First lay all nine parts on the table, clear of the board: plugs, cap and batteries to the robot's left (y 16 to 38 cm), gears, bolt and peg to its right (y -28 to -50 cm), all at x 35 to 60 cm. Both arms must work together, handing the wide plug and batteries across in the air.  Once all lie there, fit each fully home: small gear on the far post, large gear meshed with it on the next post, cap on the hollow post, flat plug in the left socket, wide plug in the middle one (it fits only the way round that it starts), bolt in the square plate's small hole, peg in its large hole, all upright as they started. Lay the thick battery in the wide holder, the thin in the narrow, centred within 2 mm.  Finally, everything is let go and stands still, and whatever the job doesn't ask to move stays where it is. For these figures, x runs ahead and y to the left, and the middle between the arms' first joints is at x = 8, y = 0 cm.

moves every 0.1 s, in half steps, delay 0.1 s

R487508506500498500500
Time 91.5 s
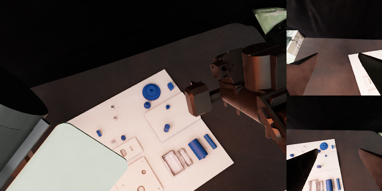C566 R538627319472568568593500538086 L422624278473564572593498537087

R477516511498494499500
R456544519492490497464
R444564524489488494464
R431594525485486493478
R426612526482484490500
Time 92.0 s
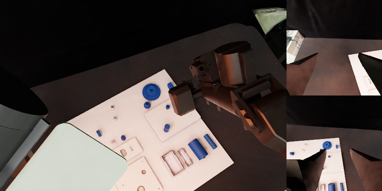C566 R529637323470572562590500544047 L422624278473564572593498537087

R429624531482486490506
R434626535482490490500
R448614537488494492500
R454602537492496493500
R465578537
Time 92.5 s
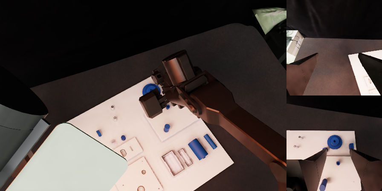C566 R512670332471583548585499553048 L422624278473564572593498537087

R472566533496498499500
R482542523
R489528515
R495510509
R499504504
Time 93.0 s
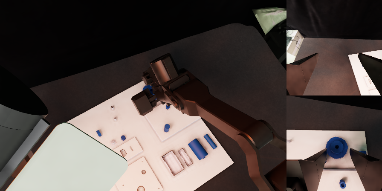C566 R508680337472584547585499553048 L422624278473564572593498537087

hold
hold
R494508504
R490514511
R489518515
R491518516
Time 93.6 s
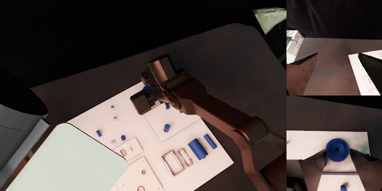C566 R507683338472584546585499553048 L422624278473564572593498537087

R492514510
R496508507
R497504503501500503479
R497502501501500503479
R500500500500500500490
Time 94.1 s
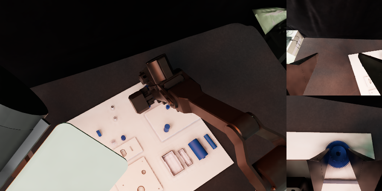C566 R506685340471584547585499553034 L422624278473564572593498537087

hold
hold
hold
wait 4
R500486500 L513506506498504499500
R502474501 L525512513499508497500
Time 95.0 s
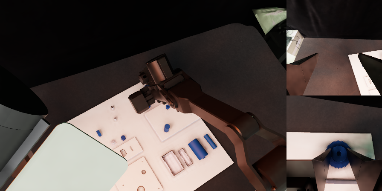C566 R506685340471584547585499553031 L422624278473564572593498536087

R522452505500504500500 L553528524492510491460
R539438511500508500500 L574540531487512487460
R578440524500520500500 L599562539475508481460
R605452533500526500500 L606576541467502479477
R621482536500530500500 L608588542463496479500
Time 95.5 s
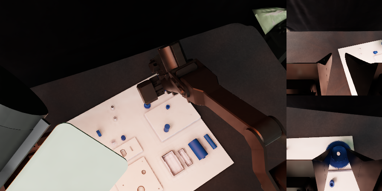C566 R516673343476584549589500545031 L439634285486575564595493529028

R620498538500530500500 L601594540461490485500
R606522531500526500500 L590604540463486492500
R592532528500522500500 L579614541465484497500
R567548520500516500500 L555610539475484500500
R549552516500512500500 L537604535480486502500
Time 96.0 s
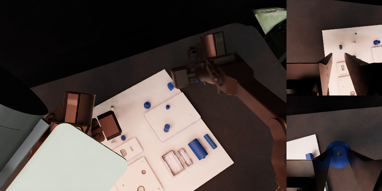C566 R545677352488584554598500522031 L464663295488593534590496543026

R527550509500506500500 L515586530489490503500
R513548504 L506572525495494503500
R504536501 L501548517
R498524499 L497534509
R500512500 L499516504
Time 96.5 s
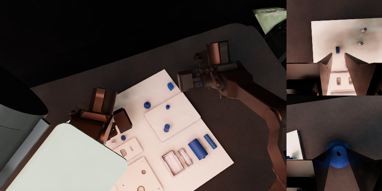C566 R548686353490584554598500519031 L465679300485595528588500547026

R500504500 L499506502
hold
hold
R500502500500502500505 L499508504500492500500
R502502501500502500505 L497518508500488500500
R503488499501500498512 L497526509498490499500
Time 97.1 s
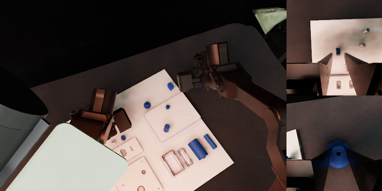C566 R548687353489584554598500519033 L465681301484595528587500550026

R501474498500500500510 L497526509500494500500
R504468474500496500500 L497518508
R506472449500490500500 L499512504
R510484413500482500486 L499506502500500500481
R514490389502478501487 L500502500500500500481
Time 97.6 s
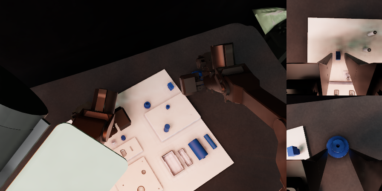C566 R549681346487584553597500524039 L464686303483595527585500553020

R517496371502476501500 L498502499500500500493
R517498367504476501500
R517504365504478501500
R515506366504478501500
R514508380504482501500
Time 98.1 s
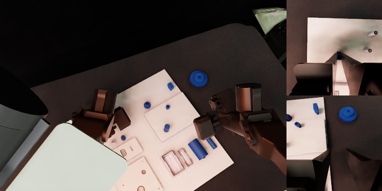C566 R553680314475582552590500543030 L464686303483595528584500554007

R510508394506486502500
R509510416506490502500
R506514430504490501500
R501514460504492501500
R497514482
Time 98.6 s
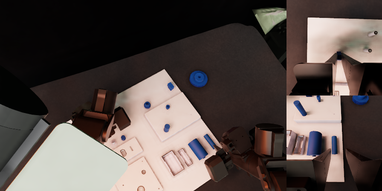C566 R556682291468580551585500553030 L464686303483595527584500554007

R497508495
R501504498
hold
hold
hold
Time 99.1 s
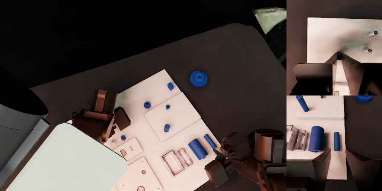C566 R555683290467579552584500554030 L464686303483595528584500554007

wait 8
R494508504 L494490498498502499500
R490516511 L491480501
R489522513499500502500 L463478505498508499500
R491522516 L439482507498514499500
R492516510 L410488510498522499500
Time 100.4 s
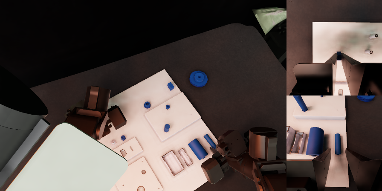C566 R554686292467579552584500554030 L459683303484595526586500551007

R494512506 L395490512500526500500
R499508502498500499479 L395496512501526503500
R500504500498500499479 L406500511501524503500
R500500500500500500491 L423502510504520501500
L430506508504518501500
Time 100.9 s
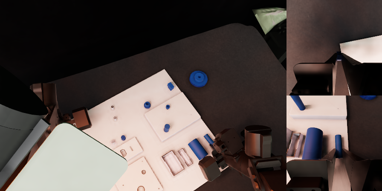C566 R553688294467579551584500554012 L435682305490595529595500532007

L450514505503514503500
L467520504501510503500
L486520504
L495518503
L499510502
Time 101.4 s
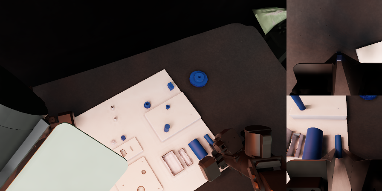C566 R553688294467579552584500554012 L426687306492595531597500523007

hold
hold
hold
R500486500 L500498500500498500506
R499470497501498498500 L500500500500498500506
R480444496511480493500 L500500500500500500512
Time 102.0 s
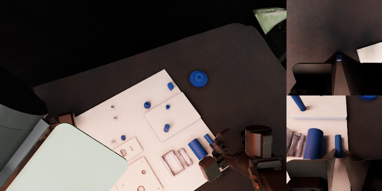C566 R553686293467579552584500554012 L426687306492595531597500524010

R463426492519464487500 L498500499500500500508
R429420485539440477500 L500484500500500500505
R404422479551420473500 L502470501
R386432475562412472500 L512442489506510502500
R378438474565412475500 L523424480511520504500
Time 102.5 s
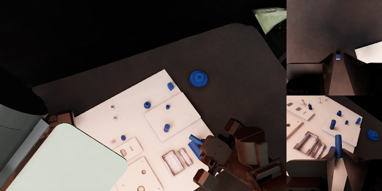C566 R537669290453570554548469582012 L426683306492595531597500523021

R370450472565420481500 L556416459523546512514
R370456472566426486500 L583420441534568518514
R380466473555440493500 L600432426542582525506
R392472477544454495500 L605438423547586530500
R413478482528468499500 L608450422551588536500
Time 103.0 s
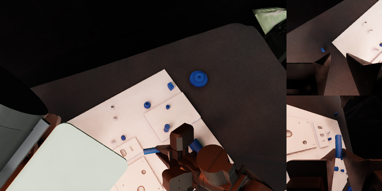C566 R505658283427550546490425566012 L444664294503582556596514475033

R427482484519476500500 L612452423555588539500
R453490491508486501500 L607462424556584540500
R468492494504492501500 L604464429558580540500
R486496498 L591474442553568537500
R494498498 L579480452549556531500
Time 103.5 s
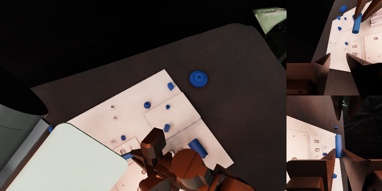C566 R492655280420545540480418554012 L470653276532554577547562437033

L562490472537540521500
L549498487527532515500
L530504504515516507500
L518508514505506504500
L509504511
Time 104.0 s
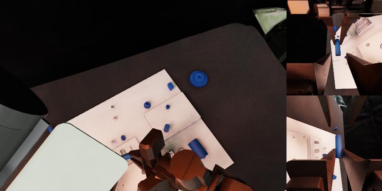C566 R491655280420545539480418554012 L483652272549540577519582445033

L503500505
hold
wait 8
L506506508501498498500
L511512516
L515514520
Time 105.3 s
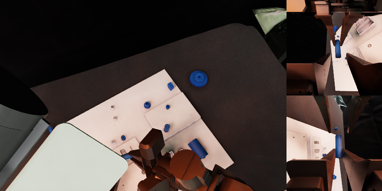C566 R491655280420545539480418554012 L485653274549540577519581445033

L512512521501500498500
L509506518
L506502513
L503500505500500500476
L499500502500500500476
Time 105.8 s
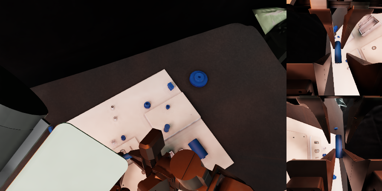C566 R491655280420545539480418554012 L487655277549540578520581445027

L500500500500500500489
hold
hold
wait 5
R499500502500500500505
R499500502500500500505
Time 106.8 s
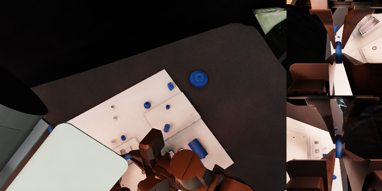C566 R491655280420545539480418554013 L487655278549540578520581446012

hold
hold
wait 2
R513494494500500500509
R525488487500500500509
R532490494492508499500 L490494491498498499500
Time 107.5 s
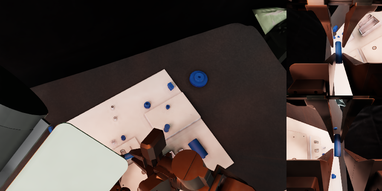C566 R493654280420545540481418554024 L487655278549540578520581446012

R534494505482516498500 L483490480499496497500
R532506538461534502506 L453498484487476487500
R530520563446550505507 L425508490475458475500
R527534589432570509505 L395520499465436459500
R527542602427580512500 L377528504461422451500
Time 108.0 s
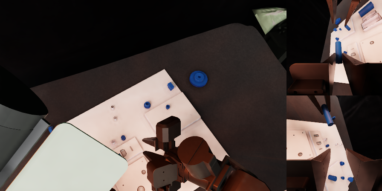C566 R500656288431557546501438578032 L476656275537545582541571443012

R526550614426586513500 L367538509465412446500
R521556614428590514500 L364542510469408446500
R513560607441580514500 L370552512476410446500
R507562599452570512500 L375556514480414447500
R498558575468548506500 L391560512485424455500
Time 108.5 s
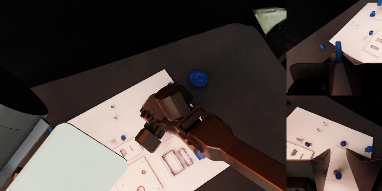C566 R505670315460579547566489575032 L443667277496561579595526485012

R494550555479532506500 L406560511491432463500
R491538533491516503500 L430562508494450473500
R493526521496506501500 L445560507498462480500
R496514507 L469554505499478489500
R499506502 L484550503500488494500
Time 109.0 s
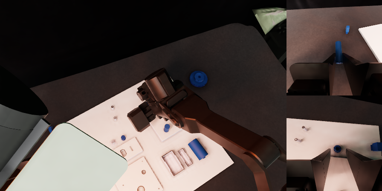C566 R504680325467584543580500560032 L424684279477569568595500532012

L496536501
L497524501
L499510502
hold
hold
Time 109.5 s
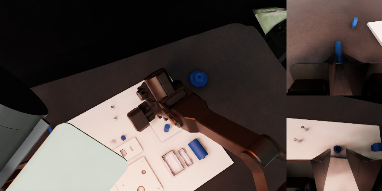C566 R504680325467584543580500560032 L423689279476570568594499534012

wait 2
R497508503 L500500500500500500505
R494518506 L500500500500500500505
R491522510 L500490500500500500508
R492520512 L500480500500500500505
R493514508 L500468500500500500507
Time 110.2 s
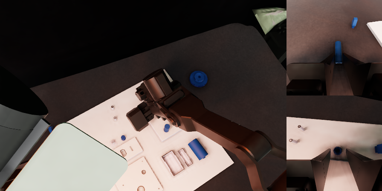C566 R503684326467584543580500560032 L423688279476570567594499534020

R496510505 L500464500
R497504501500500500478 L500468500
R497502501500500500478 L500478500
R499500502502500501490 L500488500
L499496502
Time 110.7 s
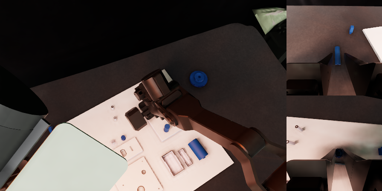C566 R502686327467584543580500560013 L423682279476570567594499534024

hold
hold
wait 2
R504486501 L515500505500504500500
R506472502 L531498508500510500500
R532460517500510500500 L563496519495518496506
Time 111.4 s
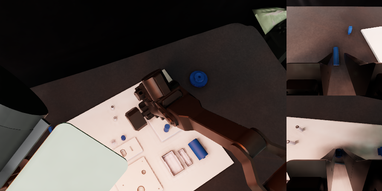C566 R502684327467584543580500560013 L425682279478570568595499532024

R560454530500518500500 L588496527489524494506
R594462548500528500500 L619492535478528491500
R611470558500532500500 L635490538470528488500
R624484564500536500500 L642486541465526491500
R626490565502536501500 L641488540462524494500
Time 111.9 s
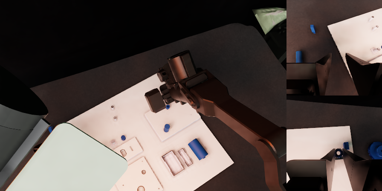C566 R522676338477584549590500543013 L451680287497582558599496511031

R625498562502534501500 L627490536462518500500
R623506562500534500500 L613494533465512503500
R608512557500528500500 L590500528471508505500
R595516550502526501500 L575504523475506504500
R579524541502520501500 L546512515484502503500
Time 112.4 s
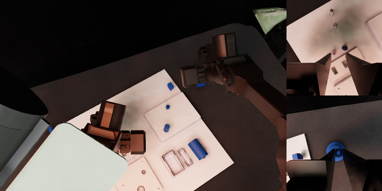C566 R554677353492584554599500515013 L481679296502596529600498499031

R567530535500516500500 L523516512493500502500
R542536525500510500500 L506512506
R525538514500506500500 L502504501
R510532508
R504524501
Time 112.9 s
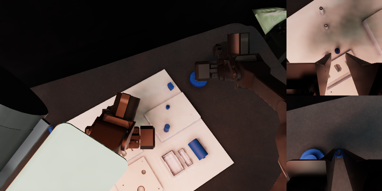C566 R564686359497584554600500506013 L484681297501597526600499499031

R500512500
hold
hold
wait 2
R499500502502500501505 L501510504
R500500500500500500505 L502522507
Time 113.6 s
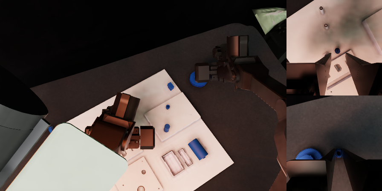C566 R564687359497584555600500506014 L484681297501597526600499499031

R501486498500500500512 L501528511
R500472500500500500510 L499530508
R494464473502498501528 L500522506
R489466444502496501522 L501514504
R480476407502490501512 L499506504500500500479
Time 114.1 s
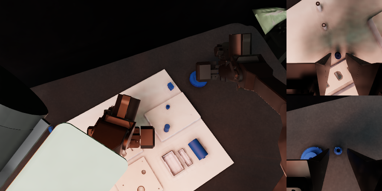C566 R563681353496584555600500507053 L484687299501597526600499499031

R477480385504486501500 L499504502500500500479
R472488369504484501500 L500500500500500500492
R471490366504484501500
R469494363504480501500
R471496364504478499500
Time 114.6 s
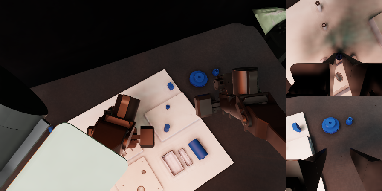C566 R557677325489582556598501519049 L484688299501597526600499499011

R471500364504474499500
R471500366504474501500
R472502381504472501500
R472504394504472501500
R477506417502474501500
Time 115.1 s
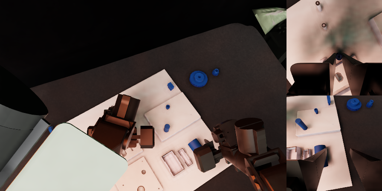C566 R550676293476580555591500541049 L484688299501597526600499499011

R478510432502476501500
R485512461502484501500
R487514481502490501500
R496508494
hold
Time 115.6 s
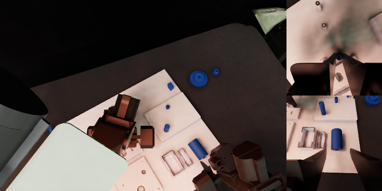C566 R546678281467579552584500554049 L484688299501597526600499499011

hold
hold
hold
R496506505 L497486501
R495514509 L494472500
R491522516 L462456500500496500500
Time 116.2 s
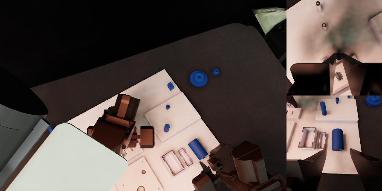C566 R545679282466578553584500555049 L484686299501597526600500499011

R490528518 L432452503500490500500
R487526519 L393458505500484500500
R488526517 L372470504500480500500
R491520514 L358482504500478500500
R495514509 L356492503500478500500
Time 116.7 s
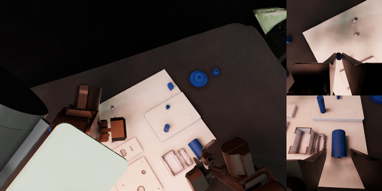C566 R542685286466579552584500555049 L461677300497597525599500511011

R499508504498500499478 L362500505500478500500
R500504500498500499478 L362506505500478500500
R500502500500500500491 L376514505500482500500
L389522505500486500500
L410528504500488500500
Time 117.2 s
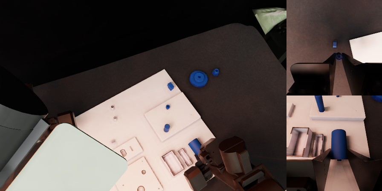C566 R542687287467579552584500554031 L425679301493597524595499530011

L423534504502490501500
L453538503
L472542503500496500500
L491536501
L497526501
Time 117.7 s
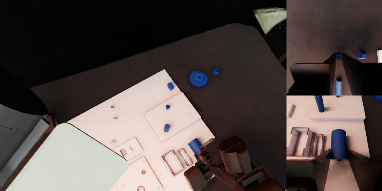C566 R542687287467579552584500554031 L414687301491597524594500535011

L498512499
hold
hold
hold
R500486500 L499500502500500500505
R498472499 L500502500500500500505
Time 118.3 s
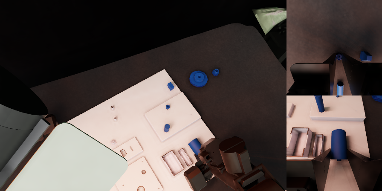C566 R542686287467579552584500554031 L413690301491597524594500535012

R484448499509484497500 L500500500500500500512
R470432496520468492500 L500500500500500500509
R446424493537442485500 L499486502
R427426491547424478500 L502472501
R411436488558416477500 L510444495504506501500
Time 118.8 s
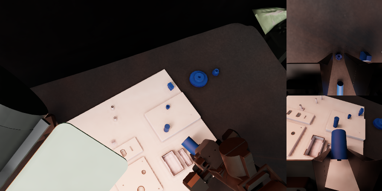C566 R534672286457573553564484575031 L413688301491597524594500535024

R405442488564418479500 L518426489506512502500
R397454485565422481500 L549418474518534508529
R395456486567426482500 L575420457527554513529
R397462487561438488500 L599430448535570520516
R404470490554448490500 L607438445540576526500
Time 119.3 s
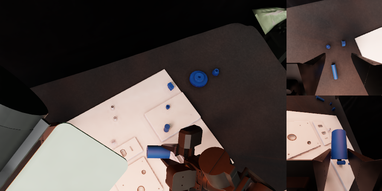C566 R507659283429552547496430571031 L427668294495590543600504502054

R422478489535464495500 L612450442543580529500
R435482491524474497500 L614452441546582532500
R458490494511486499500 L617456440549584537500
R472494497504492499500 L619458440553584538500
R485496499 L616464443553580538500
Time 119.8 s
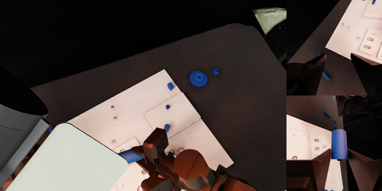C566 R493656281421545541481418554031 L453657281514570571578537449053

R494498500 L611470446553574537500
L597476456551564531500
L585482465544554525500
L565490481534540520500
L552498494525530514500
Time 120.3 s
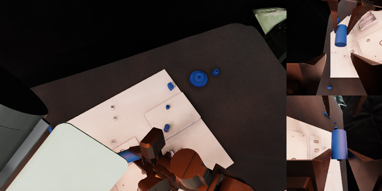C566 R491655281420545540481418554031 L477651270543545579528576442053

L531504508513514506500
L518508514
L505506510
L501502504
hold
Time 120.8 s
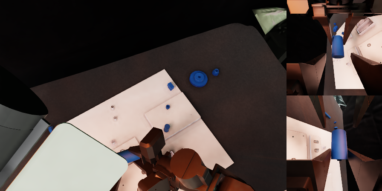C566 R491655281420545540481418554031 L483652272548540578520582446053

hold
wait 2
L507506511
L511510523501502498500
L516514528
L516514528
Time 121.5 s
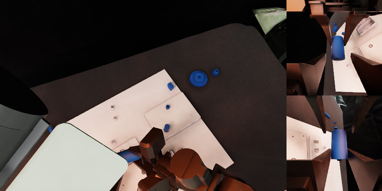C566 R491655281420545540481418554031 L485653275549540578520582446053

L515510520
L508508513
L503504505498500499475
L501500503500500500475
L499500502500500500489
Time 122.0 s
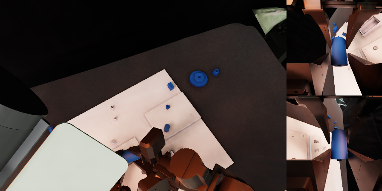C566 R491655281420545540481418554031 L487655278549540577520581445035

hold
hold
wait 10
R500500500502500501505
R500500500500500500505
hold
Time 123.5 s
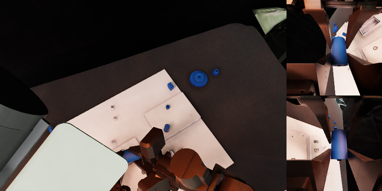C566 R491655281420545540481418554033 L487655278549540577520581445031

hold
hold
hold
R512494496500500500509
R523488489500500500509
R532488494492506497505 L493494489
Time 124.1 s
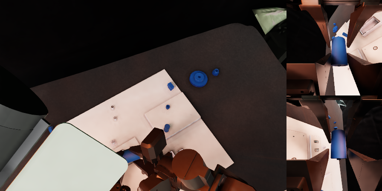C566 R493655280420545540481418554042 L487655278549540577520581445031

R537490502484512497500 L483492480498498499500
R541500528465532493500 L452496480489478490500
R541510549449546489500 L423506485477460480500
R542518571434562489485 L390518489469438467500
R546526583428574489485 L372524492467426460500
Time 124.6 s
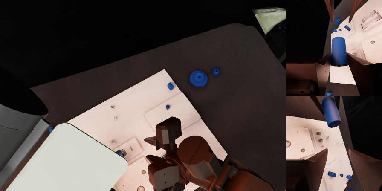C566 R503655288438565544497442581032 L473655275535545582543570443031

R547530587428580489500 L365530495469418454500
R547534587430584488505 L362534497471416453500
R543540588435586487500 L363538499478414451500
R541544587439586486500 L363542499482414452500
R537550580447578487500 L370548499487418456500
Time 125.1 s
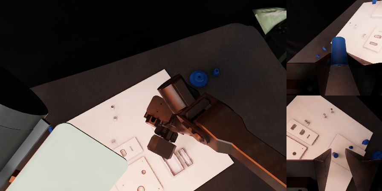C566 R513663308472591531552487584029 L442663274497558582591535479031

R533552572456572487500 L374548498490420459500
R520552553468552489500 L395552499495432465500
R514550540480536491500 L407552501499442470500
R505540523491516495500 L428554501501456479500
R501530511496506499500 L443556500499464483500
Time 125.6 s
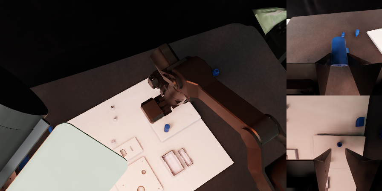C566 R519676321492599511585500553029 L415676274470568567593505535031

R499514504 L466552499499478489500
R500506500 L483548501500490494500
L495534503
L498524499
L500512500
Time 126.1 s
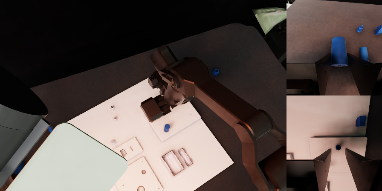C566 R520679322493599511586500551029 L408688274466570563588500548031

L501504498
hold
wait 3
R499510502 L500502500500500500505
R499520504 L502502501500500500505
R499524504 L501488498500500500512
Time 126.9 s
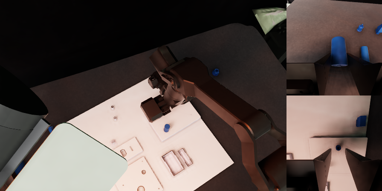C566 R519680322493599511586500551029 L409688274466570563588500548033

R499526504 L500474500500500500509
R499518504 L499456504
R499512502 L499446502
R501504503501500498480 L500456500
R502502501501500498480 L499470502
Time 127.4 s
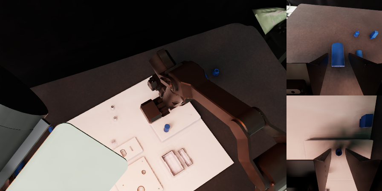C566 R519685323493599510586500551018 L409679273466570562588500548043

R499500502500500500491 L499486502
R500500500 L499492502
hold
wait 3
R500486500
R502472501
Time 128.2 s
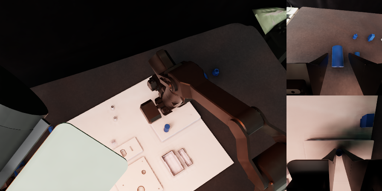C566 R519685323494599510586500551010 L409677273466570562588500548043

R511462504500504500500
R525462506500506500500
R558474515500516500500
R584486521500524500500
R597502524500530500500
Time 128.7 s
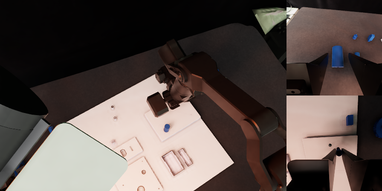C566 R527678325494599510590500544010 L409677274466570563588500548043

R597510524500530500500
R584520521500526500500
R572524518500522500500
R547530511502514501500
R529536508500508500500
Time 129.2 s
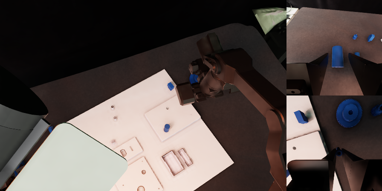C566 R548681330497599512597500524010 L409677274466570563588500548043

R511530504
R504522501
R500510500
R500506500
R500500500
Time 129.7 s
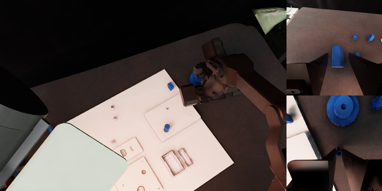C566 R550687331497599512598500521010 L409677274466570563588500548043

hold
R500500500500500500505
R500502500500500500505
hold
hold
hold
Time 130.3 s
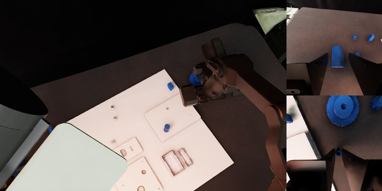C566 R550687331497599512598500521013 L409677274466570563588500548043

hold
R501486498500500500510
R500470500500500500510
R487456502511496504505
R473452504521490507500
R447462508539480515505
R429476512552472521506
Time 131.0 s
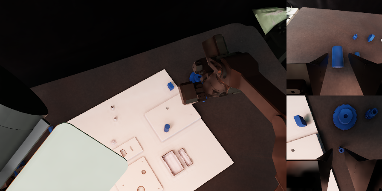C566 R546678332492597525596501527025 L409677274466570563588500548043

R422492514556470523500
R426498513554472520500
R439510512545476517500
R448516512537480514500
R469520511521490507500
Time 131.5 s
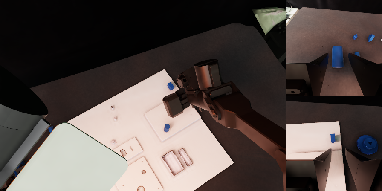C566 R530678335468577556588501548029 L409677274466570563588500548043

R483522507509496503500
R494510504
R499504502
hold
hold
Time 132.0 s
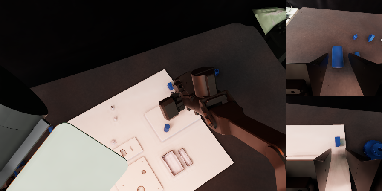C566 R526682336464572560586500551029 L409677274466570563588500548043

hold
R497508508500496500500
R493516515500492500500
R489518520500494500500
R487520519
R491514514
R494508511
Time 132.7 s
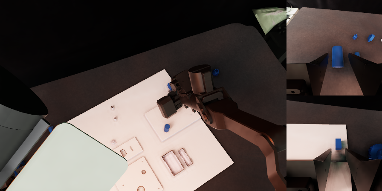C566 R524686340462572558584500554029 L409677274466570563588500548043

R498502506500500500480
R497500501500498500480
R499498502500500500492
hold
hold
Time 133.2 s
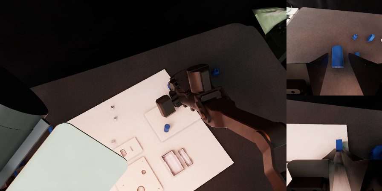C566 R524687341462572558584500554010 L409677274466570563588500548043

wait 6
R499486497503498499500
R499472496
R488448479511484493500 L513498500500504500500
R477430461518470489500 L527498501499508502500
R457428427536446480500 L555492499500522506489
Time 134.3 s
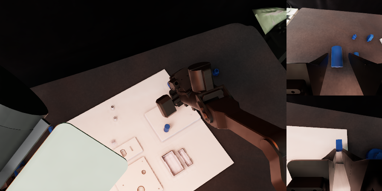C566 R523679338460571559580495560010 L410677274467570563588500547043

R442434401549428474500 L575484497499534510489
R431448384558420471500 L602474498499554521500
R429452382562420472500 L621466498503570528500
R430464380563422476500 L628460494506582538500
R429468378559424480500 L631456493511588544500
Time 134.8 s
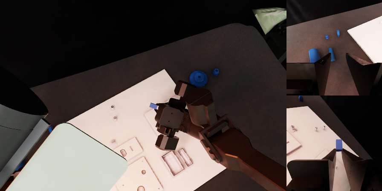C566 R507664313437556554526450583010 L433670274486565575599515506032

R436474388551436487500 L628452494517590550500
R442478401540446492500 L626452495521590551500
R456486422527460496500 L617454497525584551500
R462488435518468497500 L613456497530582548500
R475492456509480499500 L599464501530570542500
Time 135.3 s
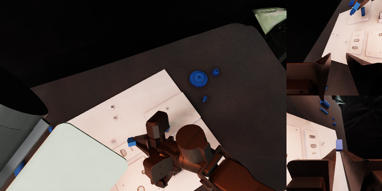C566 R493659289418545536484423562010 L464659273524553581562556445032

R483494469504488499500 L583468502529558535500
R494496487 L564482511523542525500
R497496497 L551492517519532519500
L532504519510516509500
L517508518
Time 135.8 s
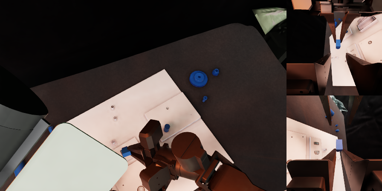C566 R490658284416545530479421558010 L482654275546544577522578442032

L505508510
L503504505
L499500502
hold
hold
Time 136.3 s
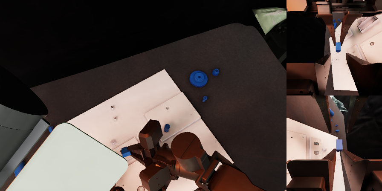C566 R490658284416545530479421558010 L483655277546544577521579442032

hold
L504506508
L510510516499500497500
L512512521
L512512521
L508508515
L505504510
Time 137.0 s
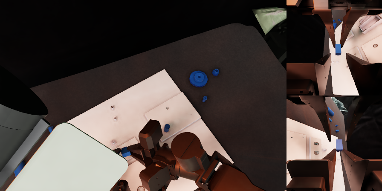C566 R490658284416545530479421558010 L486657280547544576521578442032

L501502504501498498477
L499500502501498498477
L498502499500500500489
hold
hold
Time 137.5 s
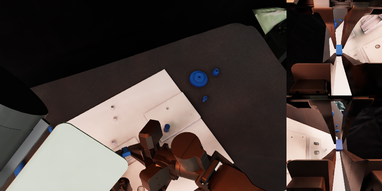C566 R490658284416545530479421558010 L486657281547544577522578442009

hold
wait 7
R500502500500500500505
R500500500499500502505
hold
hold
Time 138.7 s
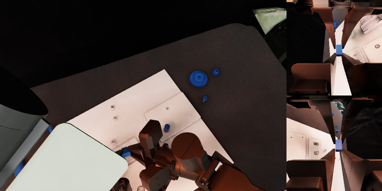C566 R490657284416544530480421558014 L486658281547544577522578442009

hold
hold
R515496494500500500509
R527488490500500500509
R537488495487510496505 L493494489500498500500
R539492504473518491500 L482488477498496499500
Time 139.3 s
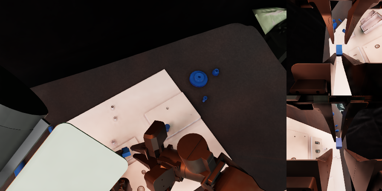C566 R493656283416545530480422559024 L486657281547544577522578442009

R541502522450540486510 L448498466487480489500
R543512535432554482510 L418508460477466482500
R548518545423570479506 L389522455468446470500
R549524548420578476500 L371530451464434463500
R549528550425586473500 L362538452464424456500
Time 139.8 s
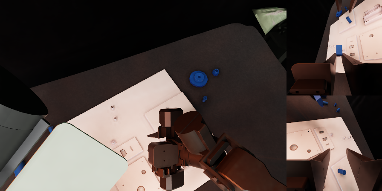C566 R504659290440573532505463593033 L467658272531551580550563441009

R549530550430590470500 L360542452466420455500
R544534546442584470500 L365548455473420453500
R541536543452578472500 L369554457478418453500
R530538535466562476500 L384556462483426456500
R523540531473550479500 L396558466486434460500
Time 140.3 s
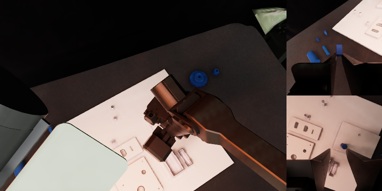C566 R516668301484598515570500571033 L431671260495567574598518490009

R512536521485530487500 L418560473492448468500
R504528512494514494500 L435560479496458475500
R501516504 L462558487497474484500
R500506500 L477554492499486491500
L492540497499496496500
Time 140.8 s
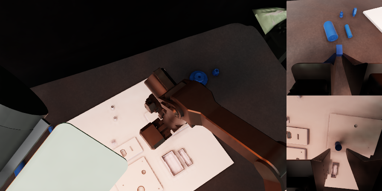C566 R518674304492599509579500562033 L417684255486572568598501520009

L498528499
L500514500
L501506498
hold
hold
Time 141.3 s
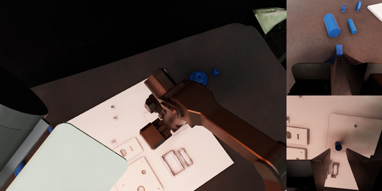C566 R518674304492599509579500562033 L416688255486571569598499521009

hold
R499512502 L501502498498498499505
R499526504 L501502498498500499505
R498534506 L500488500500500500512
R498534506 L499472502502500501510
R499524504 L504458508498500499505
R497516501 L504452514497502497500
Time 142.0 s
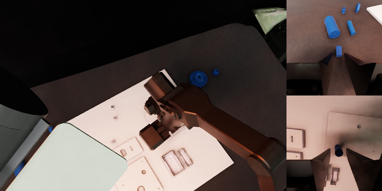C566 R517681305492599510579500561033 L417684256486572568598499520024

R498508499500500500478 L511458544490506492500
R500504500500500500478 L517468571483508488500
R500500500500500500490 L526476601477506488500
L525484616470504488500
L527492623469500492500
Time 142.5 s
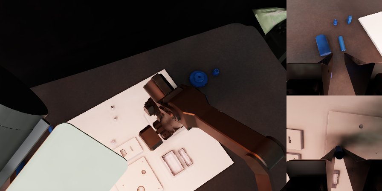C566 R517682305492599510579500562014 L420677271495582557599494516023

L526498618470496496500
L524502605475492500500
L520504593478492503500
L514510572482494503500
L512514561487494502500
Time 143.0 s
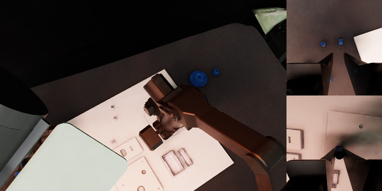C566 R517682305492599510579500562014 L426678298495593537598497521023

L507516536493496502500
L502516520
L501510509
L501502504
hold
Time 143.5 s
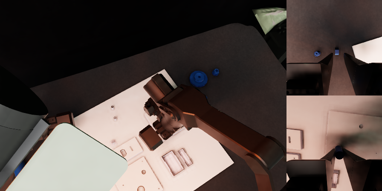C566 R517682305492599510579500562014 L427681305493595532597499523023

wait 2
R500486500
R500470500
R519464506500506500500
R540468513500512500500
R578480526500526500500
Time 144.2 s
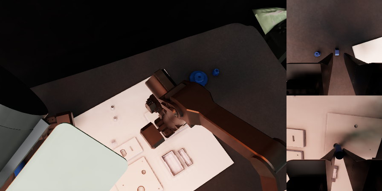C566 R520677305493599510580500559014 L427681305493594532597499523023

R603486534500536500500
R627496542500546500500
R637500545500550500500
R639504546500550500500
R637506545500548500500
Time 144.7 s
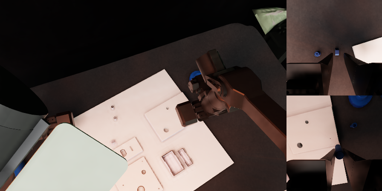C566 R548675315496599511596500528014 L427681305493594532597499523023

R623510541500544500500
R614512538500538500500
R594514533500530500500
R583516529500526500500
R558524521502520501500
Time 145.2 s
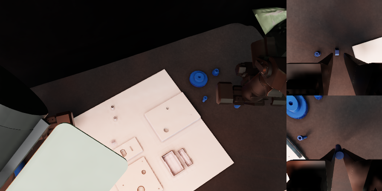C566 R577677324501599512600500494014 L427681305493594532597499523023

R543530516502514501500
R521528507
R506522502
R498512499
R499504502
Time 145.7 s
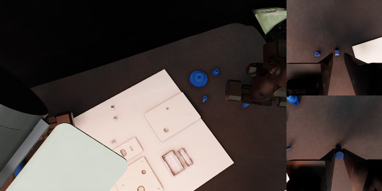C566 R584683327502599512599500486014 L427681305493594532597499523023

hold
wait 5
R498502499500500500505
R500502500500500500505
hold
hold
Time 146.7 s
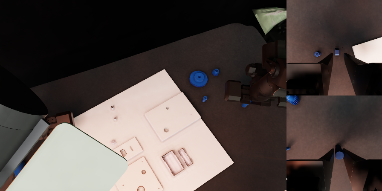C566 R584684327502599512599500486017 L427681305493594532597499523023

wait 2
R500486500500500500510
R500474500500500500510
R497456503503498499505
R494444506
R475450530515492499505
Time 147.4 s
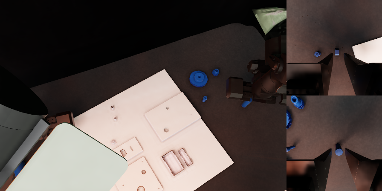C566 R583678327502599513599500486028 L427681305493594532597499523023

R460464552528486499505
R443486578539482496500
R434500592545480498500
R438516587540482499500
R448528575534486501500
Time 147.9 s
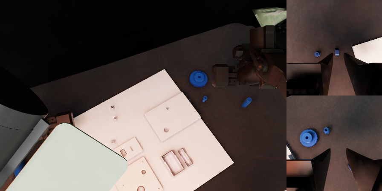C566 R571673344500591541600500500032 L427681305493594532597499523023

R465536554523492501500
R474538540515494501500
R488530523506498500500
R496524513
R499514504
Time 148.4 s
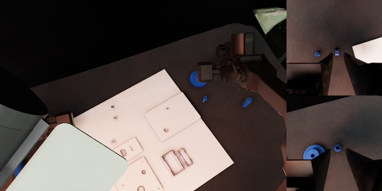C566 R564681356496584554600500506032 L427681305493594532597499523023

R502506501
hold
hold
L497512503
L496522505498502499500
L496526507
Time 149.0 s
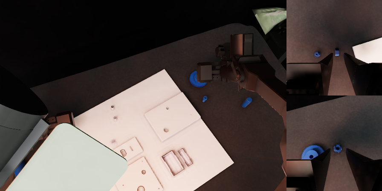C566 R564682356496584554600500506032 L427683305493595532597499523023

L497524509
L497518509
L498512506
L501504504502502501484
L501500503500502500484
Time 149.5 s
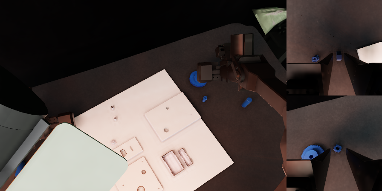C566 R564682356497584554600500506032 L426687306493595531597500523017

hold
hold
hold
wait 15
L503488497500498500500
L510474495
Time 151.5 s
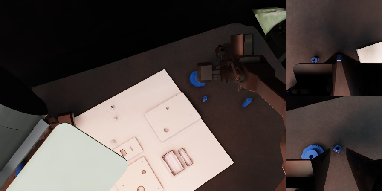C566 R564682356497584554600500506032 L426687307494595531598499522007

L540466482496490499500
L568468468492482497500
L600476451491476497500
L616482443489474496500
L623488440490474499500
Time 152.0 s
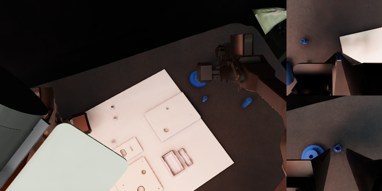C566 R564682356497584554600500506032 L442680299491596525594500534007

L624492438491476503500
L613500445494482506500
L600504451496486505500
L578508462501490504500
L563514470501492504500
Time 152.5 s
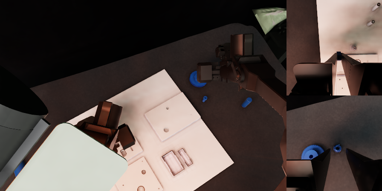C566 R564682356497584554600500506032 L470679286484597518587506548007

L535520484
L515522494
L501514498
L500504500
hold
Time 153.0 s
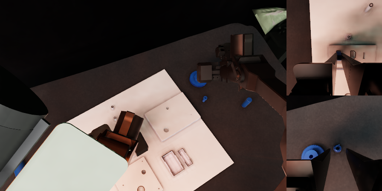C566 R564682356497584554600500506032 L476683283481597518586507551007

hold
R498508506 L498502499
R496516511 L499504497
R499520515 L501506498
R499520516 L500506500
R498514512 L499504502
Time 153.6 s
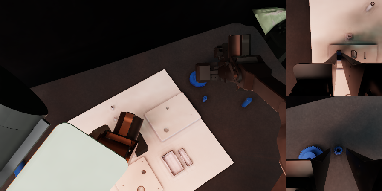C566 R564685358496584554600500506032 L476683283481597518586507551007

R499508508 L501506503
R499504502502500501479 L502506501507498498500
R500502500502500501479 L500508500511498497500
R500500500500500500491 L500504500507500498500
hold
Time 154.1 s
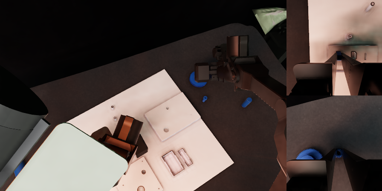C566 R563687359496584554600501506013 L476685283482596522586504552007

hold
hold
hold
L501504498507500498500
L501508498513500498500
R496486499 L499510497509500499500
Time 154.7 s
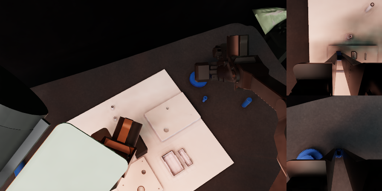C566 R563687359496584554600501506013 L476685283483595525586502552007

R493474496500498500500 L500506500
R465460486500490500500 L500502500500500500505
R438454477501484498500 L501502498500500500505
R402458464501476498500 L500486500500500500512
R382462457500470500500 L498470499498500499509
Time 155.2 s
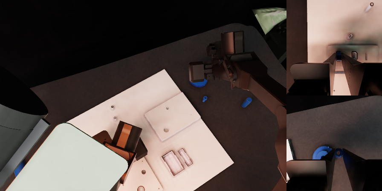C566 R555679355492584554599500513013 L476686283483595528586500551013

R370474449500468500500 L479454506498500499505
R368478448500466500500 L460448508
R367482450500466500500 L420456518496504501509
R367486450500466500500 L390466527492506499510
R367490450502466501500 L367478534492508499505
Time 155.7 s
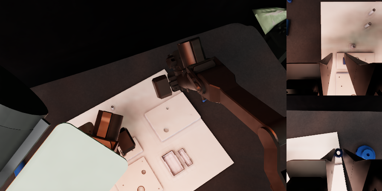C566 R522673343477584549591500541013 L465675286484595525586501551028

R365494449500466500500 L364488535494508498500
R367498450500468500500 L362500535496512499500
R369500450500470500500 L363506537498514499500
R382506457500472500500 L377514533498514499500
R395510461500476500500 L391520531501514498500
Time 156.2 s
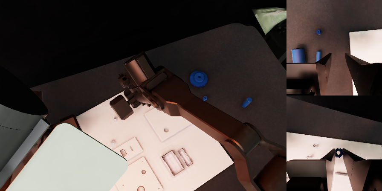C566 R489673330464584541576500565013 L431674294488597523591501542030

R419520471500482500500 L418528526501512498500
R438526477500488500500 L439532520502510501500
R468528489500494500500 L468530515502506501500
R487524496 L484526510
R499514502 L495514503
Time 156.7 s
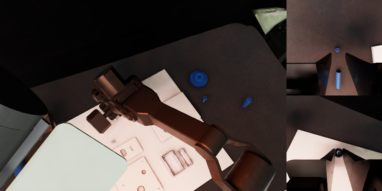C566 R473678324460584537567500574013 L414681299491597524594500535030

R500506500 L500506500
L500500500
hold
hold
hold
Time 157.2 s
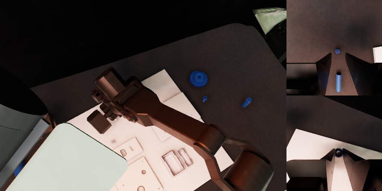C566 R473679324460584537567500574013 L414683300491597525594500535030

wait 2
R502502501 L499512502
R504504501 L496524505
R503506499 L496528507
R502504501 L497528508
R500506500 L498520506
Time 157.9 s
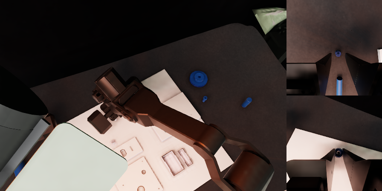C566 R473680324460584537568500574013 L414687301491597524594500535030

R500506500 L499514504
R500512500 L499506502500500500479
R500516500 L500502500500500500479
R499518502 L500500500500500500492
R499518502
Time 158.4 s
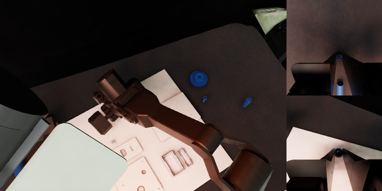C566 R473683325460584537568500574013 L413689301491597524594500535010

R500514500
R500508500
R500506500
R500506500
hold
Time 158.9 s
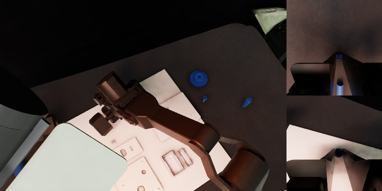C566 R473685325460584537568500574013 L413689301491597524594500535011

hold
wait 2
R500500500500500500505
R502502501500500500505
hold
hold
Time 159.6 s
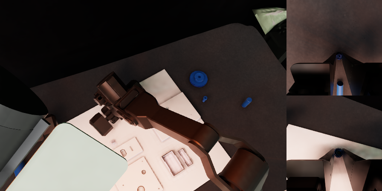C566 R473686325460584537568500574017 L413689301491597524594500535011

hold
hold
R501486498500500500510 L504488501
R503472499501500498510 L506476500500502500500
R529468501497504497507 L535468495500510500500
R556472504494508494500 L563464493500516500500
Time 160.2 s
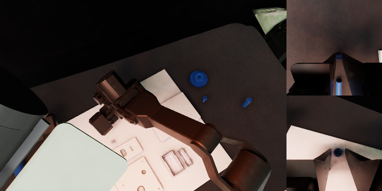C566 R474683324460584537568500573028 L415687301491597524594500534011

R592480507489516490500 L598468490500524500500
R613484508485520487500 L615472490500528500500
R630490509484524486500 L630480488500532500500
R637494507482526486500 L633484487500534500500
R639496508481530487500 L632490484500534500500
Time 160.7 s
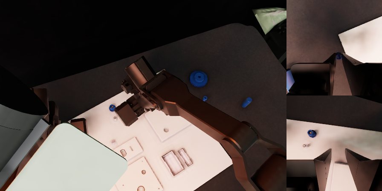C566 R500678327475591532579500561028 L441680299497597526599500512011

R639498508481532487500 L626492487500534500500
R634500508480532489500 L613496489500530500500
R632502508480534491500 L601500489500528500500
R618504507482532492500 L577508490500522500500
R602504509483528494500 L563512493500518500500
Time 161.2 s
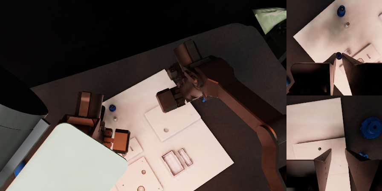C566 R534677329492597521593500537028 L470678296504597525599500485011

R582510508487522496500 L532518498500508500500
R568512505489518496500 L513520500
R539514504494512498500 L500514500
R520514502497506501500 L500504500
R506510502
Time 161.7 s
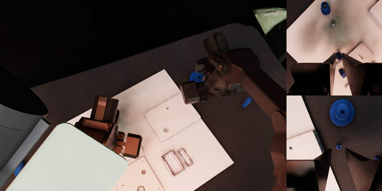C566 R550680330497599512598500521028 L476682295506597525598500479011

R502504501
hold
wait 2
R497510501 L501502498
R499520502 L501506498
R499524502 L501506498
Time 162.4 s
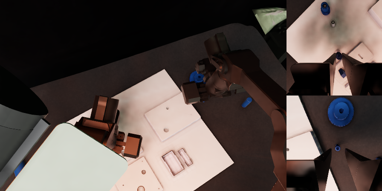C566 R551682331497599512598500521028 L476682295506597525598500479011

R499526502 L500506500
R499520502 L500506500
R497514501 L500508500
R497506501498500499480 L500508500
R500502500498500499480 L500510500
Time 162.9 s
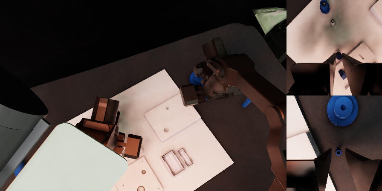C566 R550686331497599512598500521022 L476684295506597525598500479011

R502500501501500498492 L500508500
L500506500
hold
hold
hold
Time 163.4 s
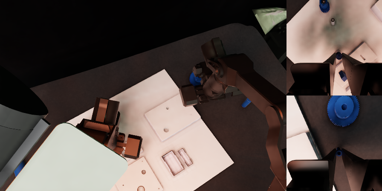C566 R550687331497599512598500521010 L476685295506597525598500479011

hold
hold
L501502498500502500505
L501502498500502500505
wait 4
R497486497 L500486500500500500509
R496474494 L500472500500500500509
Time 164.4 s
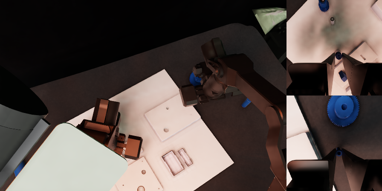C566 R550686331498599512598500521010 L476685295506597525598500479017

R475460475500492500500 L489464494499486497505
R458456455497484501500 L480464489496472494500
R434464426494474498500 L463476479489442490504
R420470410494466498500 L451484471486420485500
R409478400494460498500 L439492463484402484500
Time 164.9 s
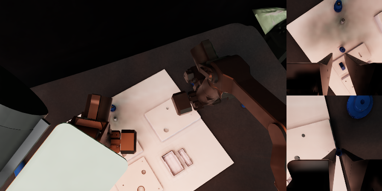C566 R538677317497600508593500537010 L470677291503598521599494514028

R409484398492458497500 L433494461485396487500
R410492397493456496500 L433496459485394487500
R407494398495454496500 L435498462487394489500
R409500398495452496500 L435500462488394492500
R411504401496452494500 L435500460488392492500
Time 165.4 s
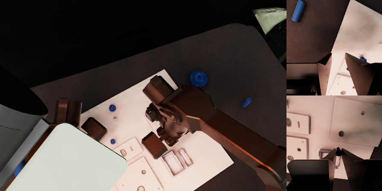C566 R518674294498600502574500567010 L455676283498599510555493583028

R421510413497458495500 L435502460487392494500
R429514422497462497500 L435500460489392496500
R447522443497472497500 L439502461490392499500
R457526456499480497500 L439504461490392499500
R477528480500490500500 L437504460489390501500
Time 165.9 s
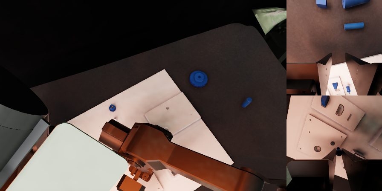C566 R501678275502600499549500587010 L439676273497600497465502594028

R490526492 L437504460489392503500
R499514502 L440506463488394504500
R500504500 L442508464487396506500
L447508468489406507500
L453508470489416507500
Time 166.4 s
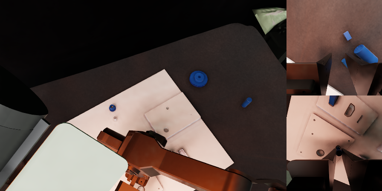C566 R499682273502600499547500588010 L424678264500599486404504528028

L464510475492436506500
L471510480494448504500
L481514487495466503500
L489516490497480501500
L497510497499492502500
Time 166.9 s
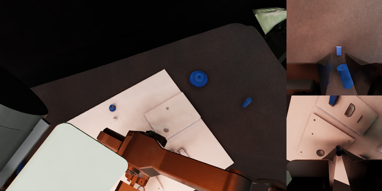C566 R499682273502600499547500588010 L417680258504598480402500481028

L501504498
hold
hold
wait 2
L497510497
R500502500501500498500 L496522492498502499500
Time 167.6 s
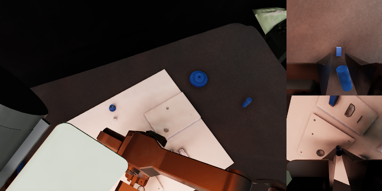C566 R499682273502600499547500588010 L416682258504598479402500479028

R500504500 L498528493
R500504500 L500528494
R502506501 L501520496
R500508500 L501512498
R500508500503500505500 L500506500500500500480
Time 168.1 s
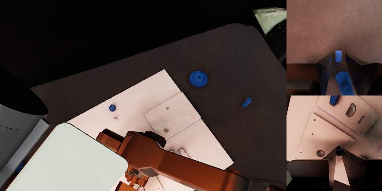C566 R499683273502600499546500589010 L416687257504598480402500480028

R502508501506500513500 L500504500500500500480
R502504501506500508500 L500500500500500500493
hold
hold
hold
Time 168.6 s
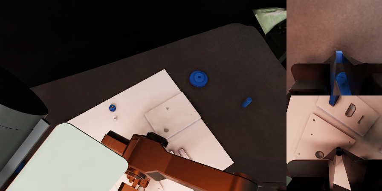C566 R499684273497600502546499589010 L416687257504598480402500480010

hold
R501504498504500508500
R501508498509500518500
R503510499506500513500
R503508499
R499504502500500500505 L502486501501504498500
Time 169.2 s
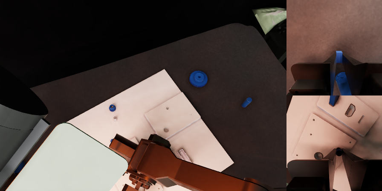C566 R499685273490599506546499589010 L416687257504598480402500480010

R500502500500500500505 L506472502501506498500
R501488498500500500512 L529458514503536499500
R501474498500500500510 L551454523505564497500
R511466516501508503505 L573460533506594494500
R525466533503516505500 L583468536506606494500
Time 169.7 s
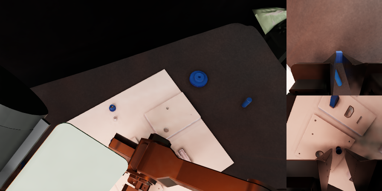C566 R499682273490599506547499588024 L423680260500598481401502511010

R546476566505528510525 L592476541504614495500
R558482586508536513527 L593480543503614497500
R572490606512544515515 L593484543503616497500
R577492612514546515500 L593488543503616497500
R579494617515546513500 L595492544501616498500
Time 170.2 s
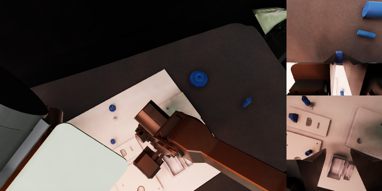C566 R512677293483597517570500571050 L446674270490599489455505589010

R579496617515544511500 L597496545500614500500
R577498616517540512500 L601500546499614502500
R579500617518538510500 L601504546501614503500
R578502614518536508500 L592510541501604504500
R576506614518532508500 L584514538501594504500
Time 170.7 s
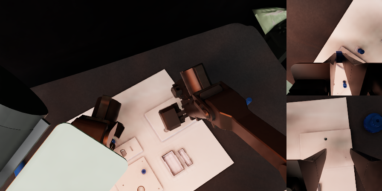C566 R532677322484591537591500541050 L471675281487599502551505586010

R567508602517526506500 L570524531499572504500
R558508593515522505500 L554530526499556504500
R543510573511516504500 L529530516501530503500
R535512560509512503500 L511528506501512503500
R521516539504508501500 L500516500
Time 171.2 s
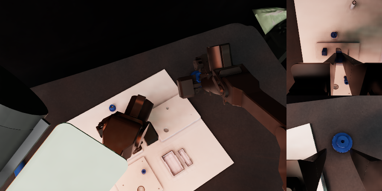C566 R547680345489585552598500521050 L484681287487599508586507551010

R509516524 L500506500
R503510509
R501502503
hold
hold
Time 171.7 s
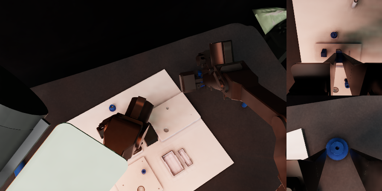C566 R549682350490584553598500519050 L484683287487599508586507551010

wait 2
R498510506
R496518511502500501500 L499504502499500497500
R497520516
R498520514 L500504500
R499516510 L500506500
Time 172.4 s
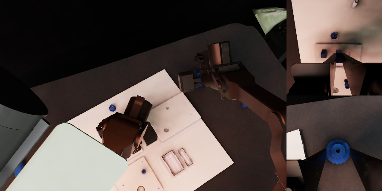C566 R548685352489584554598500519050 L484683287488599508586507551010

R497510508 L500506500
R499504504500500500478 L500508500504500499500
R499502502500500500478 L500506500511500499500
R500502500500500500490 L498504499509500499500
hold
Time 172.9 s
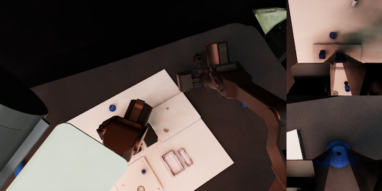C566 R548687353489584554598500519031 L484685288488599512586504551010

hold
hold
hold
L500504500505500497500
L499508497511500497500
L501512498509500499500
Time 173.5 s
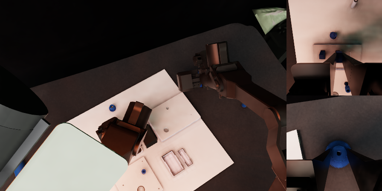C566 R548687353489584554598500519031 L484685287489598515586502551010

L500510500
R497486497 L500504500500500500504
R494474494
R464464482500494500500 L500486500500500500512
R439464469500488500500 L500472500500500500510
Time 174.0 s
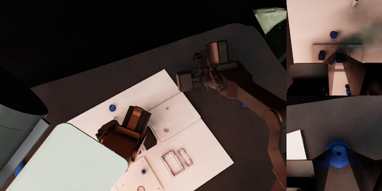C566 R546684352489584553598500520031 L484686287490598517586500551016

R408466453500480500500 L480456498500502500500
R390470443500478500500 L462448494498506499500
R380478437500476500500 L422456489494510500508
R376482436500474500500 L391466485491512501509
R378486435500474500500 L367484483491512501505
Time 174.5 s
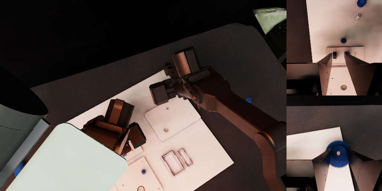C566 R521677339480584550593500538031 L473676286491598515588501548029

R376488436499474502500 L361492481492514499500
R378492436499476502500 L360502483494512498500
R379494439500476500500 L363510482494512498500
R392500443500480500500 L379520485495510496500
R403502449502482501500 L392524488497508497500
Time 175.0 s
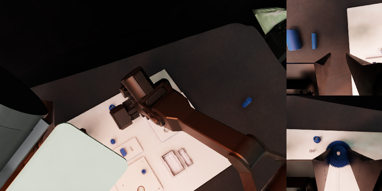C566 R491675323469584544582500557031 L439675282494599510592501539032

R426510463500488500500 L420532493499508497500
R438512471500490500500 L439536494499506497500
R465516484500494500500 L469534498
R487522494 L487528500
R497514501 L499516502
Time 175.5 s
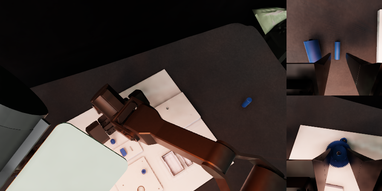C566 R476678315465584541576500564031 L423682280497599510594500535032

R500506500 L501506498
hold
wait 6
L497510501
L497520503
R500502500 L499526504
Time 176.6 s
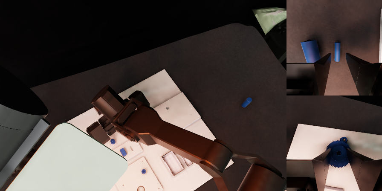C566 R476680315465584541577500564031 L423685280497600509594500535032

R500504500 L499526504
R502508501 L499520502
R500508500 L500514500
R500514500499498502500 L500506500499500502478
R500518500 L500502500499500502478
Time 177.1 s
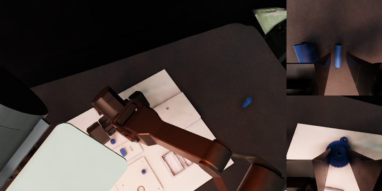C566 R476681315465584542577500564031 L422690281497600509594499535025

R500520500500494500500 L500502500500500500491
R500522500501490498500
R500514500500492500500
R501510498
R500508500500500500507
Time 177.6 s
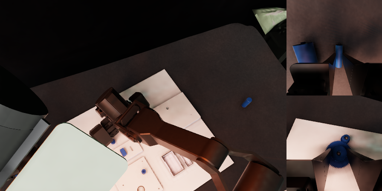C566 R476685315462584540573500568031 L422690281497599510594500534012

R498506499
R500506500
R500504500
R501504498
R501504498
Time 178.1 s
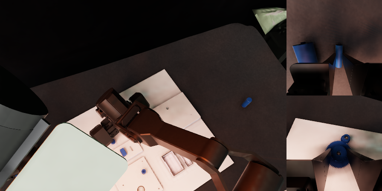C566 R476685315462583540573500568031 L422690281497599510594500534012

R498504499
R498502499
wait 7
R500502500500500500514
R500502500500500500505
hold
R500500500500500500493
hold
hold
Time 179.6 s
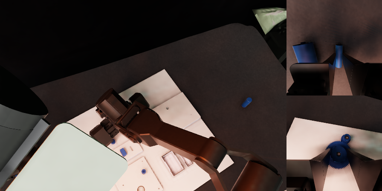C566 R476686316462584540573500568034 L422690281497599510594500534012

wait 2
R503486499500500500509 L504488499
R503472499500500500509 L508474501
R531464502497504497505 L539462502
R558466504496508494500 L566462503500498500500
R598474509492514491489 L602466502
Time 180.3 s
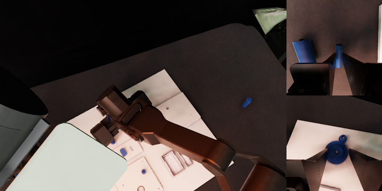C566 R479681316464584540575500567044 L428685281497600509594499534012

R621478510491518489490 L624470501499498497500
R635482513487522487500 L636476503
R637486512487524489500 L636482503
R639488512486528491500 L638484503501498498500
R641492513486530491500 L640486504
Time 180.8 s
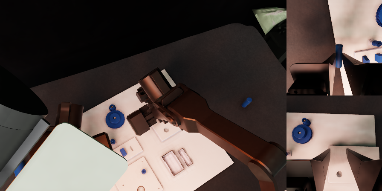C566 R514675319481591536587498549033 L462679281497600508594499535012

R639492512485532493500 L640490504499496497500
R639494512485534495500 L638492503
R639494512485536495500 L640494502500492500500
R639496512482538496500 L638496503502490501500
R637496514484540499500 L638500503502488501500
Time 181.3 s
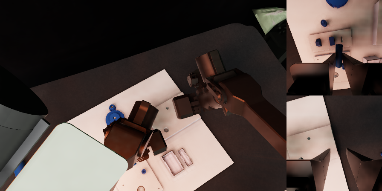C566 R546673322495596528597499524033 L494677282497600507592500539012

R635500513484538499500 L633502504503488499500
R621502510485534499500 L621506502501488498500
R608504510487530500500 L607508502501488498500
R584506509491524503500 L582514502502488501500
R569506508493520502500 L566518503502490501500
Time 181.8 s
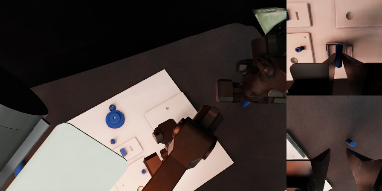C566 R576673325502599516600499493033 L524680283496600508588500548012

R540510505496512501500 L535522503
R524514504496506501500 L514520502
R508510503 L501514503
R504504501 L501506503
hold
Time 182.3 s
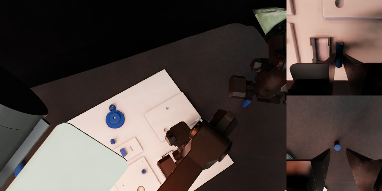C566 R584676326502599512599500485033 L530684283495599508586500551012

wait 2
R499512502
R498526506
R498534506 L502502501
R499534504 L502504501
R499526502 L502506501
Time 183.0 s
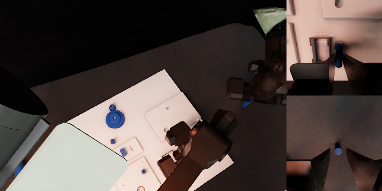C566 R584681327502599512599500486033 L531685283495599509586500551012

R499518502 L500506500
R499508502502500501478 L501506498
R500502500500500500478 L501506498
R500500500500500500490 L499506497
L501504498
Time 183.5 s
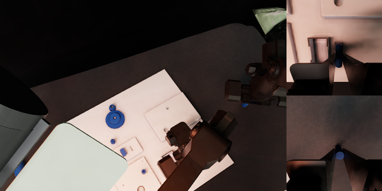C566 R584684327502599512599500486013 L531686283495599509586500551012

L501504498
L500502500
hold
hold
hold
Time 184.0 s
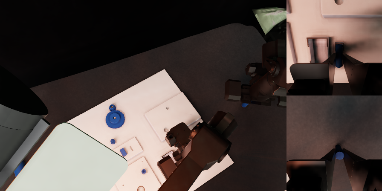C566 R584684327502599512599500486014 L531687283495599509586500551012

hold
L500500500501498498505
L500500500501500498505
hold
hold
hold
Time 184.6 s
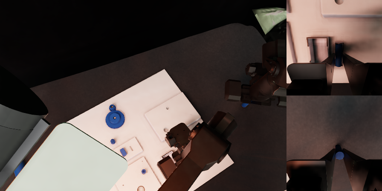C566 R584684327502599512599500486014 L531687283495599509586499551016

hold
L500486500500500500505
L500472500500500500505
R495488496 L475466500500502500500
R492474493 L446468497500506500500
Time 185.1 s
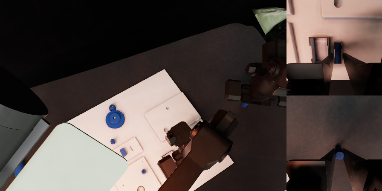C566 R584683327502599512599500486014 L530683283495599509586499551021

R466468474500490500500 L407478495498510499529
R445470457498482499500 L382484493498512499529
R414476436498472499500 L366490492497510501516
R400478425497466501500 L362492490499510502500
R390486417496458501500 L362494490500508500500
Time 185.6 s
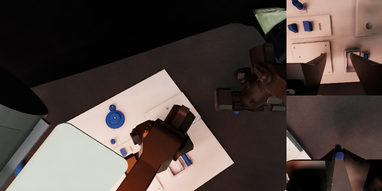C566 R570676317500599511600500500014 L504678281496600507590500544050

R389488415496454499500 L360496492
R389490415498450499500 L360496492
R389492415498448499500 L358496491
R391496416496444499500 L358496491501498503500
R388496417498440499500 L360498490501496503500
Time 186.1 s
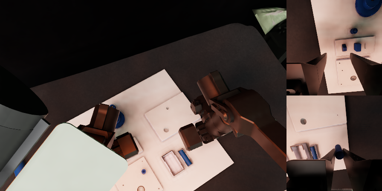C566 R540673294496600507588500547014 L465676278497600507591500542050

R389498415498440499500 L360500490502494501500
R389498415499440497500 L360500492502494501500
R390500417499444497500 L360502492
R392502420499446497500 L362502490501496503500
R404506428499454497500 L376504493
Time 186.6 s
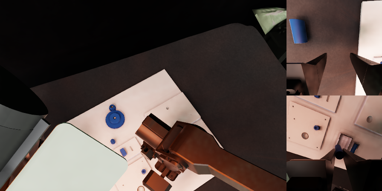C566 R515673275495600503558500581014 L433676276496600508589499546050

R414508434499462497500 L388506495
R432514450498472499500 L411508496501500503500
R445516461500478500500 L428510495
R470520477500488500500 L456512498
R486522491 L475514500
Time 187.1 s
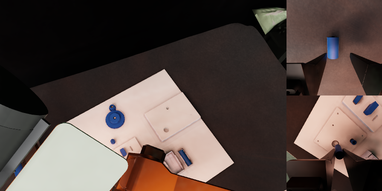C566 R497677262496600501534500594014 L410678275495599509588500548050

R497514501 L491510503
R500506500 L496504501
hold
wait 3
L499512502
R502500501499500497500 L499526504
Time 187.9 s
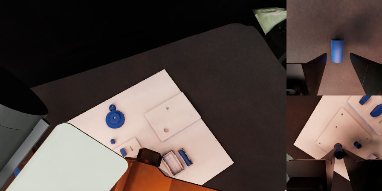C566 R497679261496600501533500594014 L408680275495599509588500548050

R502502501 L499534504
R500504500 L499534504
R500506500 L497526501
R499508502 L497518501
R502508501501500504500 L500508500500500500478
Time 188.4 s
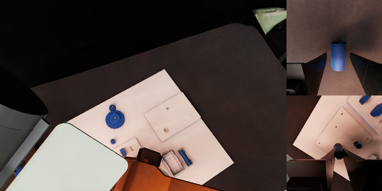C566 R497680261497600501533500594014 L408687276495599509588500548050

R503506499501500509500 L500504500500500500478
R503504499 L500502500500500500491
hold
hold
hold
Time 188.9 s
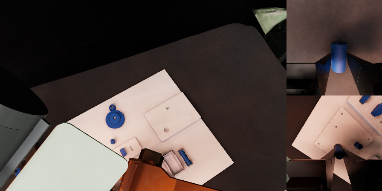C566 R497681261493600502533501594014 L408688276495599509588500548030

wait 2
R500506500503500505500
R503508499504500512500
R504510499504500508500
R500506500
R498502499500500500505
R500502500500500500505
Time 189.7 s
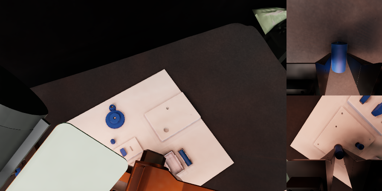C566 R497682261489599504533500594015 L408688276495599509588500548030

hold
hold
hold
hold
R501484498500500500510 L506486500
R503470499500500500510 L513476498
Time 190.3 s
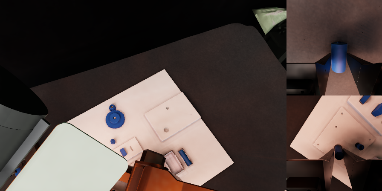C566 R497682261488599504533500594020 L408687276495599509588500548030

R510450508501504503505 L546470502500500500500
R520442515501508503500 L575472504498498499500
R553448543503522505532 L611474503
R581460562504534508533 L628476502499500497500
R605472579504548508520 L640480502
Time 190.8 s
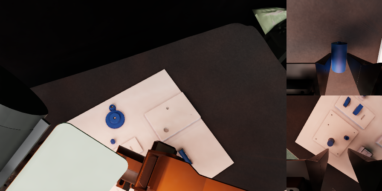C566 R507669269486599507546500589061 L429680277496600508588500548030

R609478584506554508500 L640484502499502497500
R616484589506560508500 L640486502500504500500
R616486589508562507500 L642488505
R617488587508564507500 L642490505500504500500
R618490589509564505500 L642490505
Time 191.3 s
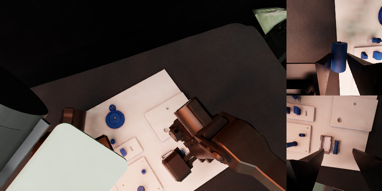C566 R533665288486597519581500559060 L461677277496600508589500545030

R618492589509560503500 L640490504
R618490589509558503500 L640492504
R616490589508552503500 L640496504502496501500
R616492589508548503500 L639498506503494499500
R604492581506540500500 L625500503503492499500
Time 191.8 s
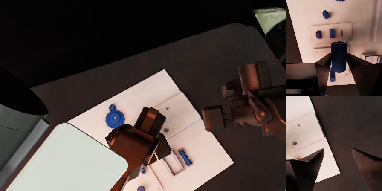C566 R562663310496595531599500512060 L496676278496600508589500545030

R596492572504534499500 L613500503503492499500
R576494557504526499500 L588504502500492500500
R562496548503520499500 L571508502500492500500
R540496532500512500500 L539514502
R529498522500508500500 L518518502
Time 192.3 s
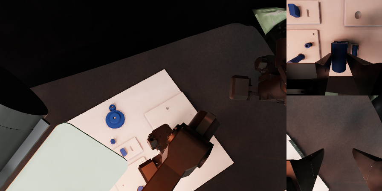C566 R581662325504594534599500488060 L519678279495600509586500551030

R513498511 L504512501
R505500504
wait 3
L500502500
L503504499502500501500
L503504499
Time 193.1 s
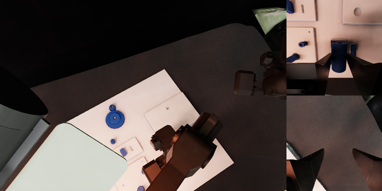C566 R584662327505594534599500486060 L521680279495599509586500552030

L500504500
L500506500
L500508500
L501512498
L501516498
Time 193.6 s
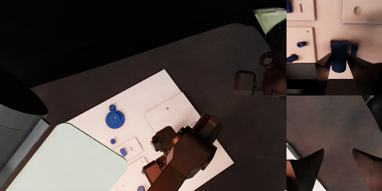C566 R584662327505594534599500486060 L521681279494599510586500551030

L501516498
L503514499
L500510500
L500508500
L501504498
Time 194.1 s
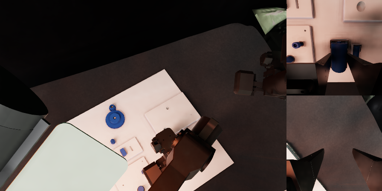C566 R584662327505594534599500486060 L521684279494599510586500551030

hold
hold
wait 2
L502500501500500500505
L502500501500500500505
hold
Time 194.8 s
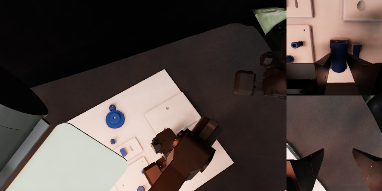C566 R584662327505594534599500486060 L521685279494599510586500551034

hold
hold
hold
L498484499500500500509
L498470499500500500509
L496440492506508500505
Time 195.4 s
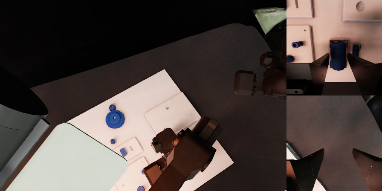C566 R584662327505594534599500486060 L521683279495599510586500551042

L491418482512516502500
L477412448532542506516
L464416417547566509516
L458438404551570513507
L459450407547564511500
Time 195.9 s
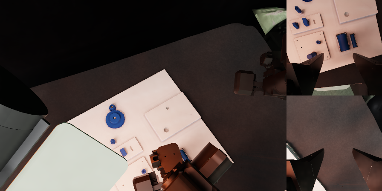C566 R584662327505594534599500486060 L516664267498594534598495519061

L463470420533548509500
L471478434523536506500
L479486455512520502500
L487492468506512502500
L494496487
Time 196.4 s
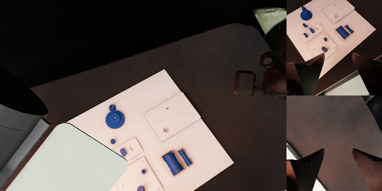C566 R584662327505594534599500486060 L508657250509584553599499485059

L497500495
hold
hold
hold
hold
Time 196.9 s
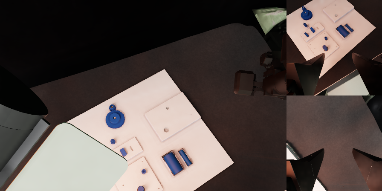C566 R584662327505594534599500486060 L508657249509584554599500484059

hold
hold
hold
hold
hold
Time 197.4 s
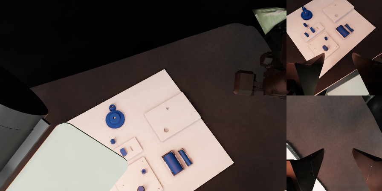C566 R584662327505594534599500486060 L508657249509584554599500484059

hold
hold
hold
hold
hold
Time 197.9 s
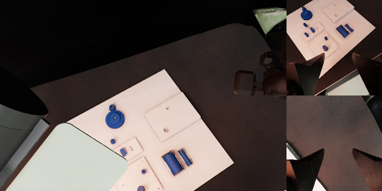C566 R584662327505594534599500486060 L508657249509584554599500484059

done
